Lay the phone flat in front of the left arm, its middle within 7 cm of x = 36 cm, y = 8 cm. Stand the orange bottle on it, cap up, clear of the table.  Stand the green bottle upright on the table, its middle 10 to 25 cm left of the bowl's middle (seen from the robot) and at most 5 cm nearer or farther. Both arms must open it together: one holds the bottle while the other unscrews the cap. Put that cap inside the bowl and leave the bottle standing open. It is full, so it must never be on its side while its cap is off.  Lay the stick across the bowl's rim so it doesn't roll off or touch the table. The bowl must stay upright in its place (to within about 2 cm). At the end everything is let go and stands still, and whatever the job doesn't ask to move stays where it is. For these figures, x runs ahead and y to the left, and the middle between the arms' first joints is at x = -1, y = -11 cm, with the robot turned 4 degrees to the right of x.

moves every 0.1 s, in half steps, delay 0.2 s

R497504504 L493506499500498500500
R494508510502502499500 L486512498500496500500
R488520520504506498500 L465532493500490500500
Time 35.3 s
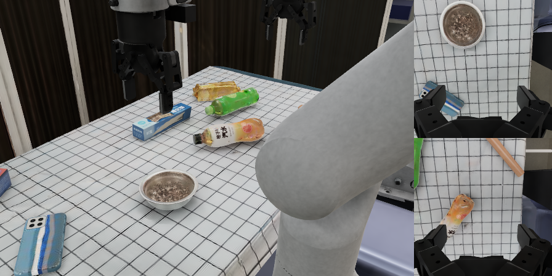C529 R551567497500600497580498440085e644482427 L474568400498600498577500436085e567482328

R481530530506508495500 L445550489501484497500
R479542538507512492500 L428570482500478496500
R477550543508514489500 L420582480497476495500
R476554546508514489500 L416586480497474495500
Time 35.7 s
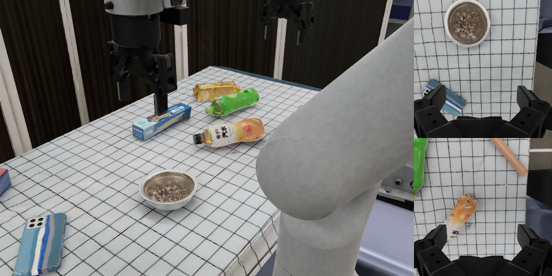C529 R549568499499600499579500439085e643481427 L470570400497600500579502438085e565481329

R474556551510514488500 L417586481496474496500
R471554555510514488500 L417582481496474496500
R469554558512516487500 L415576482496474496500
R474542547508512489500 L433556487496480496500
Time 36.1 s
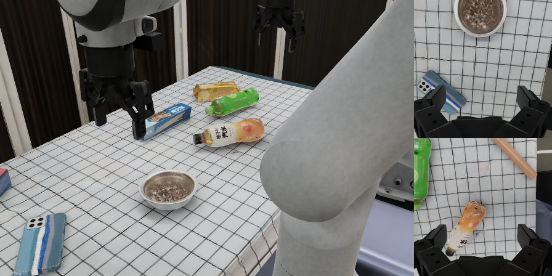C529 R546574504501600502575501434085e636478431 L460581398499600501585501448085e555476337

R471544550508512489500 L430556486496478496500
R469548554508514489500 L427558488496474496500
R465550560510514488500 L424562487496472497500
R461558564510514488500 L419572485497466495500
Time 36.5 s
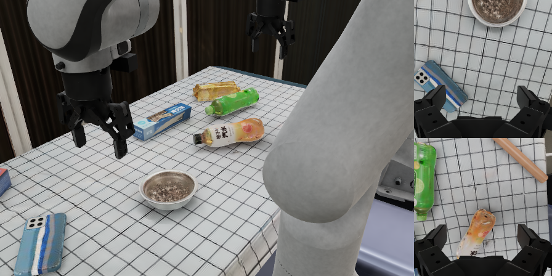C529 R542580510504600506571502430085e627475436 L451589396501600500590500457085e544474344

R456564569507514487500 L417578486496462493500
R458562564505512488500 L425572488498464492500
R455564567504510489500 L423572494498460492500
R451566572504510491500 L421574495500456491500
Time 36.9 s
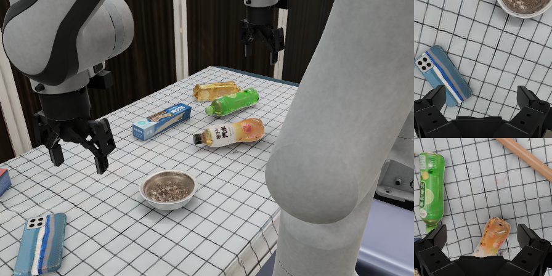C529 R538586517508599510567502426085e618474443 L441597393502600499596498471085e532474351

R456558564504508491500 L431564497501460493500
R454560565504508491500 L428568496501458493500
R451562567503506492500 L426572495501456493500
R457554562504504494500 L433564496499460494500
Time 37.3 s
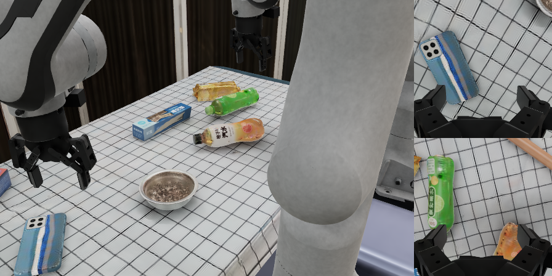C529 R532593525511599511565501424085e607474454 L431606392504600499599495489085e519476357

R454558565504504494500 L433572496499462494500
R454562568504504494500 L435580495500462496500
R459556561502504495500 L445574497502468495500
R462564562502504495500 L451586496502472495500
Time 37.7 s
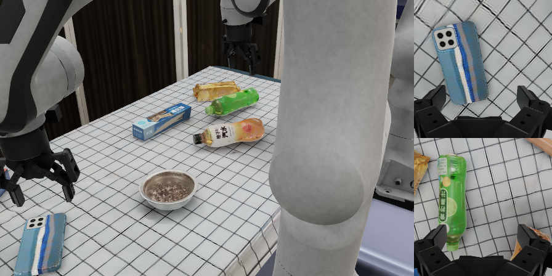C529 R526600533514598512564501423085e598477463 L423614391507600500599493508085e508481362

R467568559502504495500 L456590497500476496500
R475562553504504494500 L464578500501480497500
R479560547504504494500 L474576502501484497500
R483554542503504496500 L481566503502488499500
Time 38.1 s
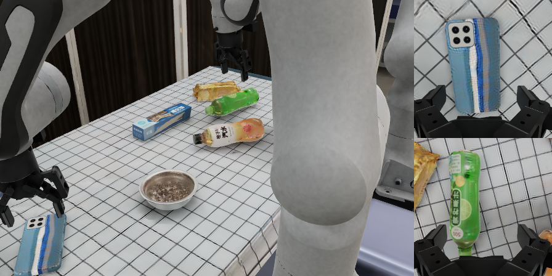C529 R522607539515598511563499422085e591481471 L417625390508600500598492520085e499486366

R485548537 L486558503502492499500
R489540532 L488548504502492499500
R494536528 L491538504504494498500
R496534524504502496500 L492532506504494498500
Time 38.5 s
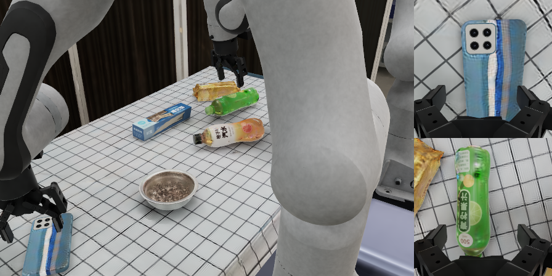C529 R519613543516598511562498422085e586485476 L415633389509600500597491523085e493490369

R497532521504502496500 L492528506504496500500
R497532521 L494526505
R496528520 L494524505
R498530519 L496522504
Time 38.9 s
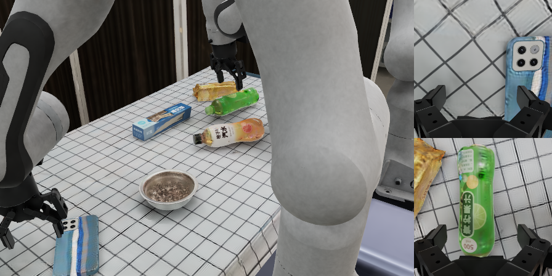C529 R519617545517598511562498422085e584487478 L415636389509600500597491524085e491492370

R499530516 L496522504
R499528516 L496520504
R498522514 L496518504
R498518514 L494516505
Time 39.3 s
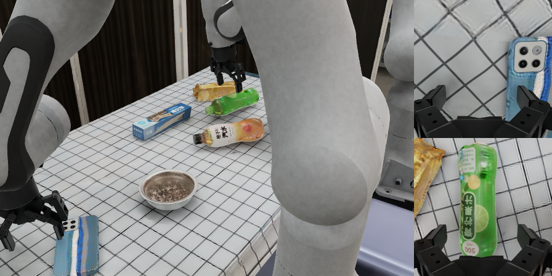C529 R519619546517598511562498422085e583488480 L415638389509600500597492524085e490493370

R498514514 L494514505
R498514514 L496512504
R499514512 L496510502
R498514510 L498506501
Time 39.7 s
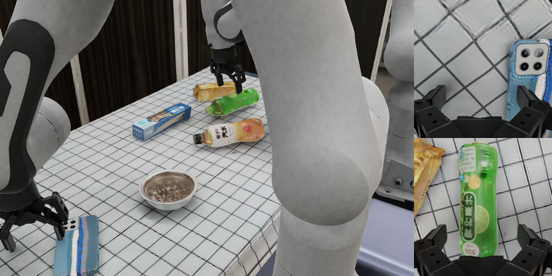C529 R519620546517598511562498422085e582488480 L414639390509600501596491525085e489494370

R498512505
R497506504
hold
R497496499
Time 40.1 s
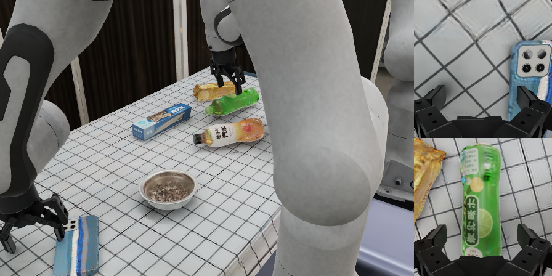C529 R519622548518598512561499421085e582489481 L414640390509600502596491525085e488494370

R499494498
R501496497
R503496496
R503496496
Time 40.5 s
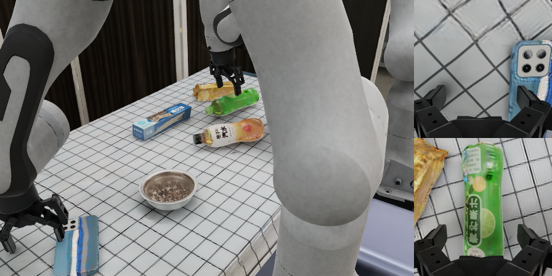C529 R518622548518598513561499421085e581490482 L414640390509600502596491525085e488494370

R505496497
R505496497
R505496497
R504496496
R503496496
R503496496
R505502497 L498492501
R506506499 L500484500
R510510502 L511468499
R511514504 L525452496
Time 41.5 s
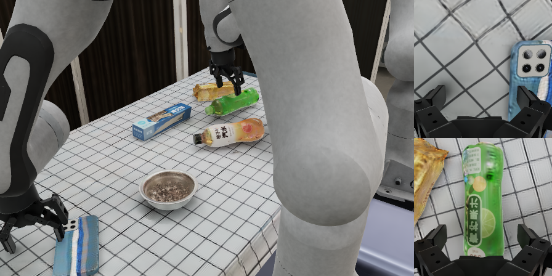C529 R518622548518598513561499421085e581490482 L414640390509600502596491525085e488494370

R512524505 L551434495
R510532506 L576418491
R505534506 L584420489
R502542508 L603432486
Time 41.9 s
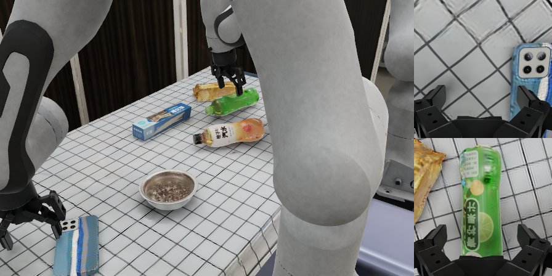C529 R520623548519597512561498421085e581490482 L413637390508600503597492525085e490493369

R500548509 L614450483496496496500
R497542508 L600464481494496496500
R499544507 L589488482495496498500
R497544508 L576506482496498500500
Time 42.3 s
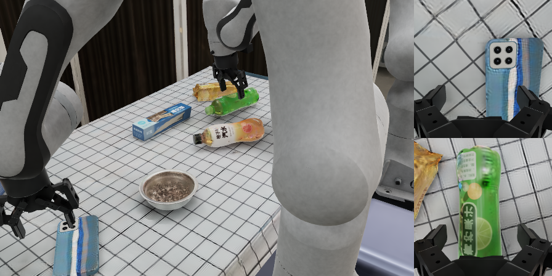C529 R521626549519597513561498421085e580491483 L422631391509600504597491524085e497487367

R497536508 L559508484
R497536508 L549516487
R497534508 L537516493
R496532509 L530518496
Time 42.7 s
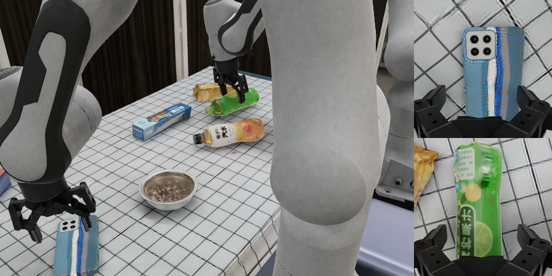C529 R522630549519597512561498421085e579492484 L430633389509600503596490525085e500485366

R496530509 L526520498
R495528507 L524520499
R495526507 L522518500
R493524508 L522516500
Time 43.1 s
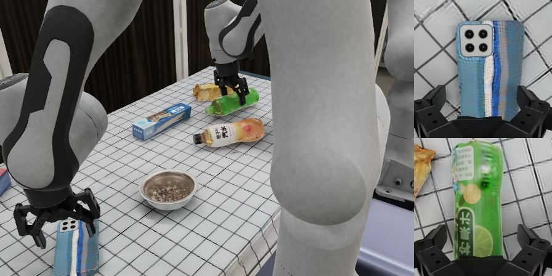C529 R523632549519597512561498421085e578493485 L431636388508600502596491525085e499486367

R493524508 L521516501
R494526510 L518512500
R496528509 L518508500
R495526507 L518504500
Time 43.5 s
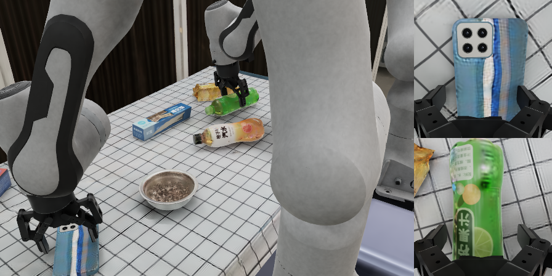C529 R523633549519597512561498421085e578494486 L432639388508600502596491525085e497487368

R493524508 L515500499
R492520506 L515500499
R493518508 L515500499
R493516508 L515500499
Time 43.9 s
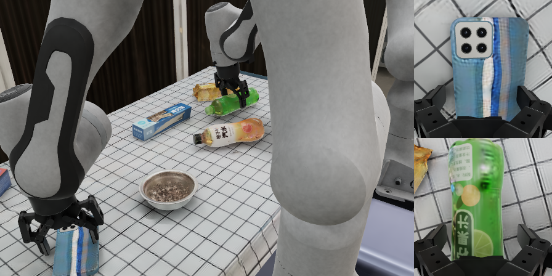C529 R523634549519597512561498421085e578494486 L432640389509600502596491526085e497488368

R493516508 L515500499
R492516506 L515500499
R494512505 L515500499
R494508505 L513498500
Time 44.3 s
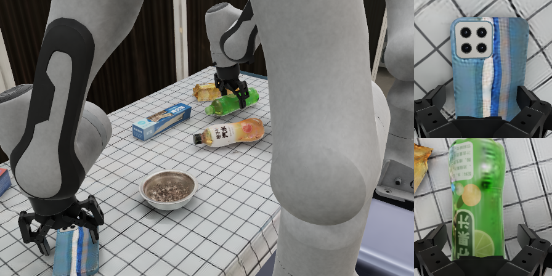C529 R523635550518598512562499421085e577494486 L432640389508600502596491526085e497488368

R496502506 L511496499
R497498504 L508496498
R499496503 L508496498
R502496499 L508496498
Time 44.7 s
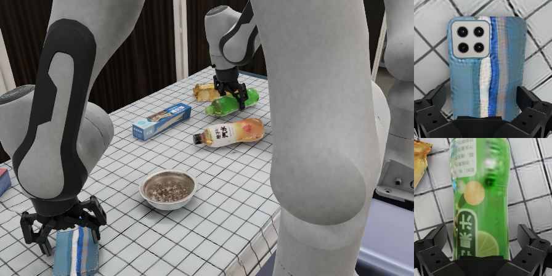C529 R522637550518598512562499421085e576496487 L433640389508600502596491526085e497488368

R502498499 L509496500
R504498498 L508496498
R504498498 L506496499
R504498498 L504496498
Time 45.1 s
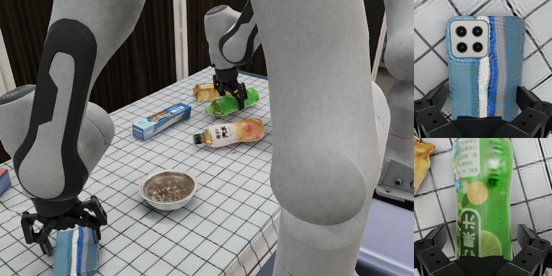C529 R522636551518598513561499421085e576496487 L433640389509600502596491526085e497488368

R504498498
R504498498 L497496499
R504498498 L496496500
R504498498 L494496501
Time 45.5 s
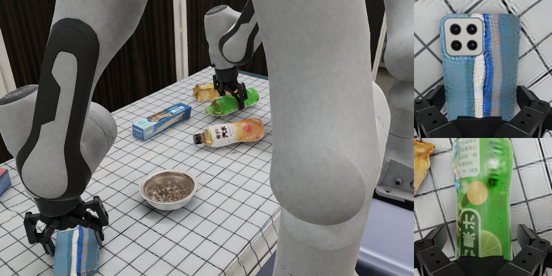C529 R522636551518598513561499421085e576496487 L434640388509600502596491526085e497487368

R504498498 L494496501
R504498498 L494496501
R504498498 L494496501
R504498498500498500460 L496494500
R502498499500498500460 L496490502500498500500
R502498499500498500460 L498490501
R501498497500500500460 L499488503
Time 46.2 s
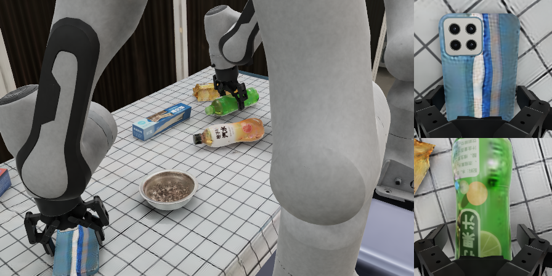C529 R522636551518598513562499421076e576496487 L435640388509600502596491526085e498487368

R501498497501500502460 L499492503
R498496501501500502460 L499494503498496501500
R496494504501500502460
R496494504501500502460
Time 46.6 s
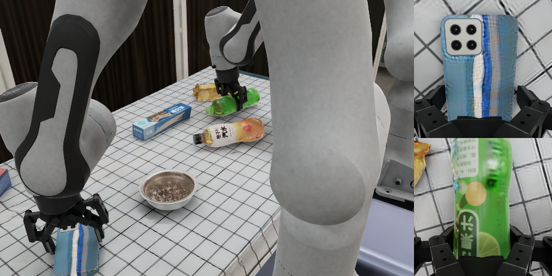C529 R523637550519597512562498421051e576496487 L435639389510600502596490526085e498487367

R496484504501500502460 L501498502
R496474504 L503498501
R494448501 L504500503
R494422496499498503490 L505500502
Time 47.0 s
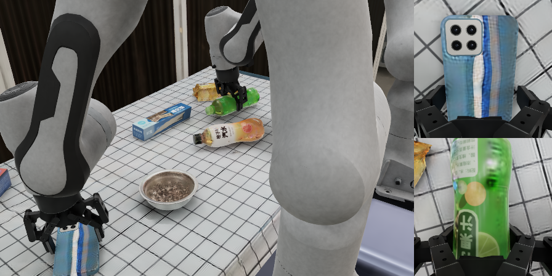C529 R523637550519597512562498421052e577496487 L435639389510600502596490526085e499487368

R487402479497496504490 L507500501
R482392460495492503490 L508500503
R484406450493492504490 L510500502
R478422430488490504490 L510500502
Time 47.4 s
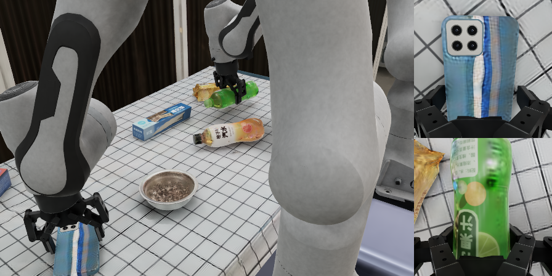C529 R521629551518597514562500422052e579493485 L435639389510600502596490527085e499486368

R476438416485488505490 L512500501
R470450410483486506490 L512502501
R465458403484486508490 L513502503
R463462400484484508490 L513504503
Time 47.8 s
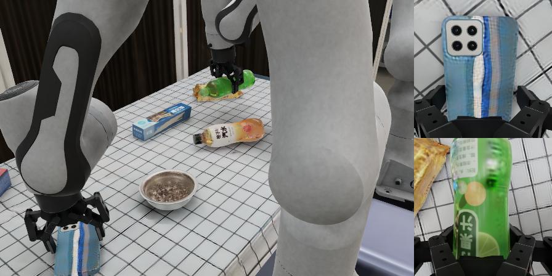C529 R517618544515598513566500425052e583487479 L435638389510600502596490527085e499486368

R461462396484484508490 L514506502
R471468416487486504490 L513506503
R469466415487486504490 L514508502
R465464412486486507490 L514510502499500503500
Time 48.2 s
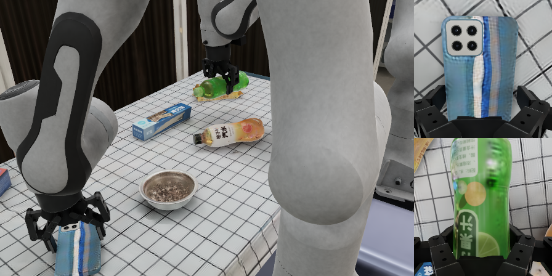C529 R511615532511599509571499430052e585484474 L435638389510600502596490527085e499486368

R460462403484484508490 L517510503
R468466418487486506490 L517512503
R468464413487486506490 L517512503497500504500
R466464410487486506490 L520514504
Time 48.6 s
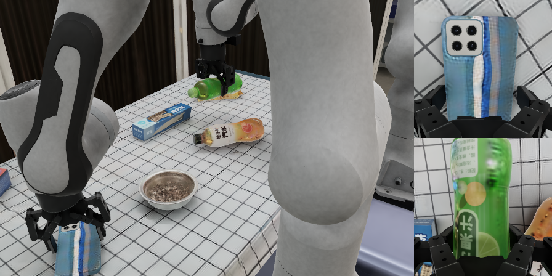C529 R506612522508600505576498435052e586483471 L435638389509600502596491527085e499486368

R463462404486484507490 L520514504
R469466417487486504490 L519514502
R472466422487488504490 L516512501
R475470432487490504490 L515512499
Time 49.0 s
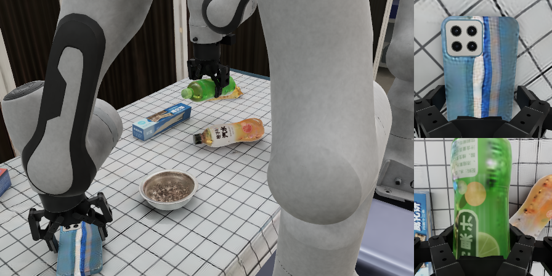C529 R501609511505600502580497440052e587481467 L436639390508600502596492527085e499486368

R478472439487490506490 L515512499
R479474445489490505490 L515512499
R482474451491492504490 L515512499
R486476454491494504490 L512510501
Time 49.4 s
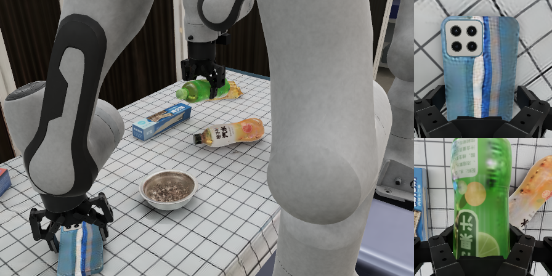C529 R497607504503600499583497444052e587481465 L436639390507600502596492527085e499486368

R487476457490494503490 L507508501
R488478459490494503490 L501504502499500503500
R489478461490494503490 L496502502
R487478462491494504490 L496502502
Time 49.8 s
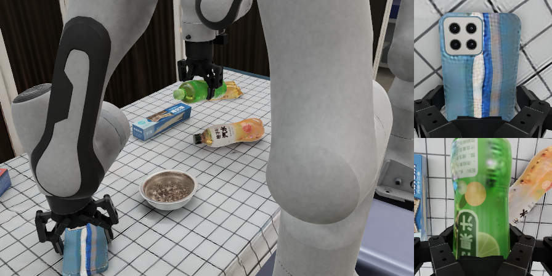C529 R495606500502600498584497446052e588480464 L439640390507600501596493528085e500486369

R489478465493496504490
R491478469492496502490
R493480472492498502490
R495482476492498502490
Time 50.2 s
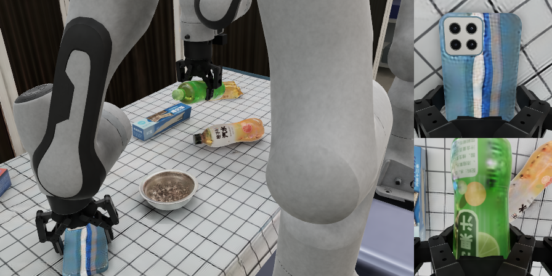C529 R494605498501600497585497448052e588480464 L439640390507600501596493528085e500486369

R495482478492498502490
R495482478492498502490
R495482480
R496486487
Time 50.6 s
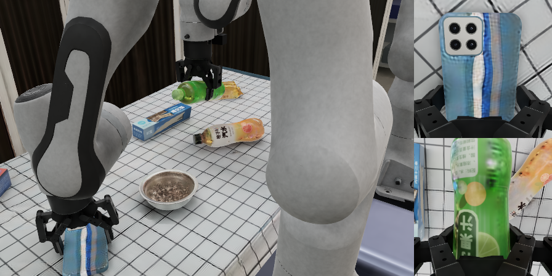C529 R494605497501600495586497448052e588480463 L439640390507600501596494528085e500486369

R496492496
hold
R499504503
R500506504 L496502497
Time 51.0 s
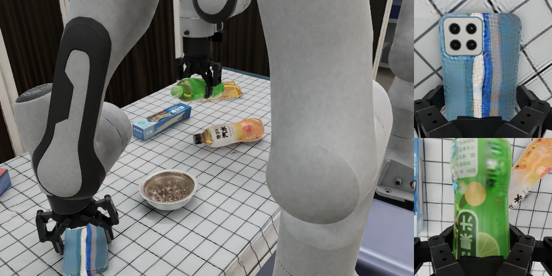C529 R494602494501600494586496449052e589479462 L439640390506600501596494528085e500486369

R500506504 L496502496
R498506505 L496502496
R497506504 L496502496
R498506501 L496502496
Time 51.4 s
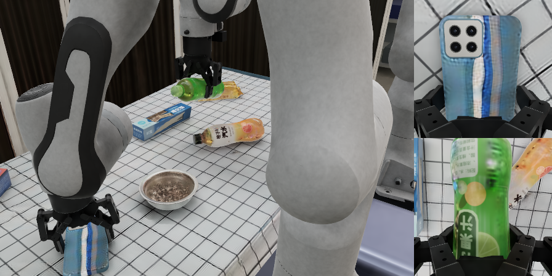C529 R494602494501600494586496449052e589479462 L439640390506600501596494527085e500486369

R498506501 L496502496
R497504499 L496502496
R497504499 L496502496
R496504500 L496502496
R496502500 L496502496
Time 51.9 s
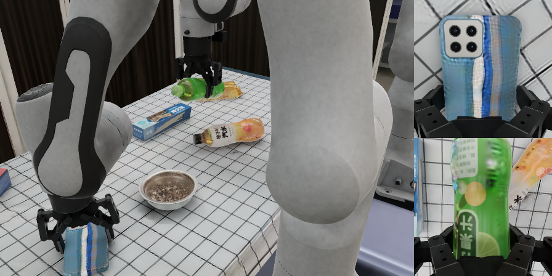C529 R494602495501600493586496449052e589479462 L439640390506600501596494527085e500486369

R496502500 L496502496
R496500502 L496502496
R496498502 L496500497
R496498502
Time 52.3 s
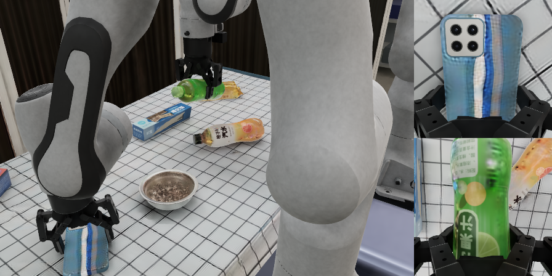C529 R494603494501600493586495449052e589480462 L438640390506600501596494527085e500486369

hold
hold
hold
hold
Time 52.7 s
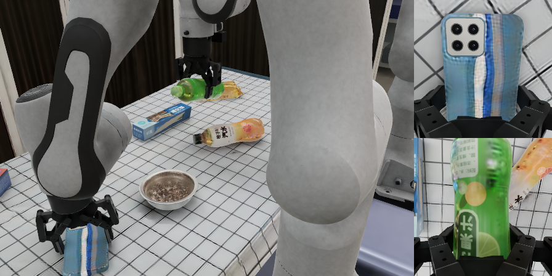C529 R494603495501600493586496449053e589480462 L438641390506600501596494528085e500486369

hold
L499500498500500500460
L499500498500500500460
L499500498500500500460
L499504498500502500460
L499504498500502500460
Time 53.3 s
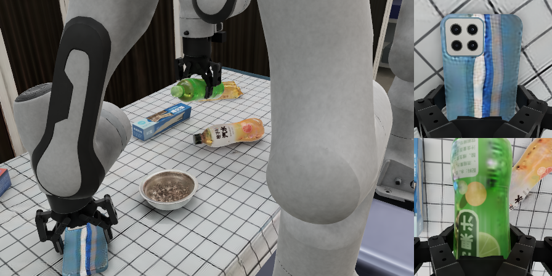C529 R494603495501600493586496449053e589480462 L438640390506600501596494528082e500486369

L499504498500502500460
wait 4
L499492498
L499480498
L504454498500498500490
L511430499500496500490
L532414506502484499490
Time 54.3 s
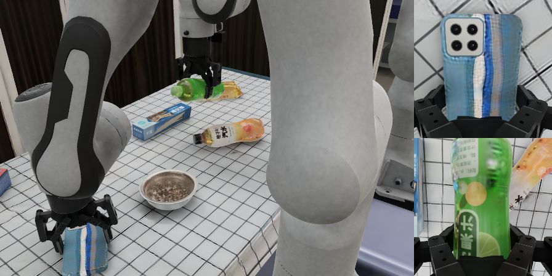C529 R494603495501600493586496449053e589480462 L438640389506600501596494528082e500486368

L553402516503476501490
L581414520503466501490
L608432519504458503490
L626452515503452501490
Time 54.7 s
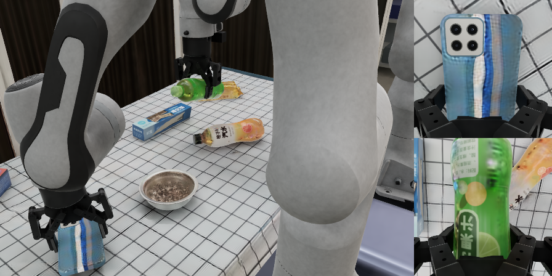C529 R494603495501600493586496449053e589480462 L438634388507600500593494537082e504483366

L632464512504450503490
L625470513504450504490
L619474514505450506490
L610490523505458506490
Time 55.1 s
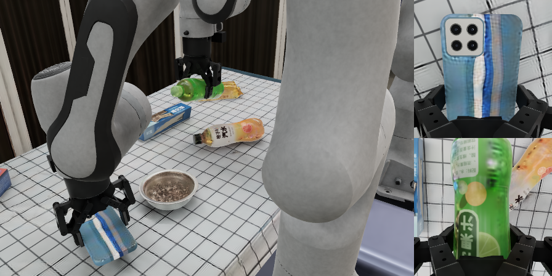C529 R494603495501600493586496449053e589480462 L451631389508600501580493559082e513479363

L598500529507468505490
L579504532506478504490
L561510532506486504490
L547512530506490504490
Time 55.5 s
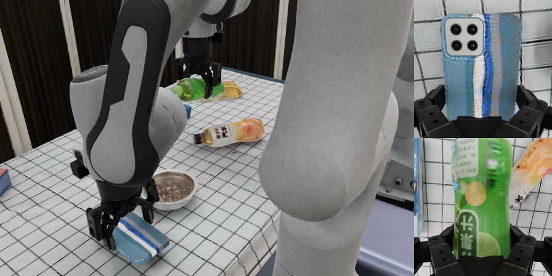C529 R494603495501600493586496449053e589480462 L463633390506600501567495574082e518477361

L537514529506494504490
L532518524
L528516520
L523510515
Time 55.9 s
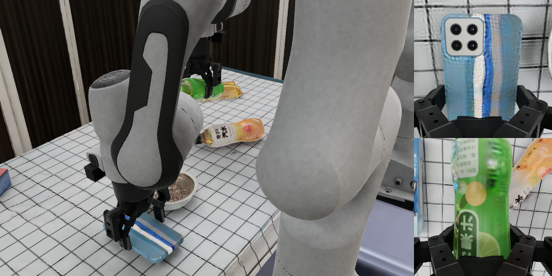C529 R494603495501600493586496449053e589480462 L468636393506600503562494578082e518478364

L521508514
L518506518
L516504519
L514502520
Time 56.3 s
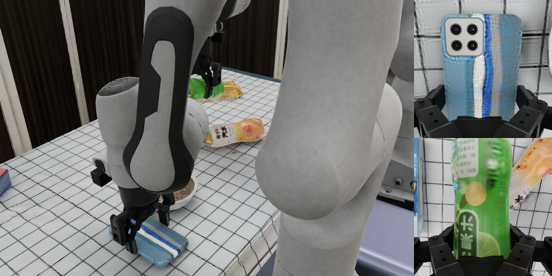C529 R494603495501600493586496449053e589480462 L470639394506600503561494579082e515479367

L513500516
L510498515
L510496515
L512496514
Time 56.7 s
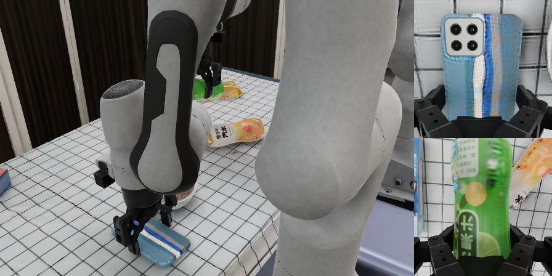C529 R494603495501600493586496449053e589480462 L471640395506600504561494579082e514480368

L511496513
L511496513
L508496512
L508496507
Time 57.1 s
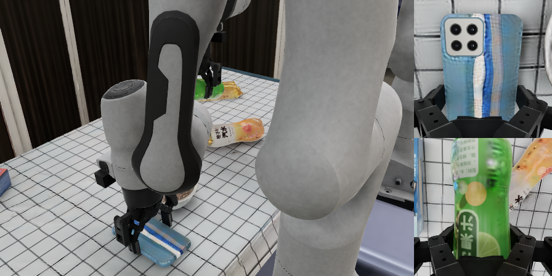C529 R494603495501600493586496449053e589480462 L471640395506600504562493578082e514480369

L504496503
L502496499
L500496496
L499496494
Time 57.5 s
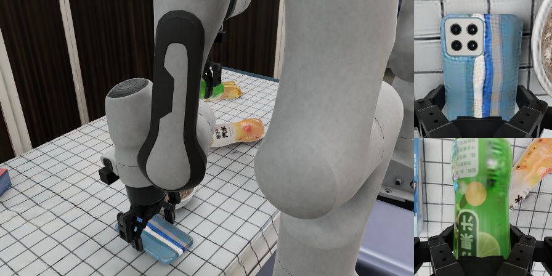C529 R494603495501600493586496449053e589480462 L472640397505600505563493577082e515480369

L499496494
L501498493
L502498495
L502498495
L500496496
L500496496
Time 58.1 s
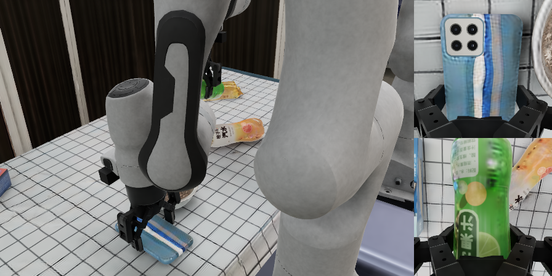C529 R494603495501600493586496449053e589480462 L472640397505600505563493578082e515480369

L501496497500498500514
L502496499
L503496501
L501496502
L503496501
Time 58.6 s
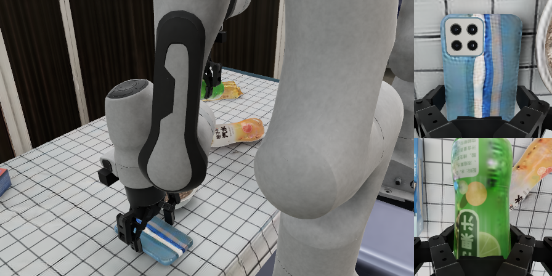C529 R494603495501600493586496449052e589480462 L472640396505600505562493578084e515480369

hold
hold
hold
hold
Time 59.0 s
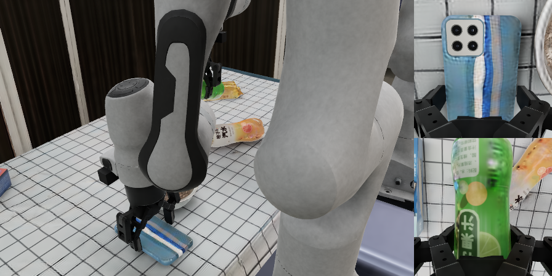C529 R494603495501600493586496449052e589480462 L472639396504600505562493578085e515479369

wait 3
R494496487501498502490
R487492475499496503490
R478488455496492504490 L501492502
R471482438494490505490 L501482502
R461476421490488507490 L500458500
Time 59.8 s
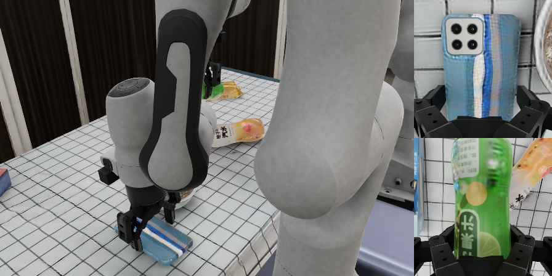C529 R493603494500600493586496450052e588480462 L472639396504600505562493578085e516479368

R455470411488486508490 L500434500500504500500
R464470433490490507490 L500440500
R463468431489490505490 L496424497503508501500
R464468429487490506490 L495416494501514502500
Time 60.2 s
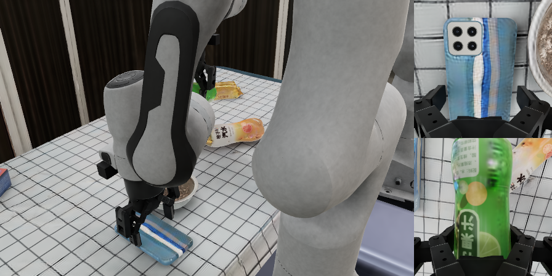C529 R488601484498600491590497456052e588480461 L472635397505600504562494578085e519478365

R473472442488492504490 L496434491500512500500
R469472433486490503490 L485434488501520502500
R466472423482488505490 L477438480501528502500
R460474411478486505490 L466444477499542503500
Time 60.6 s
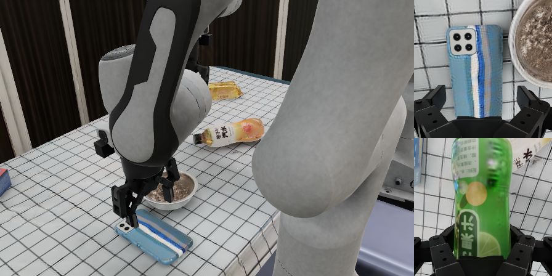C529 R483599475496599487592499461052e587480459 L472625398505600505567493574085e529474355

R452476401475486504490 L454446476499550503500
R450482400470486504490 L446450478500556504500
R448490401466484504490 L443452480500558504500
R445498404462484501490 L443454480499560503500
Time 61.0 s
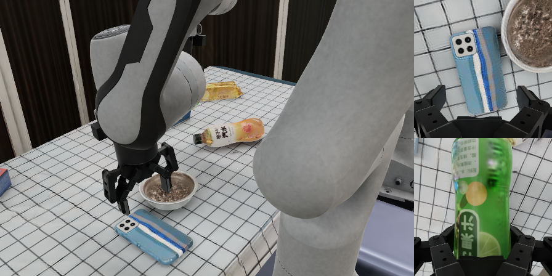C529 R479596464494598480595499468052e586480458 L469617397505600504579493561085e536474348

R445502409462486499490 L443456480497560504500
R444504412460486500490 L443454480497560504500
R444504412458486501490 L443454480497560504500
R446504411458486501490 L443454480499560503500
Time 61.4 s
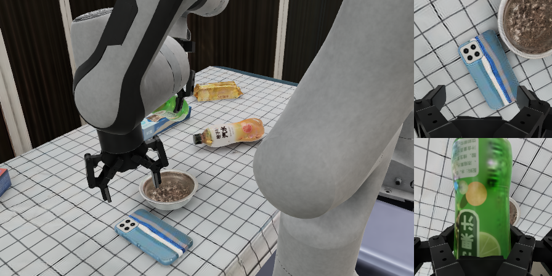C529 R474595451495594466597497476052e583482459 L463611395505600504593494536085e537474345

R447502412457486499490 L443454480499560503500
R447498412457488499490 L444454481497560504500
R447496412457488499490 L445454483497560504500
R447496412455488500490 L447452484497560504500
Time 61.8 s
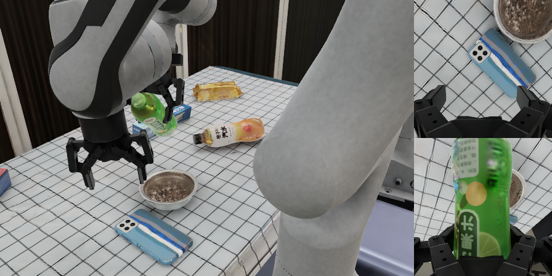C529 R469597440497587451599494484052e576486463 L457605394504600503600495509085e538474344

R446494411455486500490 L447452484497560504500
R446494411455486500490 L445452485497560504468
R444492412455488500490 L445452485497560504468
R444492412453488501490 L445452485496562502470
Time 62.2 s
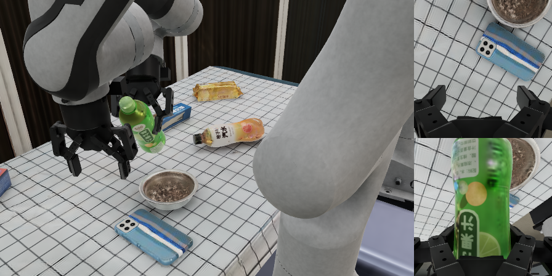C529 R464598429501578438599492492052e568492467 L450598392503600502598497481084e538474343

R446490411453488501490 L445452485496562502485
R445490409453488501490 L444452486496562502500
R445488409453488501490 L441452485497560504500
R443486410453486501490 L441454485497560504500
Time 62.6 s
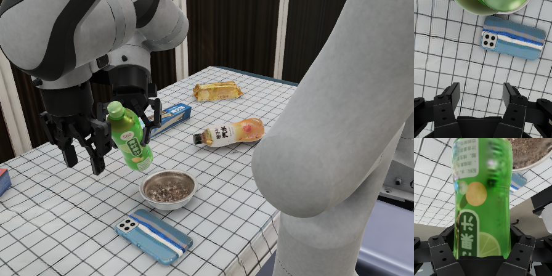C529 R459599419505567426600493500053e561500471 L444592391503600502589498454052e537474342

R443486410453486499490 L441456485496560502500
R444486412453488499490 L441456485495562503500
R443488412453488499490 L440456483495562503500
R444492414453488499490 L438458484495562503500
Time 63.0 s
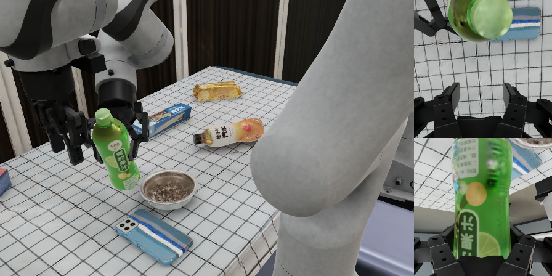C529 R454600407511554417599494509053e553510473 L438584390501600503572501431052e537474341

R444494416453488499490 L436460485495560503500
R447506426455492500490 L436464485493558504500
R451514437459494498490 L439470486492552502500
R459514454465496497490 L445480488492542502500
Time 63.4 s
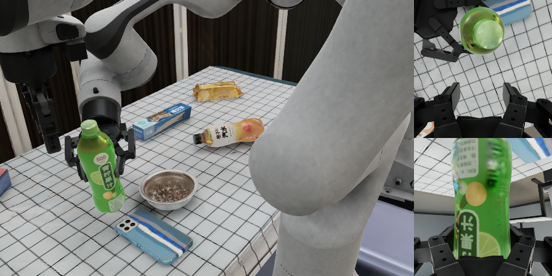C529 R450603396518541411598496518053e545524472 L433577388500600504549503413052e536474340

R465510466470498497490 L450488489491536500500
R467502474475498499490 L455494491491530500500
R472494480477498498490 L460496491491526500500
R475490481479498499490 L462498492491522500500
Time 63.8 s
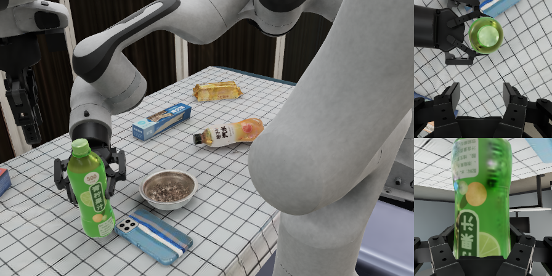C529 R446610389520532407598498521053e539537469 L428572387499600504532504405052e535474340

R479484486482500500490 L467500492491516500500
R483486488484500499490 L470502493491514500500
R488488490486500498490 L471502492493512499500
R488490490486500498490 L471502492493512499500
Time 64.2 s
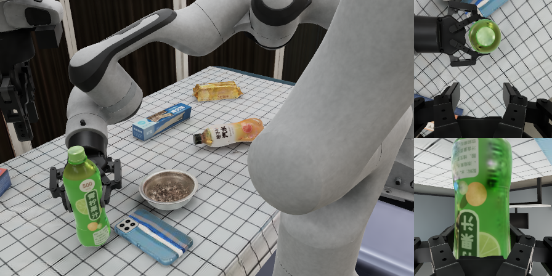C529 R444612388521528406598500522052e537543468 L427571387499600504525504403052e534474341

R488494490486500498490 L470502490493512499500
R489492492486500498490 L471504492493510499500
R489488492487500497490 L472506494493510499500
R490482494487500497490 L473506496493508499500
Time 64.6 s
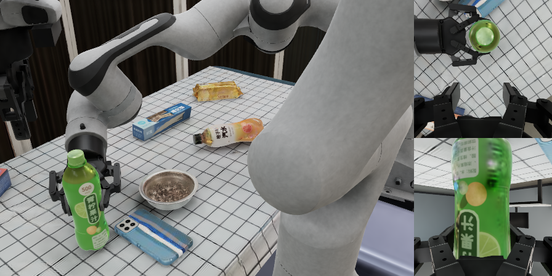C529 R444614387521527406598500522052e537545467 L426570387499600504522504403052e534474341

R492478493487500497490 L475506495493508499500
R493476495487500497490 L475506495493506499500
R493476495487500497490 L477508494493506499500
R491480496490500498490 L482506496493504499500
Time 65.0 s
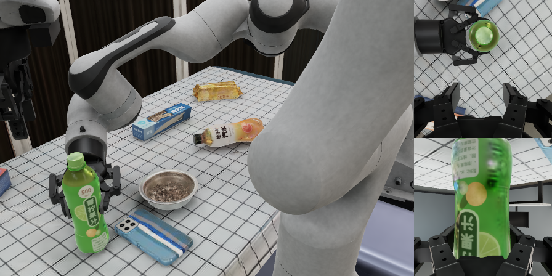C529 R444615387521526406598500522052e537547467 L425570387499600503520503402052e533474342

R491486496492502497490 L490506498
R494492496495502498490
R496496497
L505496497
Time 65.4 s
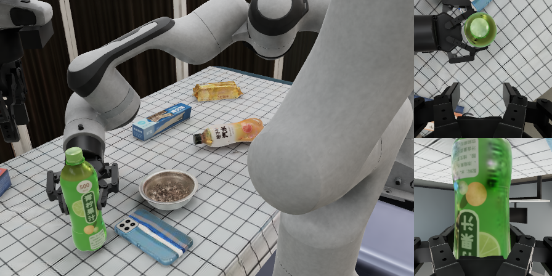C529 R443613387522523405597501522052e537548466 L422571386500600500518500402052e530474345

L505494497
L505494497
L506494499
L506496499
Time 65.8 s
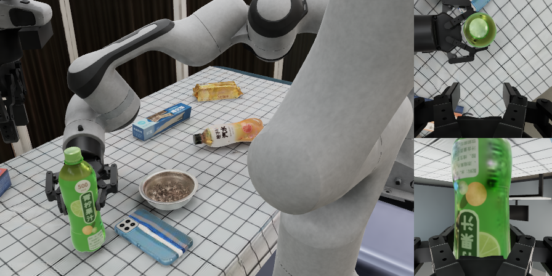C529 R442612386521521405598501522052e536549466 L422572386500600499518499402052e529474345

L506496499
L506496499
L506498499
L505500497
L505502497
L504504498
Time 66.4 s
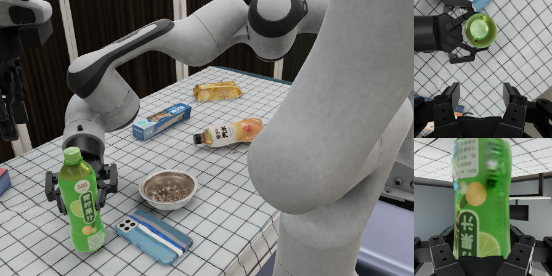C529 R442612386521521405598501522052e536549466 L422571386500600500518500402052e530474345

L504506498
L502504499
hold
hold
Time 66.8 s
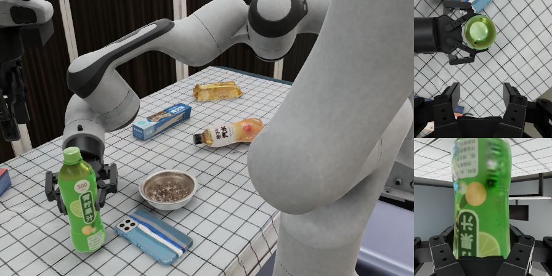C529 R442612386521521405598501522052e536549466 L423571386500600500518500402052e530474344

hold
R503504501
R504504500
R504504500
R504506498 L513506503
R504508498 L528512506
R504510498 L555522511
R501512497 L578530517
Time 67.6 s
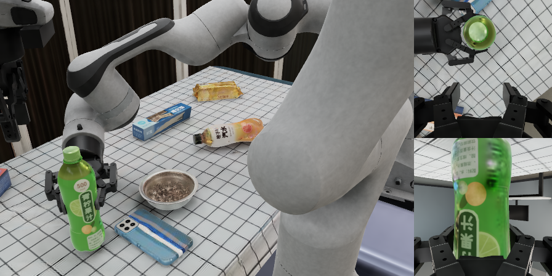C529 R442612386521521405598501522052e536549466 L423571386500600500518500402052e531474344

R501512497503500501490 L588532519
R498512496 L578540517
R498512496 L562542512
R498512496 L544542507
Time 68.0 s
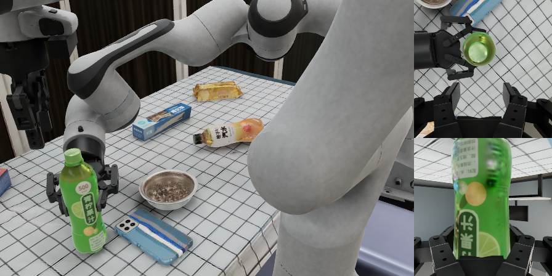C529 R443613386522522405597500522052e536549466 L433576388500600499518499402052e535474340

R496512497 L531538504
R496512497503502501490 L522532504
R496510497 L513520504
R496510496 L506516504
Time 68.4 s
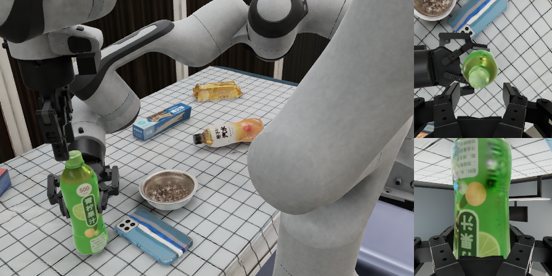C529 R443614386522522405597500523052e536549466 L440582389500600500517500401052e538474338

R496508497 L501514502
R496508497 L501516502
R496508497 L498518501
R496510497 L498522501
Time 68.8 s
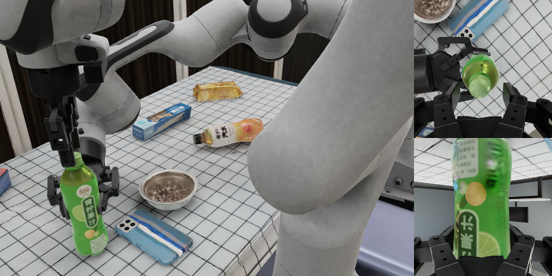C529 R443615386522523405597499522052e536549466 L441585389500600500517500401052e538474338

R498508496 L496518500
R499506498 L495514498
R499506498 L493510499
R497504499 L490508498
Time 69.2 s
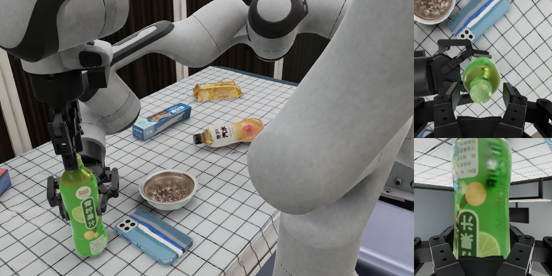C529 R443615385521523405598499522052e536549466 L442587389499600501517501401052e538474338

R498504501 L490508498
L490508498
L490508498
L493508499
L493506499
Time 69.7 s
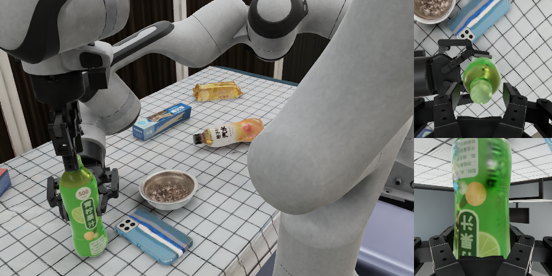C529 R443615385521524405598499522052e536549466 L442587389499600501517501402052e538474338

L494504501
L494500501
L495496503
L495494503
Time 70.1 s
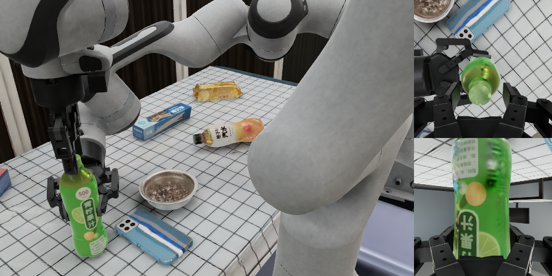C529 R443615385521524405598499521052e536549466 L442589389500600500518500402052e537474339

L498494501
hold
hold
L504500500
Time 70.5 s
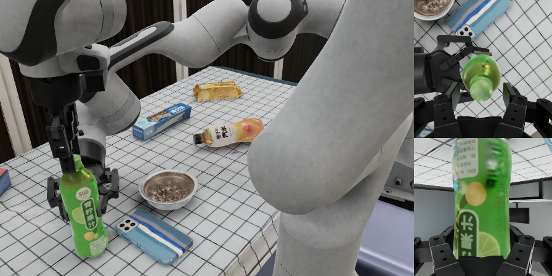C529 R443616385521523405598499521052e536549466 L441588389499600500518500402052e537474339

L504500500
L504500500
L504500500
hold
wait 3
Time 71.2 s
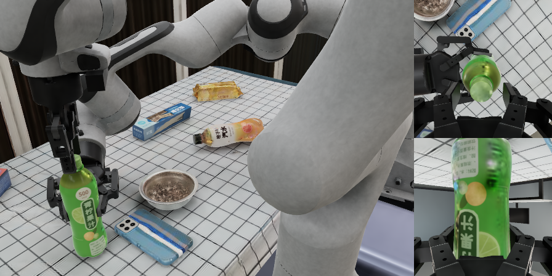C529 R443616385521524405598500522051e536550465 L441588389499600500518500402052e537474339

L500500500501500502490
L498500501501500502490
L498500501501500502460
L498500501501500502460
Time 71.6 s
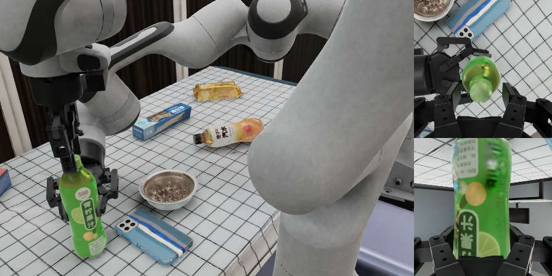C529 R443616385521523405598500521051e536550465 L441588389499600500518500402047e537474339

L498500501501500502460
L500502500502500499473
L500502500502500499473
L500502500502500499473
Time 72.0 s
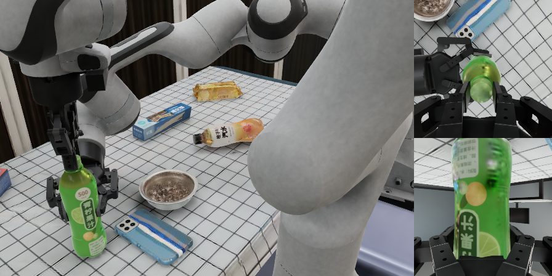C529 R442616385521523405598500522051e536550465 L441588389499600500518500402027e537474339

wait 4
L500502500500454500490
L500500500501408502490
L500500500501370502490
L500500500503354501490
L498500501503348501490
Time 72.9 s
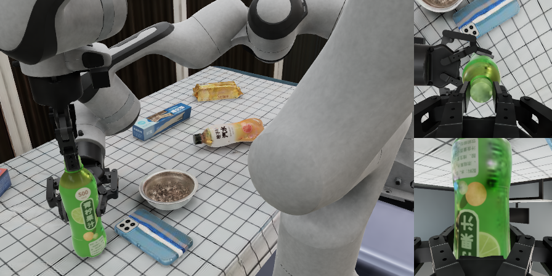C529 R443616385521523405598500522052e536550465 L441588389499600499543500410027e537474340

L499500503504348498490
L499502503504346498490
L499502503504346498490
L499502503502346499490
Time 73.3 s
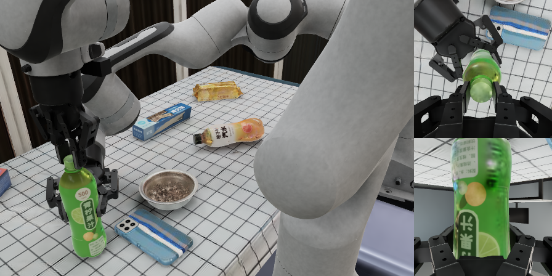C529 R443616385521523405598500522052e536550465 L441588389499600498594501465027e539474342

L499502503502346499490
L500504500502392499490
L502506499503436496490
L502504499503472496490
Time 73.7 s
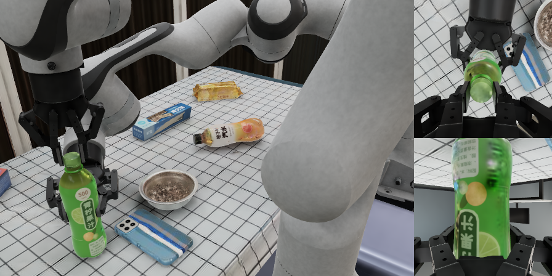C529 R442616385521523405598500521052e536550465 L441587389499600498591502541027e540474344

L502502499503486496490
L502494499501492497490
L502488499501494497490
L502474499
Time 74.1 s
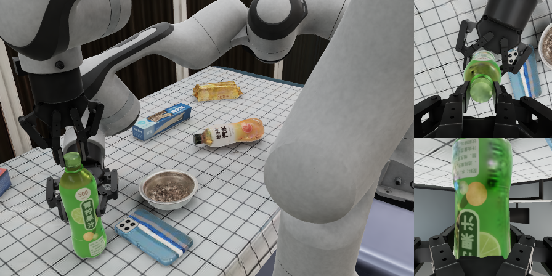C529 R442616385521523405598500521052e536550465 L441587389499600499583502556027e540474345

L502460499
L502444499
L502434499
L502442499
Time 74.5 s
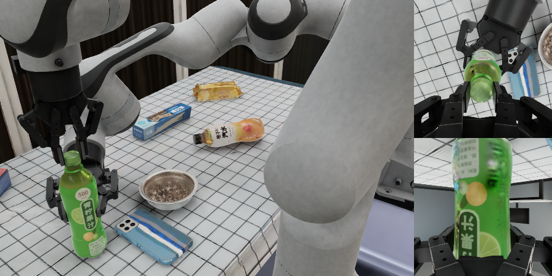C529 R442616385521523405598500522052e536550465 L441585389500600498582501557027e541474345

L507458501
L513474504
L516484505
L516486505
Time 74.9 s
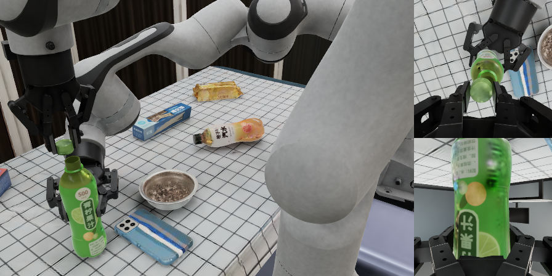C529 R443616385521523405598500522051e536550465 L439580388499600498581502558027e542474344

L514486506
L513486507
L510488506
L506492504
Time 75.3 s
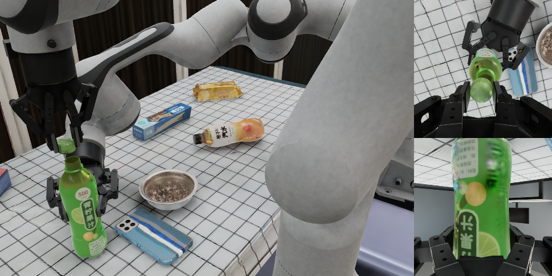C529 R443616385521523405598500522051e536550465 L440579388500600498582501558027e543474344

L503496501
hold
hold
L500504500
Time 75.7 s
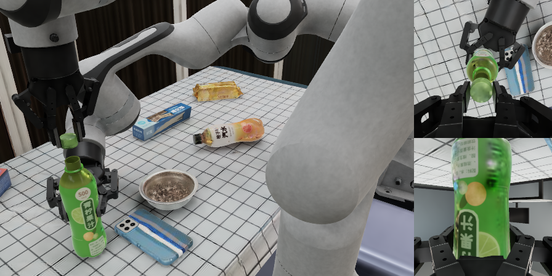C529 R443616385521523405598500522051e536550465 L441577389500600499581501558027e545474343

L500504500
L500504500
L498504501
L498504501
L498504501
L498504501
L498504501
R499500498501500502514 L498504501
L498504501
R499502498501500502506 L498504501
L498504501
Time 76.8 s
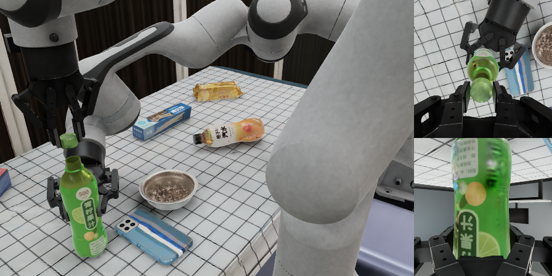C529 R443616385521524405598500522054e536550465 L441577389500600499581500558027e545474343

R496502497501500502495
R496502497
R496502497501500502506
R496502497
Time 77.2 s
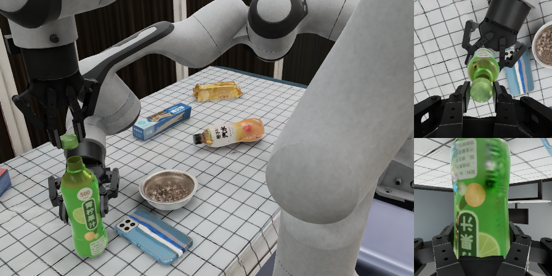C529 R443616386522524405598500522059e536550466 L441578389501600499581500558027e544474343

R496502497501500502525
R496504497501500502522
R496504497501500502521
R496504497500500500508
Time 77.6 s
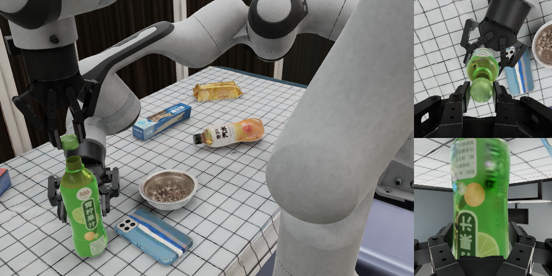C529 R443616386522524405598500522071e536550466 L441578389501600499581500558027e544474343

R498504496
R498504496
R496504497
R497504499
R496504500
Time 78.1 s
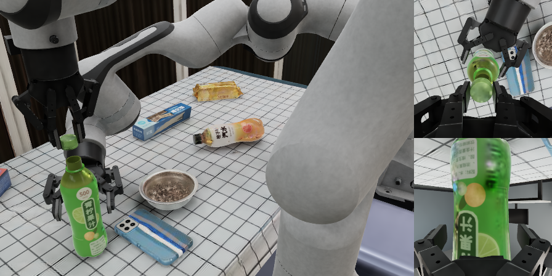C529 R443616385522524405598500522085e536550465 L441578389500600499581500558027e544474343

R496504502
R496504502
R498504501
hold
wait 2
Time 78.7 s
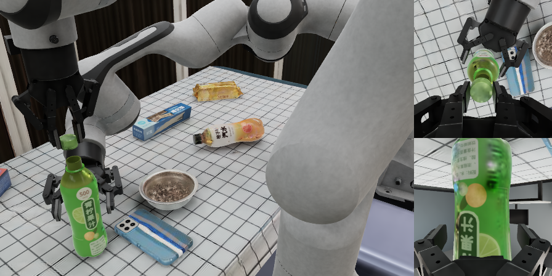C529 R443616385521524405598500522085e536550465 L441578389500600499581500558027e544474343

hold
hold
hold
R500496500
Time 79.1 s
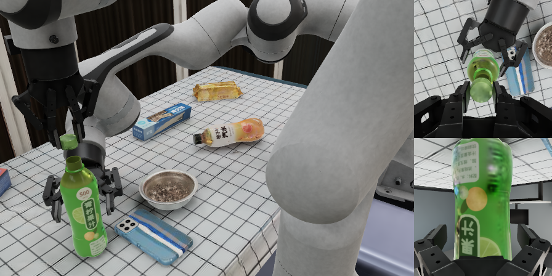C529 R443617385521524405598500522085e536550465 L441578389500600499581500558027e544474343

R500496500
R502496499
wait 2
R500494509
R497490517
R492482542 L504500504
R488474564 L509500509
R495470588503500501500 L511500513
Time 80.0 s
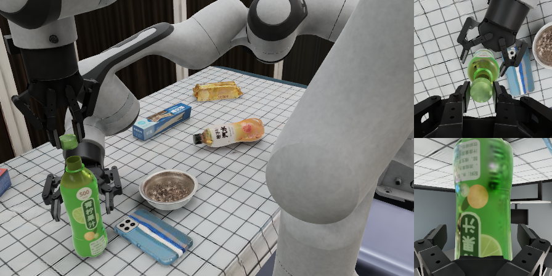C529 R442616386522524405597500522085e536550465 L441578389500600499581500558027e544474343

R503468599505502502500 L514500515
R509474589505502502500 L513500513
R530474586512500501500 L521500519
R552476581516498501500 L528502524
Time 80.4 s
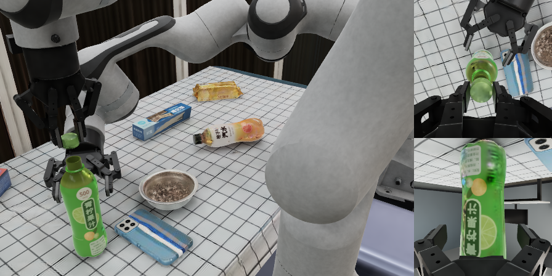C529 R440612396521525405598501522085e537550469 L441578390500600499581500558027e544474343

R564480573519498502500 L531502527
R582482571522498504500 L536502527
R593490570526498507500 L539504525
R605496570529500508500 L540504522
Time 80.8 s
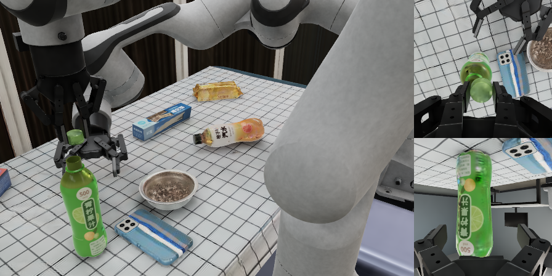C529 R443609407520529407598500521085e540543475 L443578393500600499581500558027e544474343

R592500554525500505500 L537502515
R595502555525500505500 L539504516
R598506558525500505500 L543506519
R604508564529500508500 L548508525
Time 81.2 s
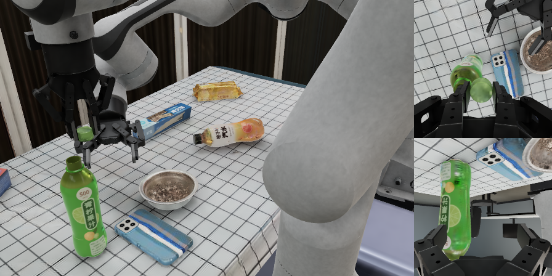C529 R452607416520538410598500522085e546528480 L446578397501600499581500558027e544474344

R590508555523500506500 L543506519
R595504560523502506500 L544506520
R598504562526502507500 L544504520
R607506570529502508500 L547506523
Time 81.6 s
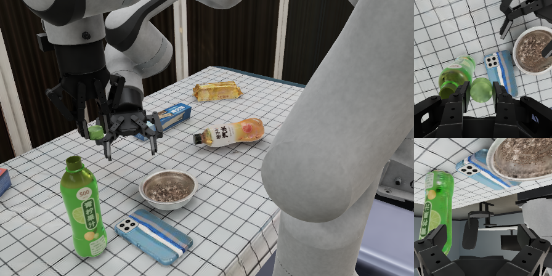C529 R461607422520547414598499522085e552517482 L449580401502600498581500558027e545474344

R594506558524500508500 L542504517
R598504561526500507500 L542506517
R599506564526502507500 L542510517
R607508570529502508500 L546514520
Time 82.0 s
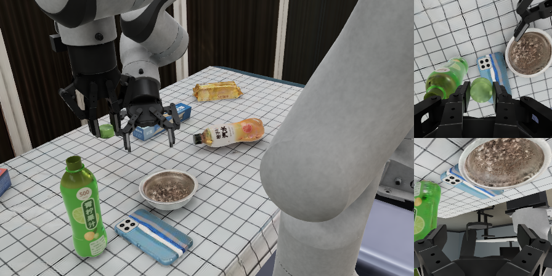C529 R470606430518556419598500522085e560506481 L453581405502600498581499558027e545474345

R594508558523502506500 L540512513
R598508562525502505500 L541512515
R602506565528502506500 L541514515
R607508571529502508500 L543516519
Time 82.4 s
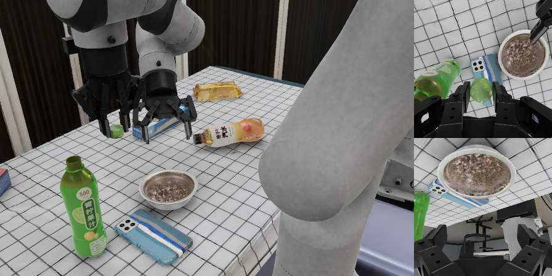C529 R479606437517563425598500522085e567497478 L457584409502600498581499558027e545474345

R595508560523502506500 L538514512
R601506563525502505500 L536518513
R603508567526502507500 L534524514
R610508572528502506500 L535528516
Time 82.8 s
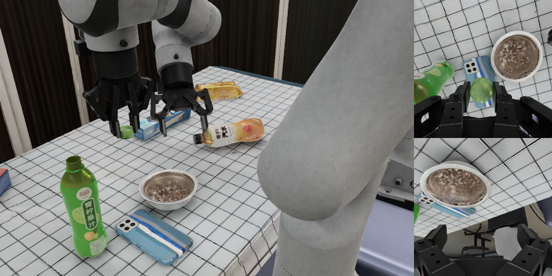C529 R488605444515571431598500522085e575490474 L460586412502600499581500558027e545474346

R597508559523502506500 L530526512
R600508562525502505500 L531530513
R602508565525502505500 L530532516
R610510572528502506500 L532536520
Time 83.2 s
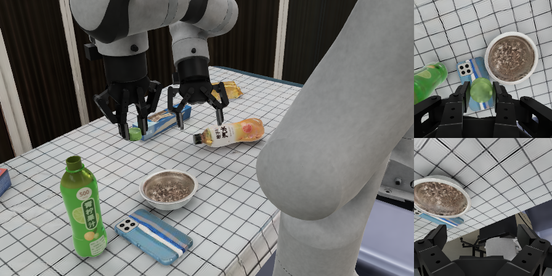C529 R497605451514577438598500521085e582484469 L464589415501600499581500558027e545474346

R598510561522502504500 L526532516
R601510563522504504468 L526536516
R605512566522504504468 L525538514
R611514574523504506469 L528544515
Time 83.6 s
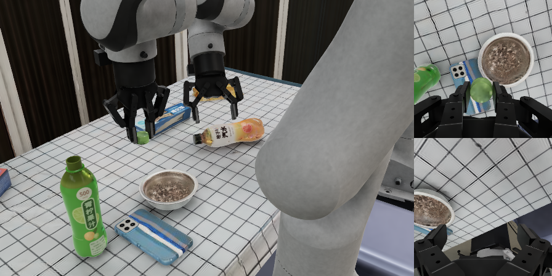C529 R506605459512583446598500521084e589480463 L467592418501600499581500558027e544474347

R598512561521504505485 L524536512
R601512563520504504500 L526538512
R604512564520504504500 L525538514
R609514570521504505500 L528542515
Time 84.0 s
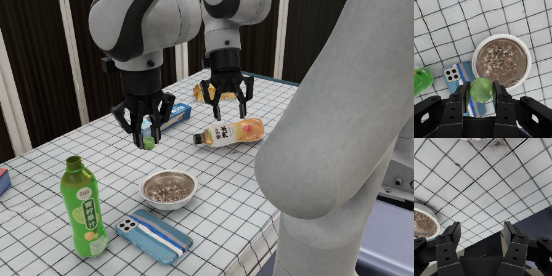C529 R516605467510587453598500520053e595477457 L469597420501600499581500558027e542474350

R597514559518504504500 L526536512
R599514560518504504500 L526538512
R604514560520504504500 L524540512
R609516566520504504500 L525542514
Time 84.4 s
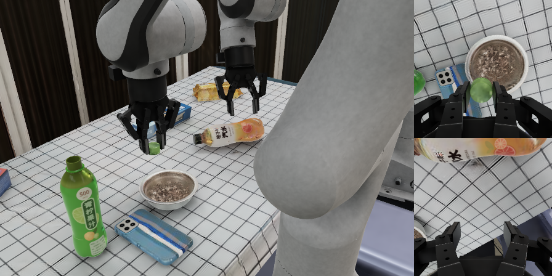C529 R525606475508591459598500519053e601475453 L471602423501600499581500558027e539474353

R598514553517504503500 L523536511
R601514554517504503500 L523538511
R603512558517504503500 L523540511
R610514563520504504500 L526542512
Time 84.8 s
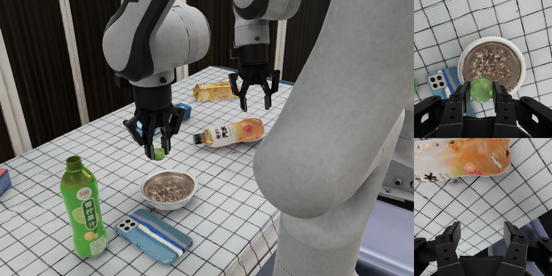C529 R533607483507594465598499518053e605474449 L473607425501600499581500558027e537474356

R597512550517504503500 L524536508
R601512550517504503500 L521538507
R604514551517504503500 L518540504
R611514556520504504500 L518544504
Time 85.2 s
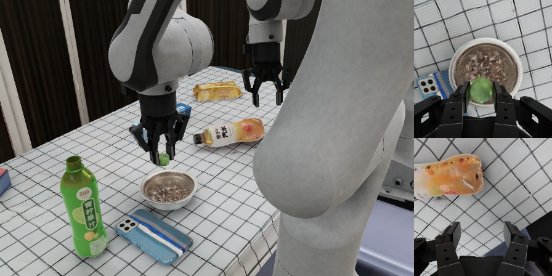C529 R542608492506596472599499517053e608474446 L475612427501600499581500559027e533474359

R598514543515504504500 L516538501
R600512544515504504500 L516540501
R601512545517502503500 L516542501
R609514553520504504500 L517544503
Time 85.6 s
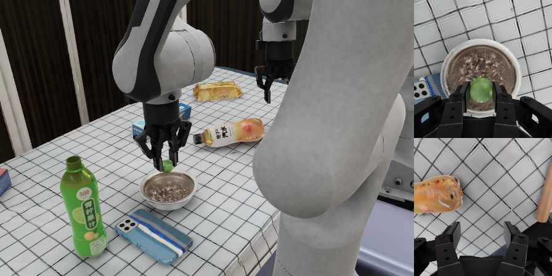C529 R552609500504598479599499515053e611474443 L476617429501600500581499559027e530475363

R596514539515504504500 L513536500497506504490
R599514537515504504500 L513536498497506504490
R600516539517502503500 L509534496497506504490
R606518545517504503500 L506536495498504505490
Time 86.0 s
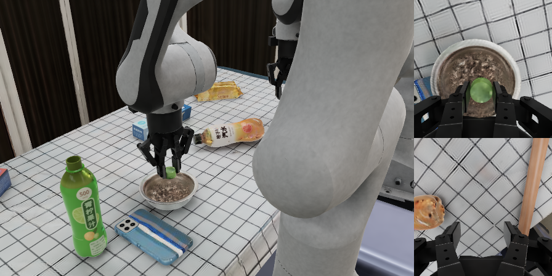C529 R561609509503599486599499514053e613474442 L478622430502600500580498559027e526476366

R590516528514504502500 L506528495498504505490
R586524524513504503500 L506530495497504504490
R579530519513502503500 L505530493497504504490
R576536518512502501500 L504530494497506504490
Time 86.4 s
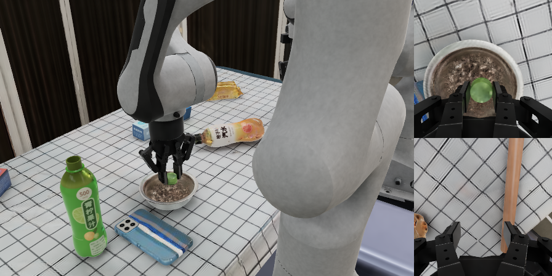C529 R570611517501600493599499513053e614474442 L478626430502600500580499559027e522478369

R569536508507502501500 L502526495497506504490
R560540503 L502522495497504504490
R551544499503500501500 L500516496
R546546497 L498512496
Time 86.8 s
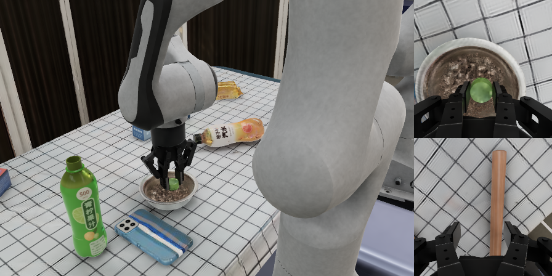C529 R576612522500600499599500512053e614474443 L479630430502600500581499559027e520479371

R544548494 L498508496500504504490
R543544492500502500500 L499506498500506504490
R540544491 L499508498499506503490
R537542488 L500512496497506504490
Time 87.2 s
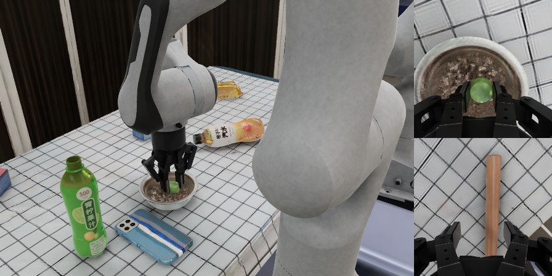C529 R578615523500600500599500512053e613474446 L479632430502600500580499559027e518480373

R535542485 L500514496497506504490
R534536483 L498512496499504503490
R534530483 L499508498
R535524485 L500506500
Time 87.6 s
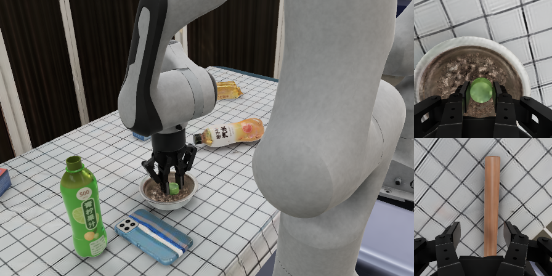C529 R579618524500600501599500512053e612474450 L479633430501600500581499559027e518480373

R535520485
R531516487
R521512489
R510506493
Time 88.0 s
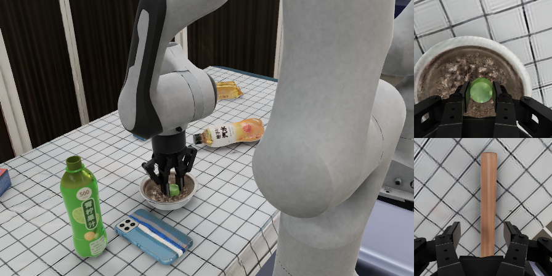C529 R581621523500600500599500511053e612474451 L479634430501600500581499559027e517480374

hold
R496498502
R495496503
R496496502
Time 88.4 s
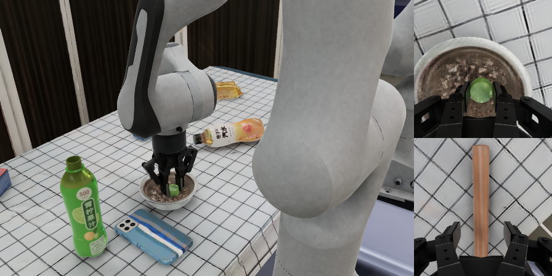C529 R584622522500600500599500511053e612474451 L479634430501600499582500558027e517481374

R496496502
R496496502
R496496502
R496496502
R496498502
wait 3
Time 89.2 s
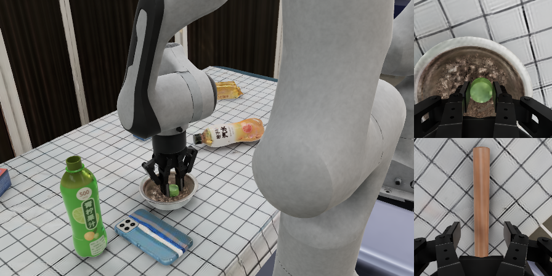C529 R584622522500600500599500511053e612474451 L479634430500600499582500558027e517481374

hold
R498506496 L501500497500500500515
R498514496 L501500497500500500515
R498524496 L501498497500500500515
R498536496 L501498497500500500508
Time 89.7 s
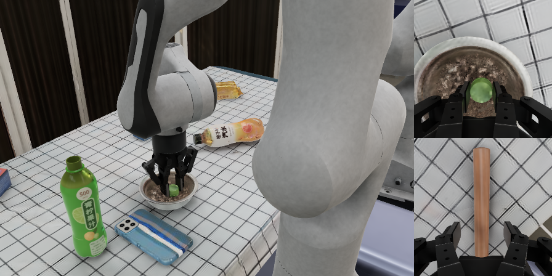C529 R584622522500600500599500511053e612474452 L479634430500600499582500558031e517481374

R498550496 L501500497
R498560496 L502500499
R500564496 L502490499
R500564496 L502480499
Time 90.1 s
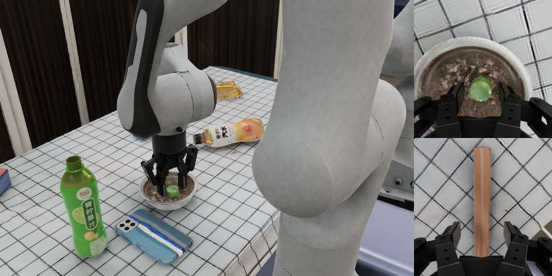C529 R583625522500600501599500512053e611474455 L479634430500600499582500558042e517481374

R502556499 L502454499
R504548503500506500500 L501432497
R504534507500508500500 L501430497
R504524509500508500500 L503424496
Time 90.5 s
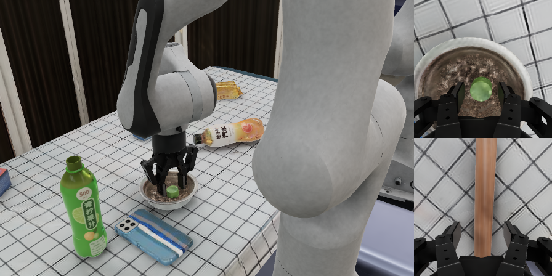C529 R583632521500600500599500514053e608476464 L478633430500600499581500558042e517480373

R504516509500508500500 L506428495
R504512509500506500500 L509436491
R504512509501506502500 L511444490
R504512507501506502500 L513452489
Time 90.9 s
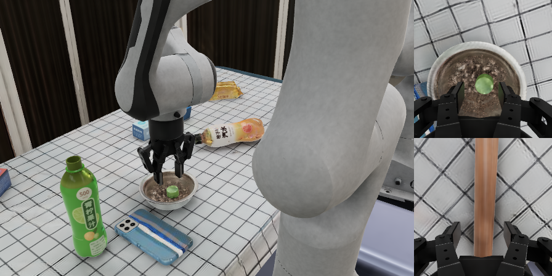C529 R583635521501600500599499514053e607477469 L477625430499600499581502559042e523477368

R505512506501506502500 L514458488
R505512506500506500500 L515462490
R505512506500506500500 L515464490
R505512506500508500500 L515464490
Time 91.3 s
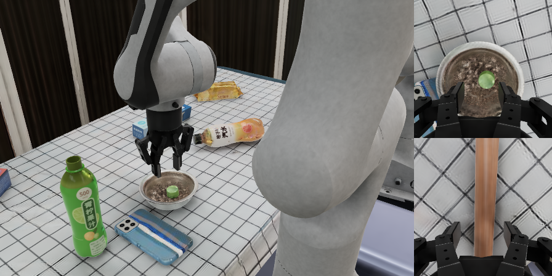C529 R583635521500600500599500514053e607477469 L476620430498600499581502559042e527476365

R505512506501506502500 L515466490
R503510505 L516470492
R501506502 L516476492
L516480492
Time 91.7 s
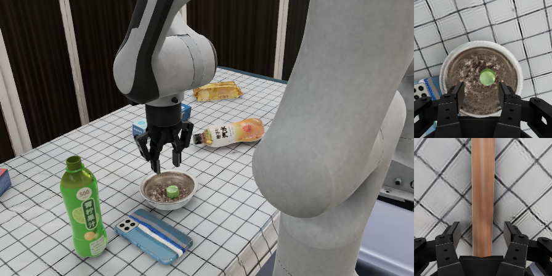C529 R583636522500600500599500512053e606477471 L476618429498600499581502559042e529475363

L517484494
R497496499 L517484494
R497496499 L517484494
R499496498 L513484496
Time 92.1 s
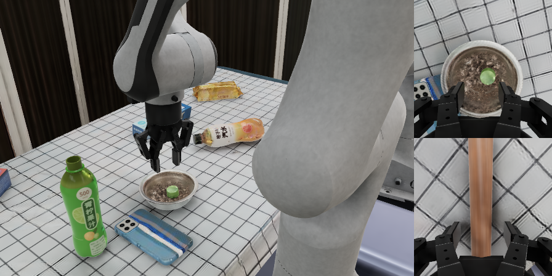C529 R584637522500600500599500511053e606478473 L476617429499600499581502559042e530475362

R499496498 L509486496
R499496498 L504492496
R499496498 L500498496
R499496498 L496502497
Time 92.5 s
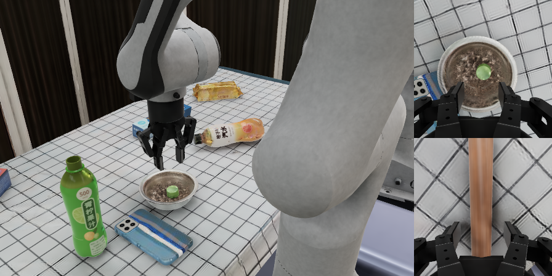C529 R583637522500600500599500511053e606478473 L478615429500600499582500558042e532475361

R499496498 L496504500
R499496498 L496504500
R502496499 L496504502
R502496499 L497504504
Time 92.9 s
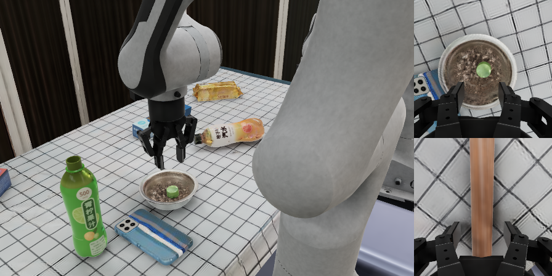C529 R583637522500600500599500511053e606478473 L479614428500600499582500558042e533474360

R502496499 L497504504
R502496499 L498504505
R502496499 L497504504
R502496499 L497504504
R501496497 L497504504
R503498496 L497504504
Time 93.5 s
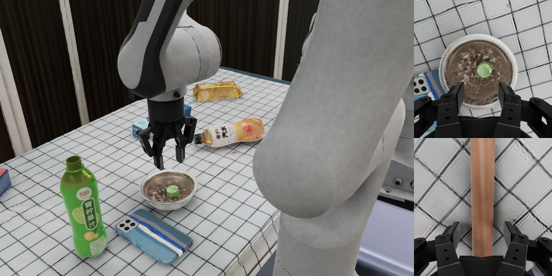C529 R583637522500600500599500511053e606478472 L478614428500600499582500558042e533474360

R503500496 L497504504
R502500495 L497504504
R503500496 L498504505
L498502505
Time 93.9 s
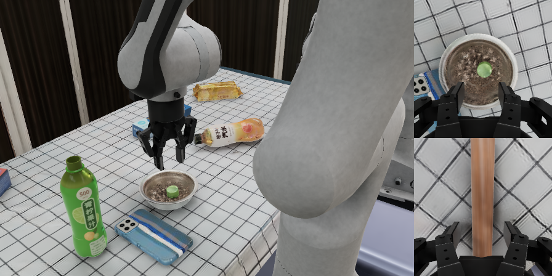C529 R583636522500600501599500511053e606478472 L479615428500600499582500558042e533475360

L497500504
hold
R500500500499500498460 L495480494
R500500500499500498460 L491462482
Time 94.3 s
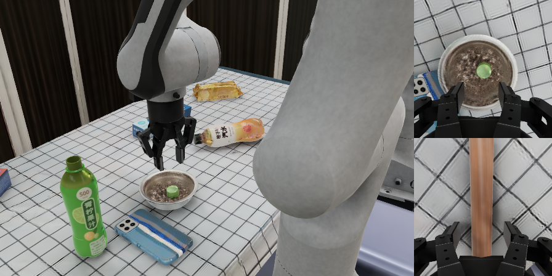C529 R583636522500600501599500511053e606478472 L478615428501600499582500558042e532475361

R500500500499500498460 L489444474
R498500501500500500464 L488428463
R498500501500500500476 L487420453
R498502501500500500475 L486418445
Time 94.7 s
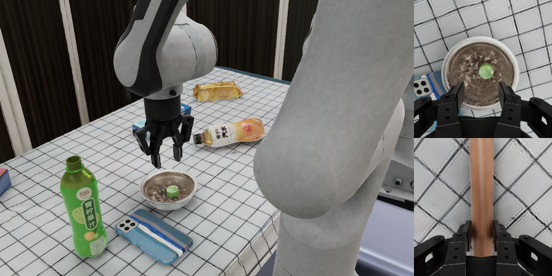C529 R584636522500600500599500511025e606478471 L477613428501600499582500558042e533474359

R498502501500500500475 L486422437
L487428435
R498490501 L490432431
R498478501 L491436428
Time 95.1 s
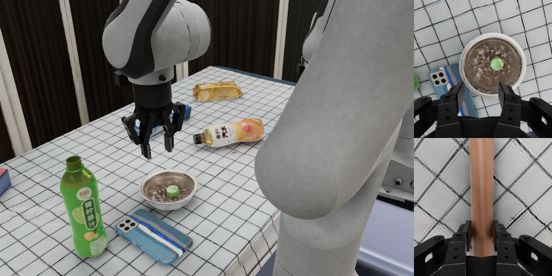C529 R584636522500600500599500511025e607478471 L473603423501600499582500558042e540474353

R494448496 L490438427
R486420494500498500490 L491440424
R487428496 L498456438
R470424484504492503490 L500458442
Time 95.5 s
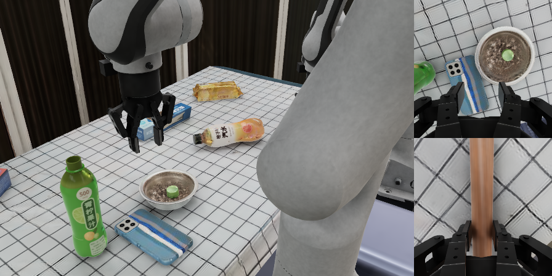C529 R584634521501600499600499510025e607477468 L468595415502600499582499558042e545474347

R457430468504490503490 L501460444
R456442457502490504490 L502464445
R444454446502488504490 L498462443
R438464439502488504490 L495462442
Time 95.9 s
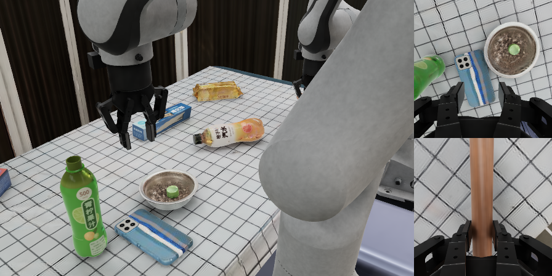C529 R580624520501600499599499512025e610474454 L466590410502600500581498558042e550475344

R430470432501488502490 L495460440496502506500
R444480446501492502490 L496466448496502506500
R441480445501492502490 L495466449496502504500
R439480446500492504490 L494464447496502504500
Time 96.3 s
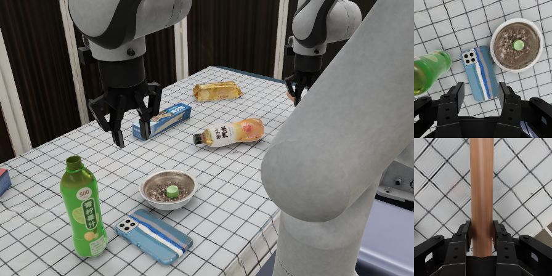C529 R571618512501600500598499518025e613474444 L464586405502600501581497558042e553475341

R431480438500490504490 L492462444496502504500
R443482448500492504490 L493466450496502504500
R438480448501492502490 L492466448496502504500
R435478446499492503490 L494466447494502505500
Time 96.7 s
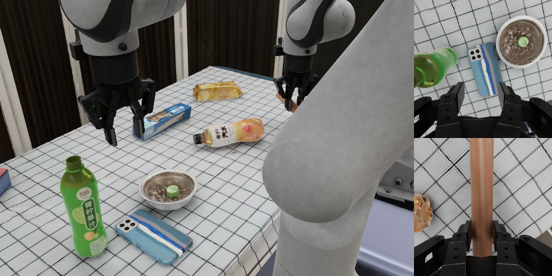C529 R562616505501600500597499523025e615474439 L462583401502600502581497558042e555476340

R426474441499490503490 L492462444494502505500
R435478450499492503490 L495466449496500504500
R430476450499492503490 L494466447
R428476446497492504490 L491466446495500503500
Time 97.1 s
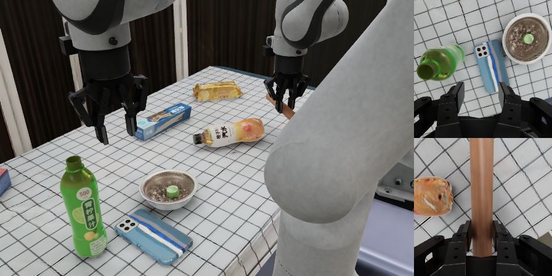C529 R554614497502600501596498528025e616474436 L460580396501600501581498558042e557476339

R420474439497490504490 L489466443495502503500
R432478449497492504490 L493470450495502503500
R430480446497492504490 L493470450495502503500
R427482443497492504490 L494470447495502503500
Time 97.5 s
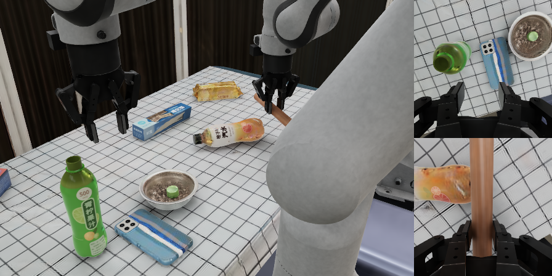C529 R545611490502600501594498533025e617475435 L457576392502600502581498558042e558477338

R421484437496490504490 L492466444493502504500
R430488446495492503490 L495470451496500504500
R427496440494492501490 L495470449496500504500
R422504438494492501490 L494470447496500504500
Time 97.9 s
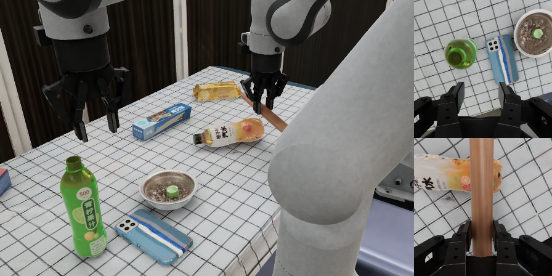C529 R536608483501600503592498538025e617475434 L454573388502600501581498558042e558477338

R414510431491490500490 L492468444495502503500
R426514441491492500490 L495472449495502503500
R423520440491490500490 L495470449495502503500
R420524439493490499490 L495472449495500503500
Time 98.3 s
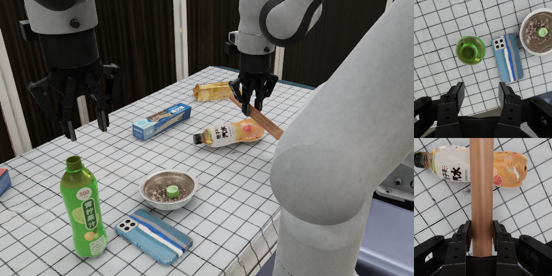C529 R528605475500600504591499542025e615475434 L451571383501600502581498558042e558477337

R411526435493488499490 L493470445493500504500
R421526446493490499490 L495474451493500504500
R418528443494490501490 L495474451494502501500
R415528442494488501490 L495474449494502501500
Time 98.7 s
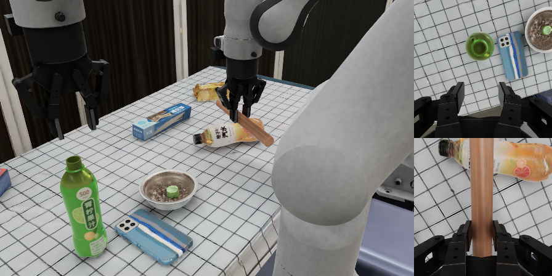C529 R519606467500600503589498546025e610475437 L449568379501600502581498558042e558477337

R409530434494488501490 L491472446494502501500
R419528442494490501490 L494476452494500501500
R415528438492490502490 L492478453494500501500
R412530437492488502490 L492478453494500501500
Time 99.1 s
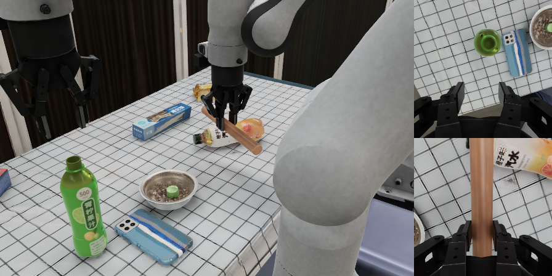C529 R510608460501600504586498551025e603475442 L446564375501600502582498558042e558477337

R407530430492488502490 L490478449494500501500
R418528438492490502490 L492482453493500499500
R416530435491490500490 L494484456493502499500
R416530435491488500490 L493486459493502499500
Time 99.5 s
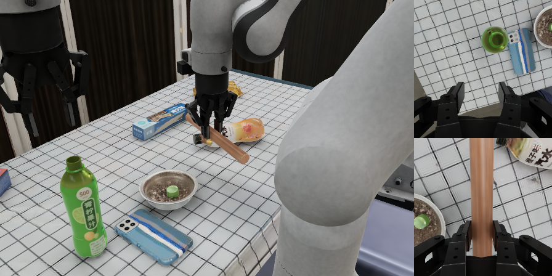C529 R501609452500600504583498555025e595476448 L444561371500600503581499558042e558477337

R409530429493488499490 L491486460493502499500
R423526440492490497490 L494490465491500500500
R421534441492490497490 L492490462490500498500
R421540446492490497490 L492490462492500497500
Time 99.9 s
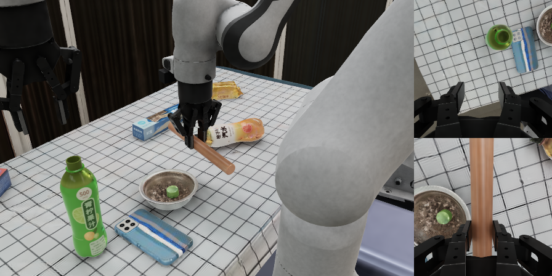C529 R492611443499600503580499560025e587479453 L442559368499600503582499558042e558477337

R422544447495490498490 L491490460492500497500
R436542458495492498490 L493492463492500497500
R446548464495494498490 L496494466492500497500
R455550473495496498490 L498496470492500497500
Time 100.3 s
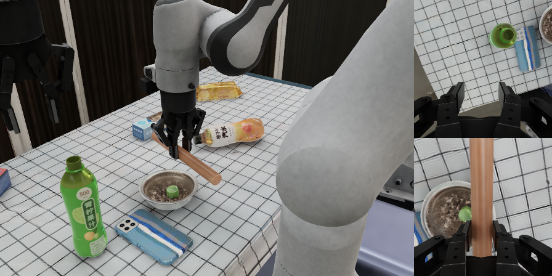C529 R483613436499600502577499564025e578483457 L441558366499600503582499558042e557477337

R458550479 L501496470492500497500
R462546481 L502496472493500499500
R465540484497498499490 L502498472493500499500
R470538486 L502498472493500499500
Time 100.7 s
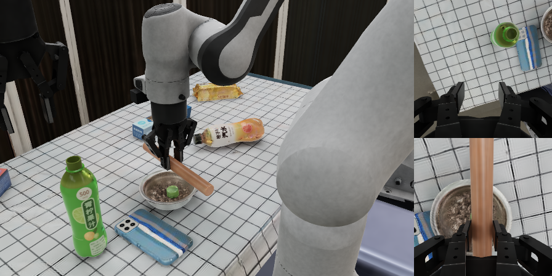C529 R479618432500600502576499565025e572487459 L440557364500600503581499558042e557477337

R475536490 L502498472493502499500
R479536493 L502496472492502497500
R479538493 L501496470490500498500
R479532493 L502496472490500498500
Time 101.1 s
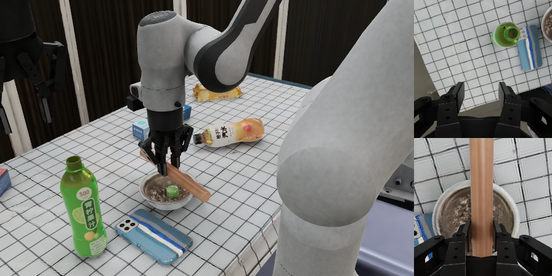C529 R478621431500600502576499565025e569490459 L439557364499600503582499558042e556477337

R479530493 L501498475493500499500
R478528491 L504500476493500499500
R478526491 L504500478492500497500
R478524491 L504500478492500497500
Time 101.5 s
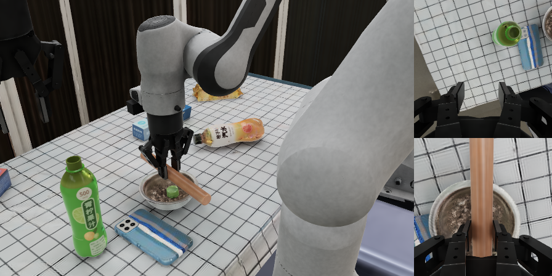C529 R478623431501600502576498565025e567491460 L439556363499600502582499558042e556476337

R478522491 L504500478492500497500
R478522491 L503500483495500498500
R480520492 L502500490
R487516496
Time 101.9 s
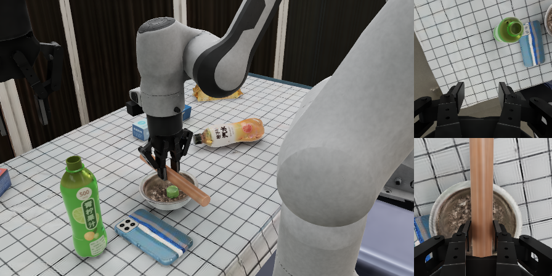C529 R477624431501600502576498566025e567491460 L439556361500600500582500557042e556476337

R492510497
L502500504
L500500504
R504500500 L500500504
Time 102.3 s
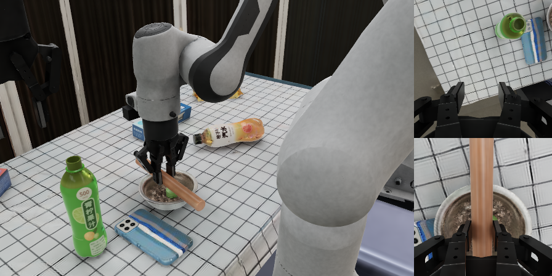C529 R475626430500600500576500566025e564493461 L439556359500600499582500558042e556476337

R504500500 L500500504
R504500500
R504500500
R504500500
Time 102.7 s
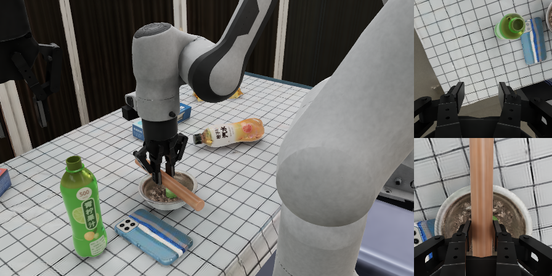C529 R475626430500600500576500566025e564493461 L439556360500600499582500557042e556476337

R504500500
R504500500
R504500500
R504500500500500500522
R504500500500500500522
R504500500500500500522
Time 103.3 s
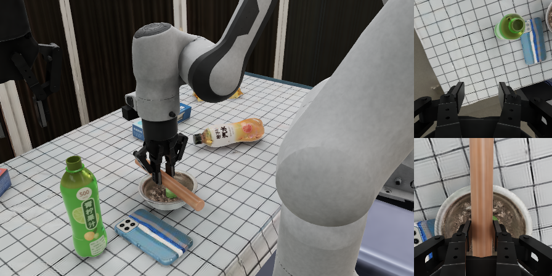C529 R475626430500600500575500566025e564493461 L439556360501600499582500557042e556476337

R504500500500500500515
hold
R496494502
R496494502
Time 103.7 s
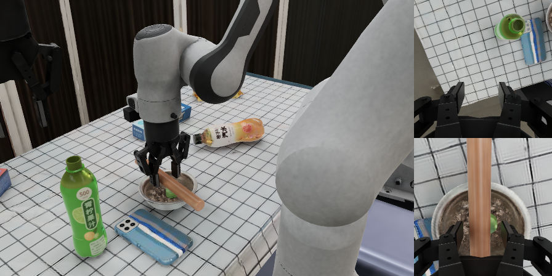C529 R476627430500600500575499566047e564493461 L439556360501600499582500558042e556476337

R497494504
R497494504
R497494504
R499494503
R499494503
R499486503
R499476503
R499452503
R504430503
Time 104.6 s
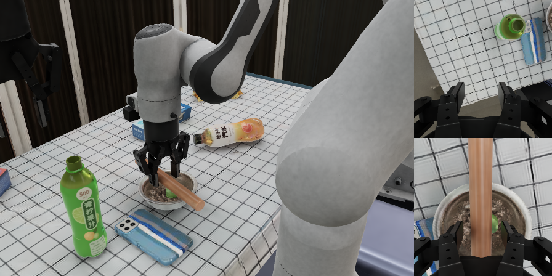C529 R475626430500600500575500566047e564493460 L439556360501600499582500558042e556476337

R511410508499494494500
R519398515498488492500
R525410532496478488538
R532428546497470486538
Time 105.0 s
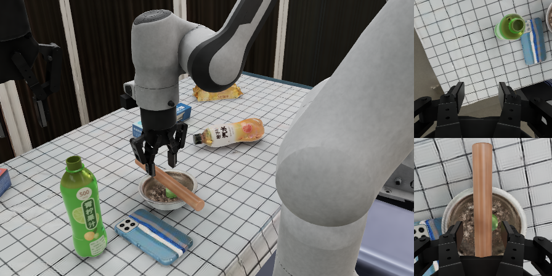C529 R474618431499600502575500566047e568490459 L439556360501600499582500558042e556476337

R540460563495460482537
R545486571495454480524
R548504577493450477512
R550514578493448477500
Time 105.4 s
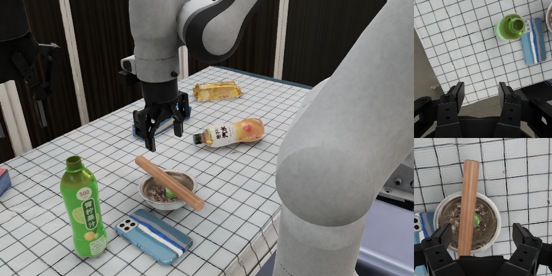C529 R476607440503600504565495576079e575485459 L439556360501600499582500558042e556476337

R549514576492448475500
R548514574490446476500
R548514574490446476500
R547516575489446474500
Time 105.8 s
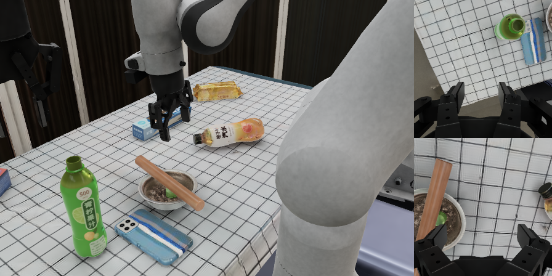C529 R482608454512599506544489589085e577485462 L439556360501600499582500558042e556476337

R548516577488448472500
R548518577487448471500
R546518578487450469500
R543520577485450470500
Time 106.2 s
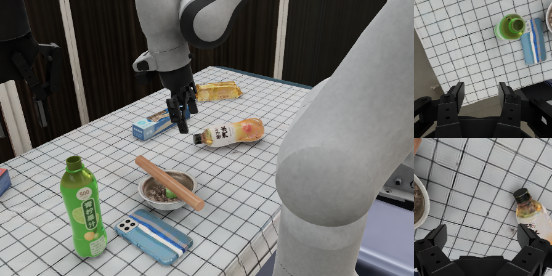C529 R490609466522597507519488597085e578485465 L439556360501600499582500558042e556476337

R540524576484450468500
R539526574482452469500
R525522550486464476500
R523528542486470480500
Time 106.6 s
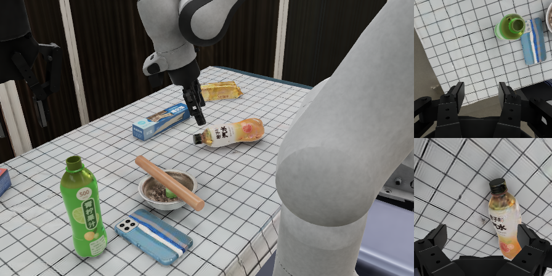C529 R498610479534594511495490599085e578486469 L439556360501600499582500558042e556476337

R522530534487472482500
R524530530487474482500
R518526522488480486500
R515526517490484489500
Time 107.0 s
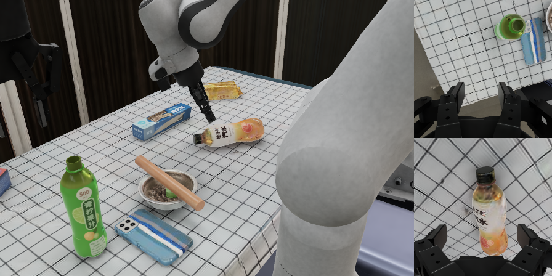C529 R502613486540591513480495598085e576488472 L439556360501600499582500558042e556476337

R513526513491486491500
R513526512491488491500
R514526511491488491500
R513524509491490491500
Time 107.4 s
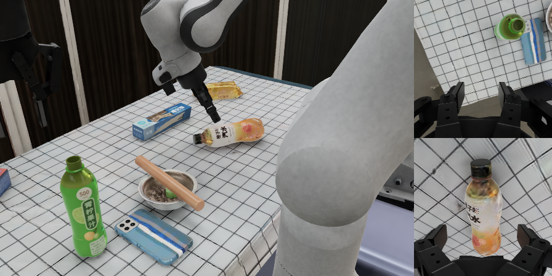C529 R504615490543589514475497597085e575489474 L439556360500600499582500558042e556476337

R514526506491490491500
R515528504492492493500
R514528502492492493500
R513524498493494495500
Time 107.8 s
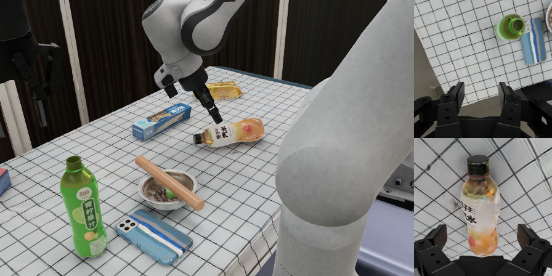C529 R505617491544589514472498596085e575490475 L439556360500600499582500558042e556476337

R510520497493494495500
R507516496494494496500
R505514497494494496500
R505514497494494496500
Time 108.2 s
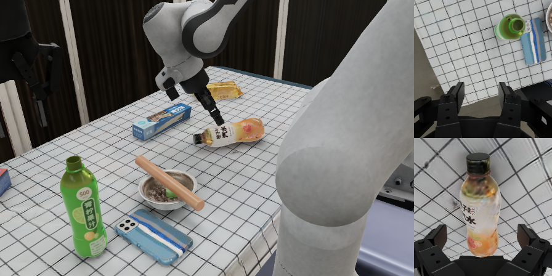C529 R506618492545588514472499596085e574491476 L439556360500600499582500558042e556476337

R505514497494494496500
R505514497494496496500
R504510498495496498500
R502506499
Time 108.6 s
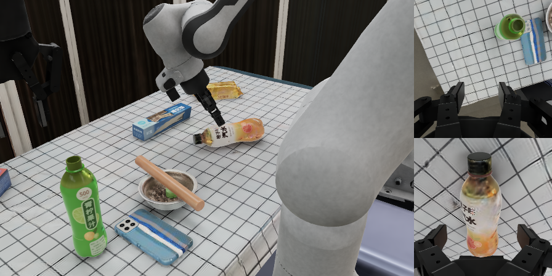C529 R507619492545588514471500596085e574491476 L439556360500600499582500558042e556476337

hold
R496496497
R495496498
R495496498
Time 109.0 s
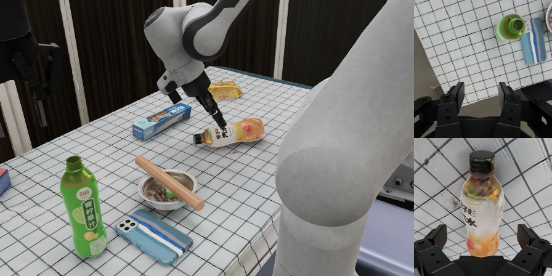C529 R508621492546588513469502595085e574492477 L439556360500600499582500558042e556476337

R496496500
R498498501
R499498503
hold
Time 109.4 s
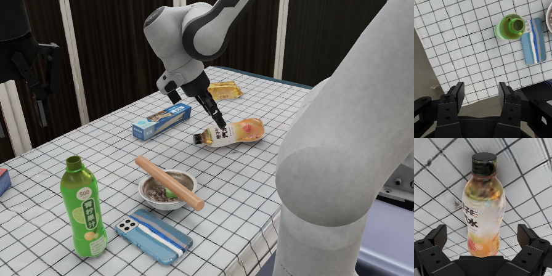C529 R507620491546588513469502595085e574492477 L439556360500600499582500558042e556476337

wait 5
R501506502
R504512503
R512530505
R519548506
R528560506
R530564503
R528558502
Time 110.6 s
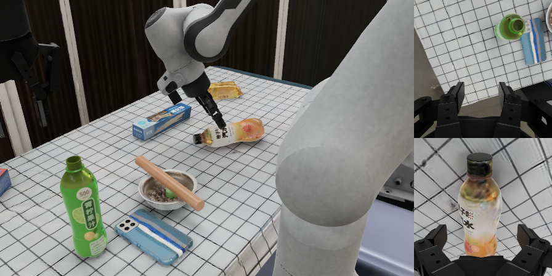C529 R508622493545588514468502595085e574492478 L439556360500600499582500558042e556476337

R520544499
R515534499
R513528498
R513528498
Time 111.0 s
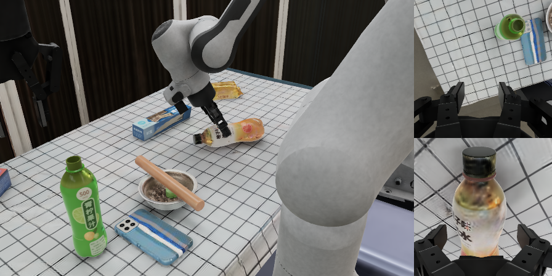C529 R511629494545588513468503595085e572494480 L439556360500600499582500558042e556476337

R515530499
R515528499
R514528497
R514528497
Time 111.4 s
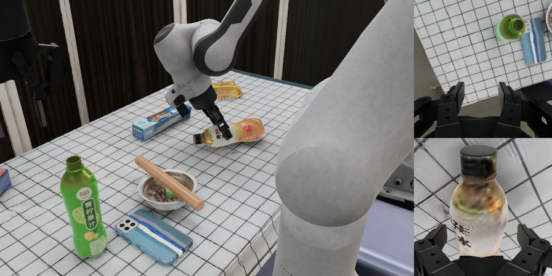C529 R512631494545588513468502595085e572495480 L439556360500600499582500558042e556476337

R512524496
R510520497
R507516496
R505512497
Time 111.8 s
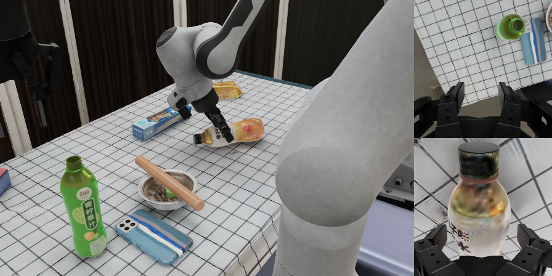C529 R513633494545588513468503595085e572495481 L439556360500600499582500558042e556476337

R505510497
R504508498
R502504499
hold
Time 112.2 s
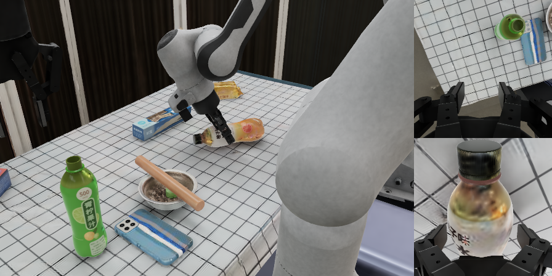C529 R514635494545588513469502595085e571496481 L439556360500600499582500558042e556476337

hold
hold
hold
R498498501500500500460
R498498501500500500460
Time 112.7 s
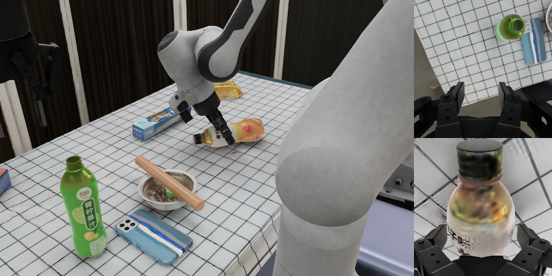C529 R514635494546588513469502595085e571496482 L439556360500600499582500558042e556476337

R498498501500500500460
R498498501500500500460
R498498501500500500460
R498498501500500500460
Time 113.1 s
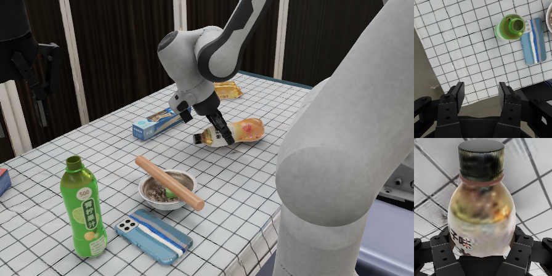C529 R514635494546588513469502595057e571496482 L439556360500600499582500558042e556476337

R497496499500500500460
R497496499500500500460
R497496499500500500460
R497496499
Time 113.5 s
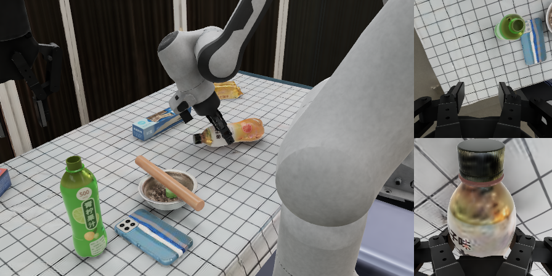C529 R514636494546588512469502595055e571496482 L439556360500600499582500558042e556476337

R500496500
R500496500
R500496500
R500486500
R500478500
R500452500
R502426499
R498392487500498500490
R495368478496496502490
R486362458494492505490
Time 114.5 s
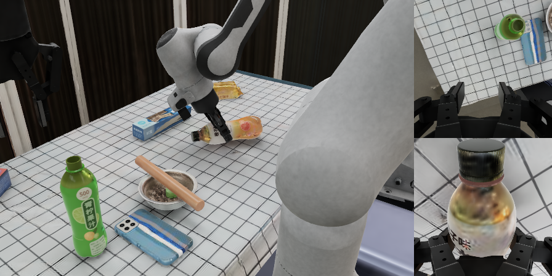C529 R513633494545588513470501595055e572494480 L439556360500600499582500558042e556476337

R478366442492488511490
R474394430488486513490
R475422423487484513490
R478444424487484513490
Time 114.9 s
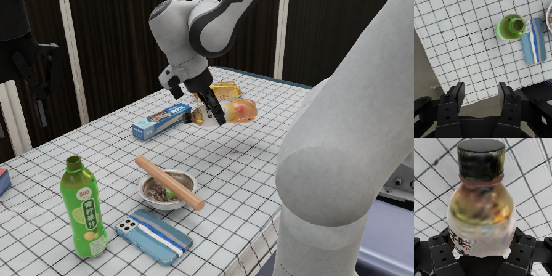C529 R506616488540591513466501594055e578488473 L439556360500600499582500558042e556476337

R492468448488490508490
R487472448489490510490
R480472443488488513490
R470466432488486515490
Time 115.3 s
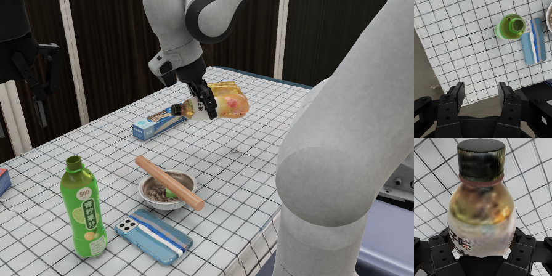C529 R500607477533594512460502592055e581484467 L439556360500600499582500558042e556476337

R478468444491488513490
R477462440491488513490
R473460437489486514490
R465458430488486517490
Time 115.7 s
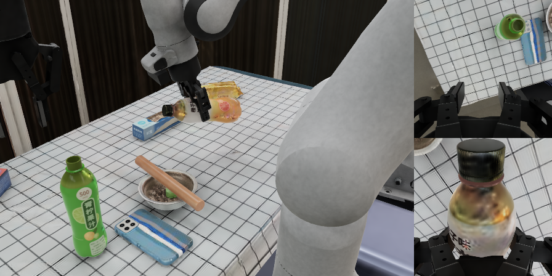C529 R495605469526596509455504589055e582483465 L439556360500600499582500558042e556476337

R475464445491488513490
R471462443491488513490
R467460438491486513490
R458456429488486517490
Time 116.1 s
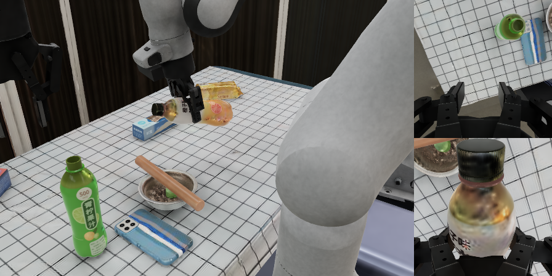C529 R489601459518598506449504586055e583482462 L439556360500600499582500558042e556476337

R465462444491488513490
R464460442489488514490
R462460438488486515490
R457456432487486518490
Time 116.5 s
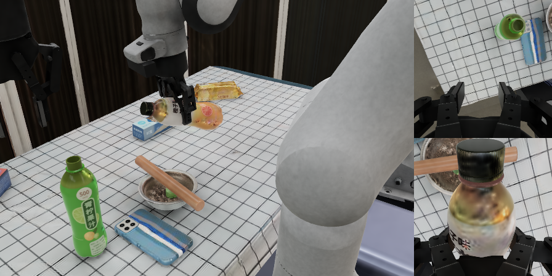C529 R483598450511599504444503583055e583482460 L439556360500600499582500558042e556476337

R457456423482482522490
R456458417479480524490
R469464435483484520490
R479472441479484520490
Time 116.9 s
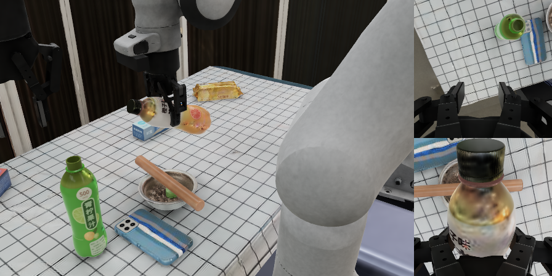C529 R476594439502600497438503578055e583481459 L439556360500600499582500558042e556476337

R486476442473482522490
R495482442466478526490
R504488446465476529490
R511492454466478530490
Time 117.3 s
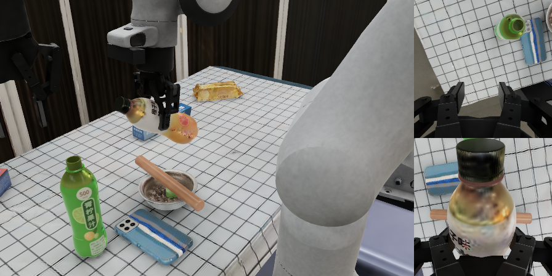C529 R471591427493598484431507572055e583481458 L439556360500600499582500558042e556476337

R512494458466478530490
R512496458466478530490
R509496455466480530490
R505496453464480531490
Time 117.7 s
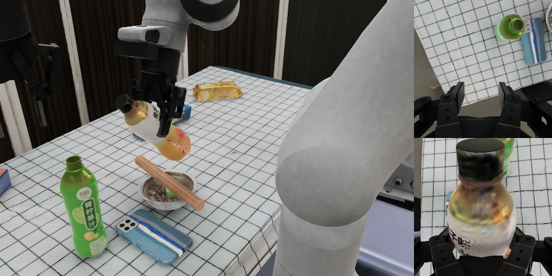C529 R471590417483591462421511560055e585480458 L439556360500600499582500558042e556476337

R500496446462480530490
R495496442456478529490
R489494438452478529490
R486490436448478530490
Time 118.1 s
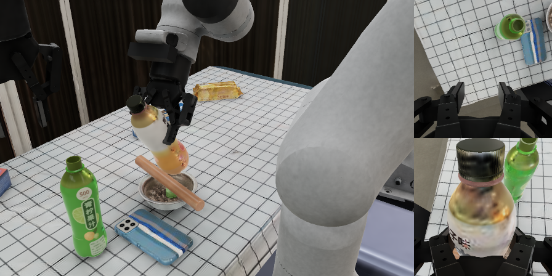C529 R474590409477581447413507549055e586481462 L439556360500600499582500558042e556476337

R485488434444478531490
R485498438445482528490
R486508442448484526490e438658675
R484524454455490522490e440664653
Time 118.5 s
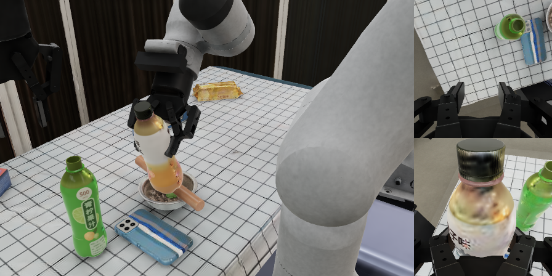C529 R475592400477568430406504535055e580489478 L439556360500600499582500558042e556476337

R484534463464492518490
R485534474471496514490
R485532483481498512490e470618573
R481524489487500511490e479596555
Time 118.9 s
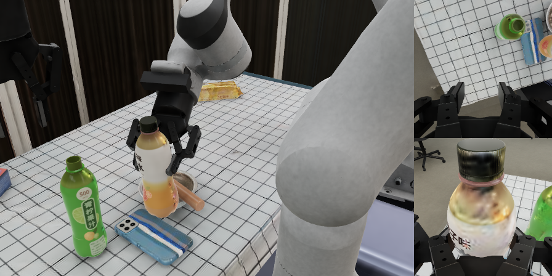C529 R475598394477553418404502528055e571506495 L439556360500600499582500558042e556476337

R479512490490502507490
R482504491491504504490
R480500492493504504490e494556528
R479494495496502504490e495550525
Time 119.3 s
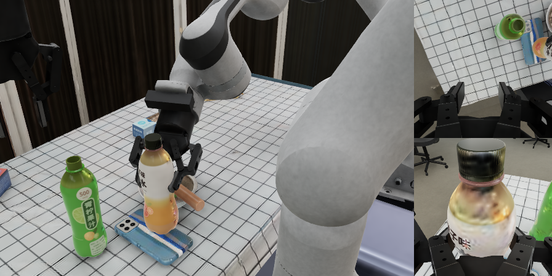C529 R475606393477548415403501526055e568519503 L439556360500600499582500558042e556476337

R479494495495504503490
R481494494493504504490
R479496495491504504490
R479490495493504504490
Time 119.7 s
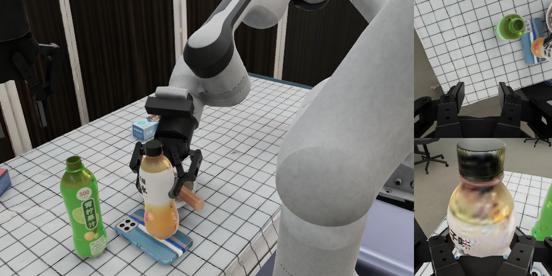C529 R475609393478549416403500525055e567523505 L439556360500600499582500558042e556476337

R479486495493504504490
R479480495494504505490e502532517
R479480495494504505490e501530515
R480480496494504505490
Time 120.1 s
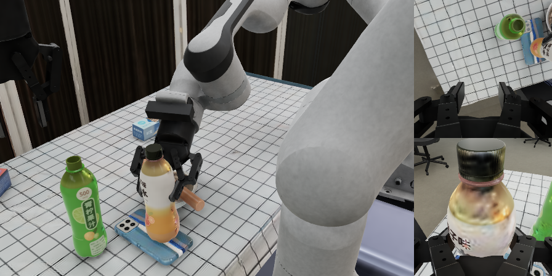C529 R475611393478549415403501526055e566526505 L439556360500600499582500558042e556476337

R480480496493504504490
R481480498493504504490
R486480498495504503490
R492482497
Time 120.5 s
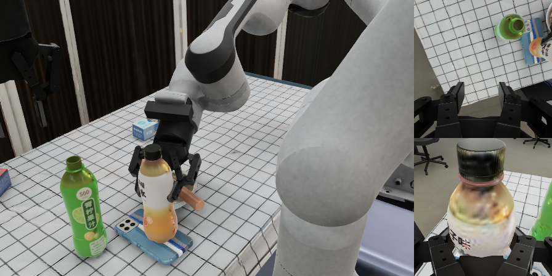C529 R474610392477548415403500526055e566527506 L439556360500600499582500558042e556476337

R501488497
R505492502
R507498505
R507500505
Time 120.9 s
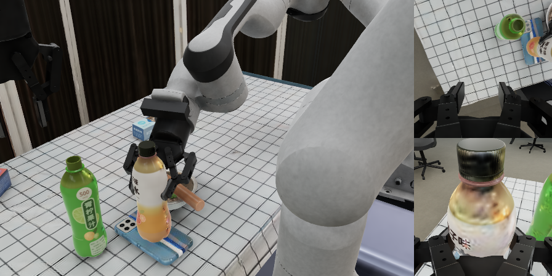C529 R472608392475545414404500528055e566530507 L439556360500600499582500558042e556476337

R509502504
R512502501
R511502499
R508502498
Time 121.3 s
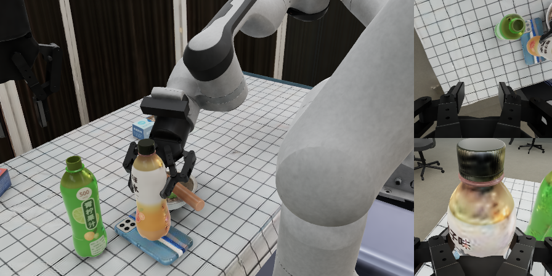C529 R472608392475545415404500528055e566530507 L439556360500600499582500558042e556476337

R504500500
hold
hold
hold
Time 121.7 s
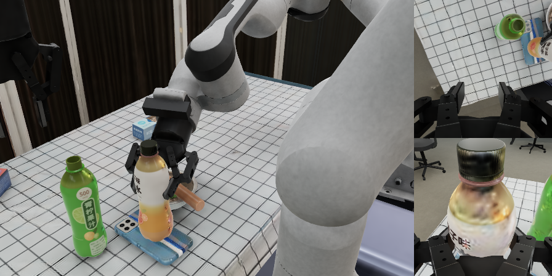C529 R473608392475545414404500528055e566530507 L439556360500600499582500558042e556476337

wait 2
R501504502
R501506502
R500510500
R500514500
R499520498e496520504
R499524498e494526505
R500524496
R498520492
R497516490
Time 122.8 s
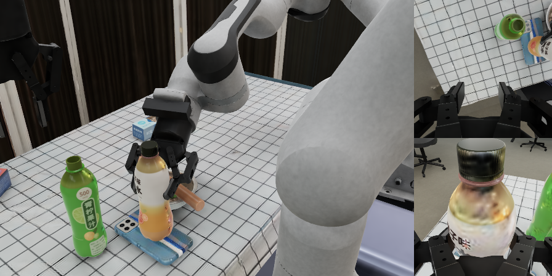C529 R473609393476547415404499527055e566530507 L439556360500600499582500558042e556477337

R495512489494502501490
R495510489494502501514
R495510489494502501500
R495510489494502501506
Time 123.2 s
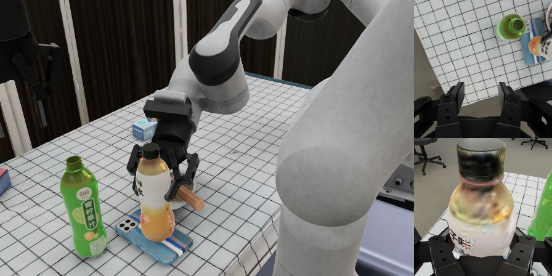C529 R473610393476548416404499527055e566530508 L439556360500600499582500558042e556477337

R495510489494502501500
R492512493496502500495
R494512496
R496512500500502500506
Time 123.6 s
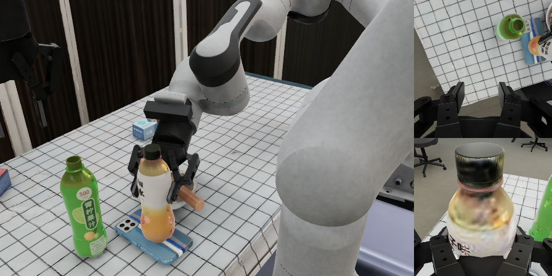C529 R473610392476546415404499527061e566532508 L439556360500600499582500558042e556477337

R496512502
R497510504503500501522
R498508501503498501519
R498506501503498501518
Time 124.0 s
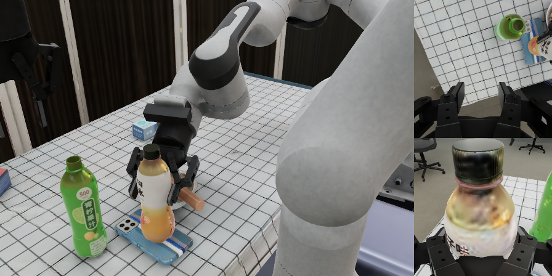C529 R473611391475544414404501528067e566535509 L439556360500600499582500558042e556477337

R500504500503498501505
R503498510
R507494519
R515482544
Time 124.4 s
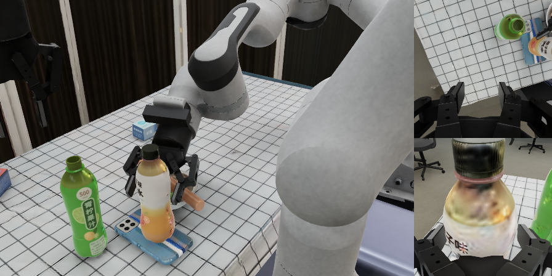C529 R472612391475545414404500528085e565535509 L439556360500600499582500558042e556477337

R522474565
R525470568
R531466570
R537468560
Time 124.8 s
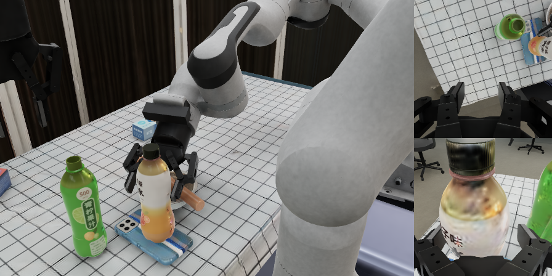C529 R472611395474544414404500529085e567535510 L439556360500600499582500558042e556477337

R539472550506496499500e559462524
R539476541506496499500e552464519
R538480535504498496500
R537482529504498494500
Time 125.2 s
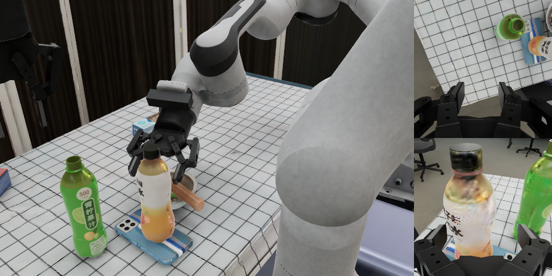C529 R472608403474543414404498528085e574534514 L439556360500600499582500558042e556477337

R535482525505498493500
R533484526505498493500
R533484526505498493500
R532486524505498493500
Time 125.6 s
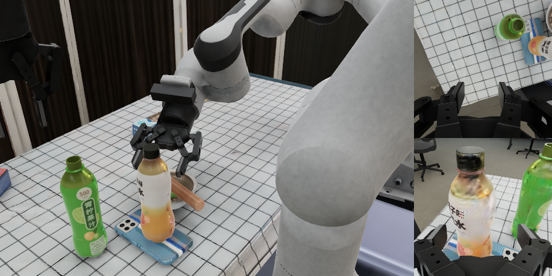C529 R474606406473542413404498528085e577533516 L439556360500600499582500558042e556477337

R532488520505498493500
R530490514505498493500
R530492510505498493500
R529492508505498493500
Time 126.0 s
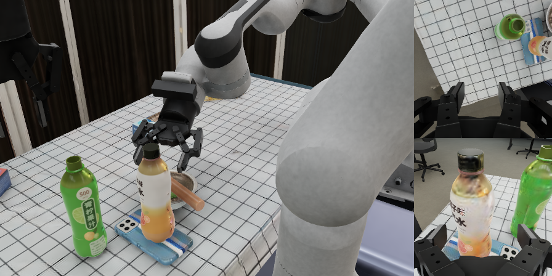C529 R474605408474542413404498528085e579532517 L439556360500600499582500558042e556477337

R529492508506498495500
R525494510506500495500
R519496511506500495500
R512498505
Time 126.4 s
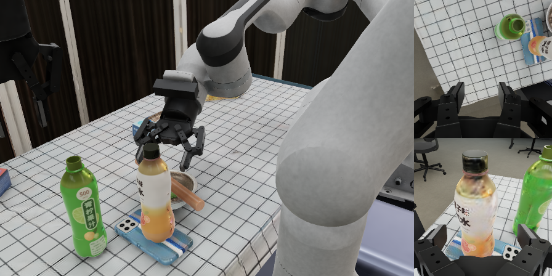C529 R476604409475543413404499527085e580531517 L439556360500600499582500558042e556477337

R504500503
hold
R494500496
R493500495
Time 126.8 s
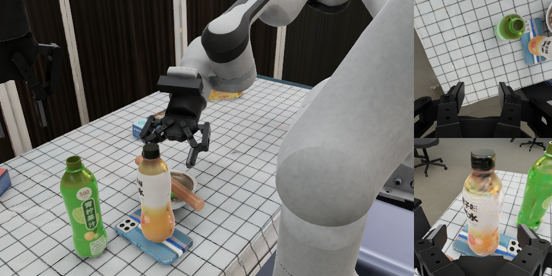C529 R479604410476547415404500527085e582527516 L439556360500600499582500558042e556477337

R493500495
R493500495
R493500495
R493500495
R493500495
R493500495
R494500496
R492500497
R493500499
R496502500
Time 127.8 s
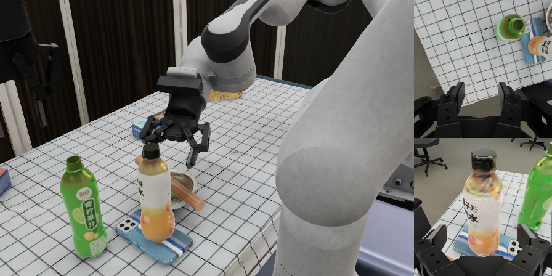C529 R478604410476547415404500527085e582527516 L439556360500600499582500558042e556477337

hold
hold
hold
hold
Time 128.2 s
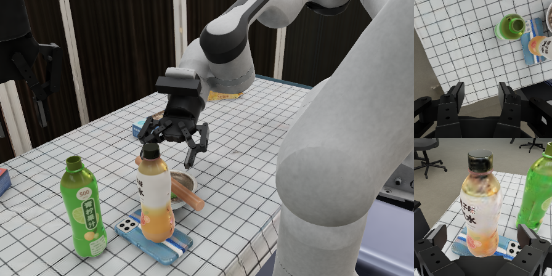C529 R478604409476546414404501527085e581528517 L439556360500600499582500558042e556477337

hold
hold
hold
hold
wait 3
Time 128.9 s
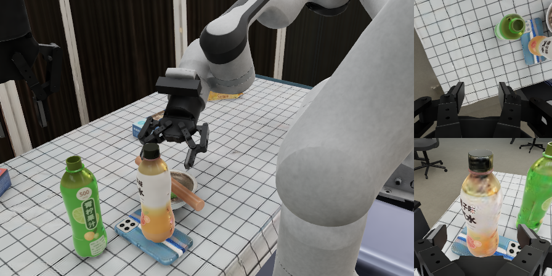C529 R478604409476545414404500527085e581528517 L439556360500600499582500558042e556477337

hold
hold
hold
hold
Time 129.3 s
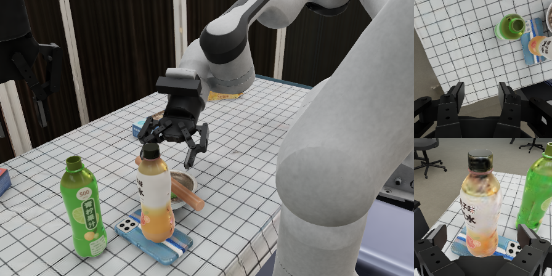C529 R478604410476545414404500527085e581528517 L439556360500600499582500558042e556477337

done
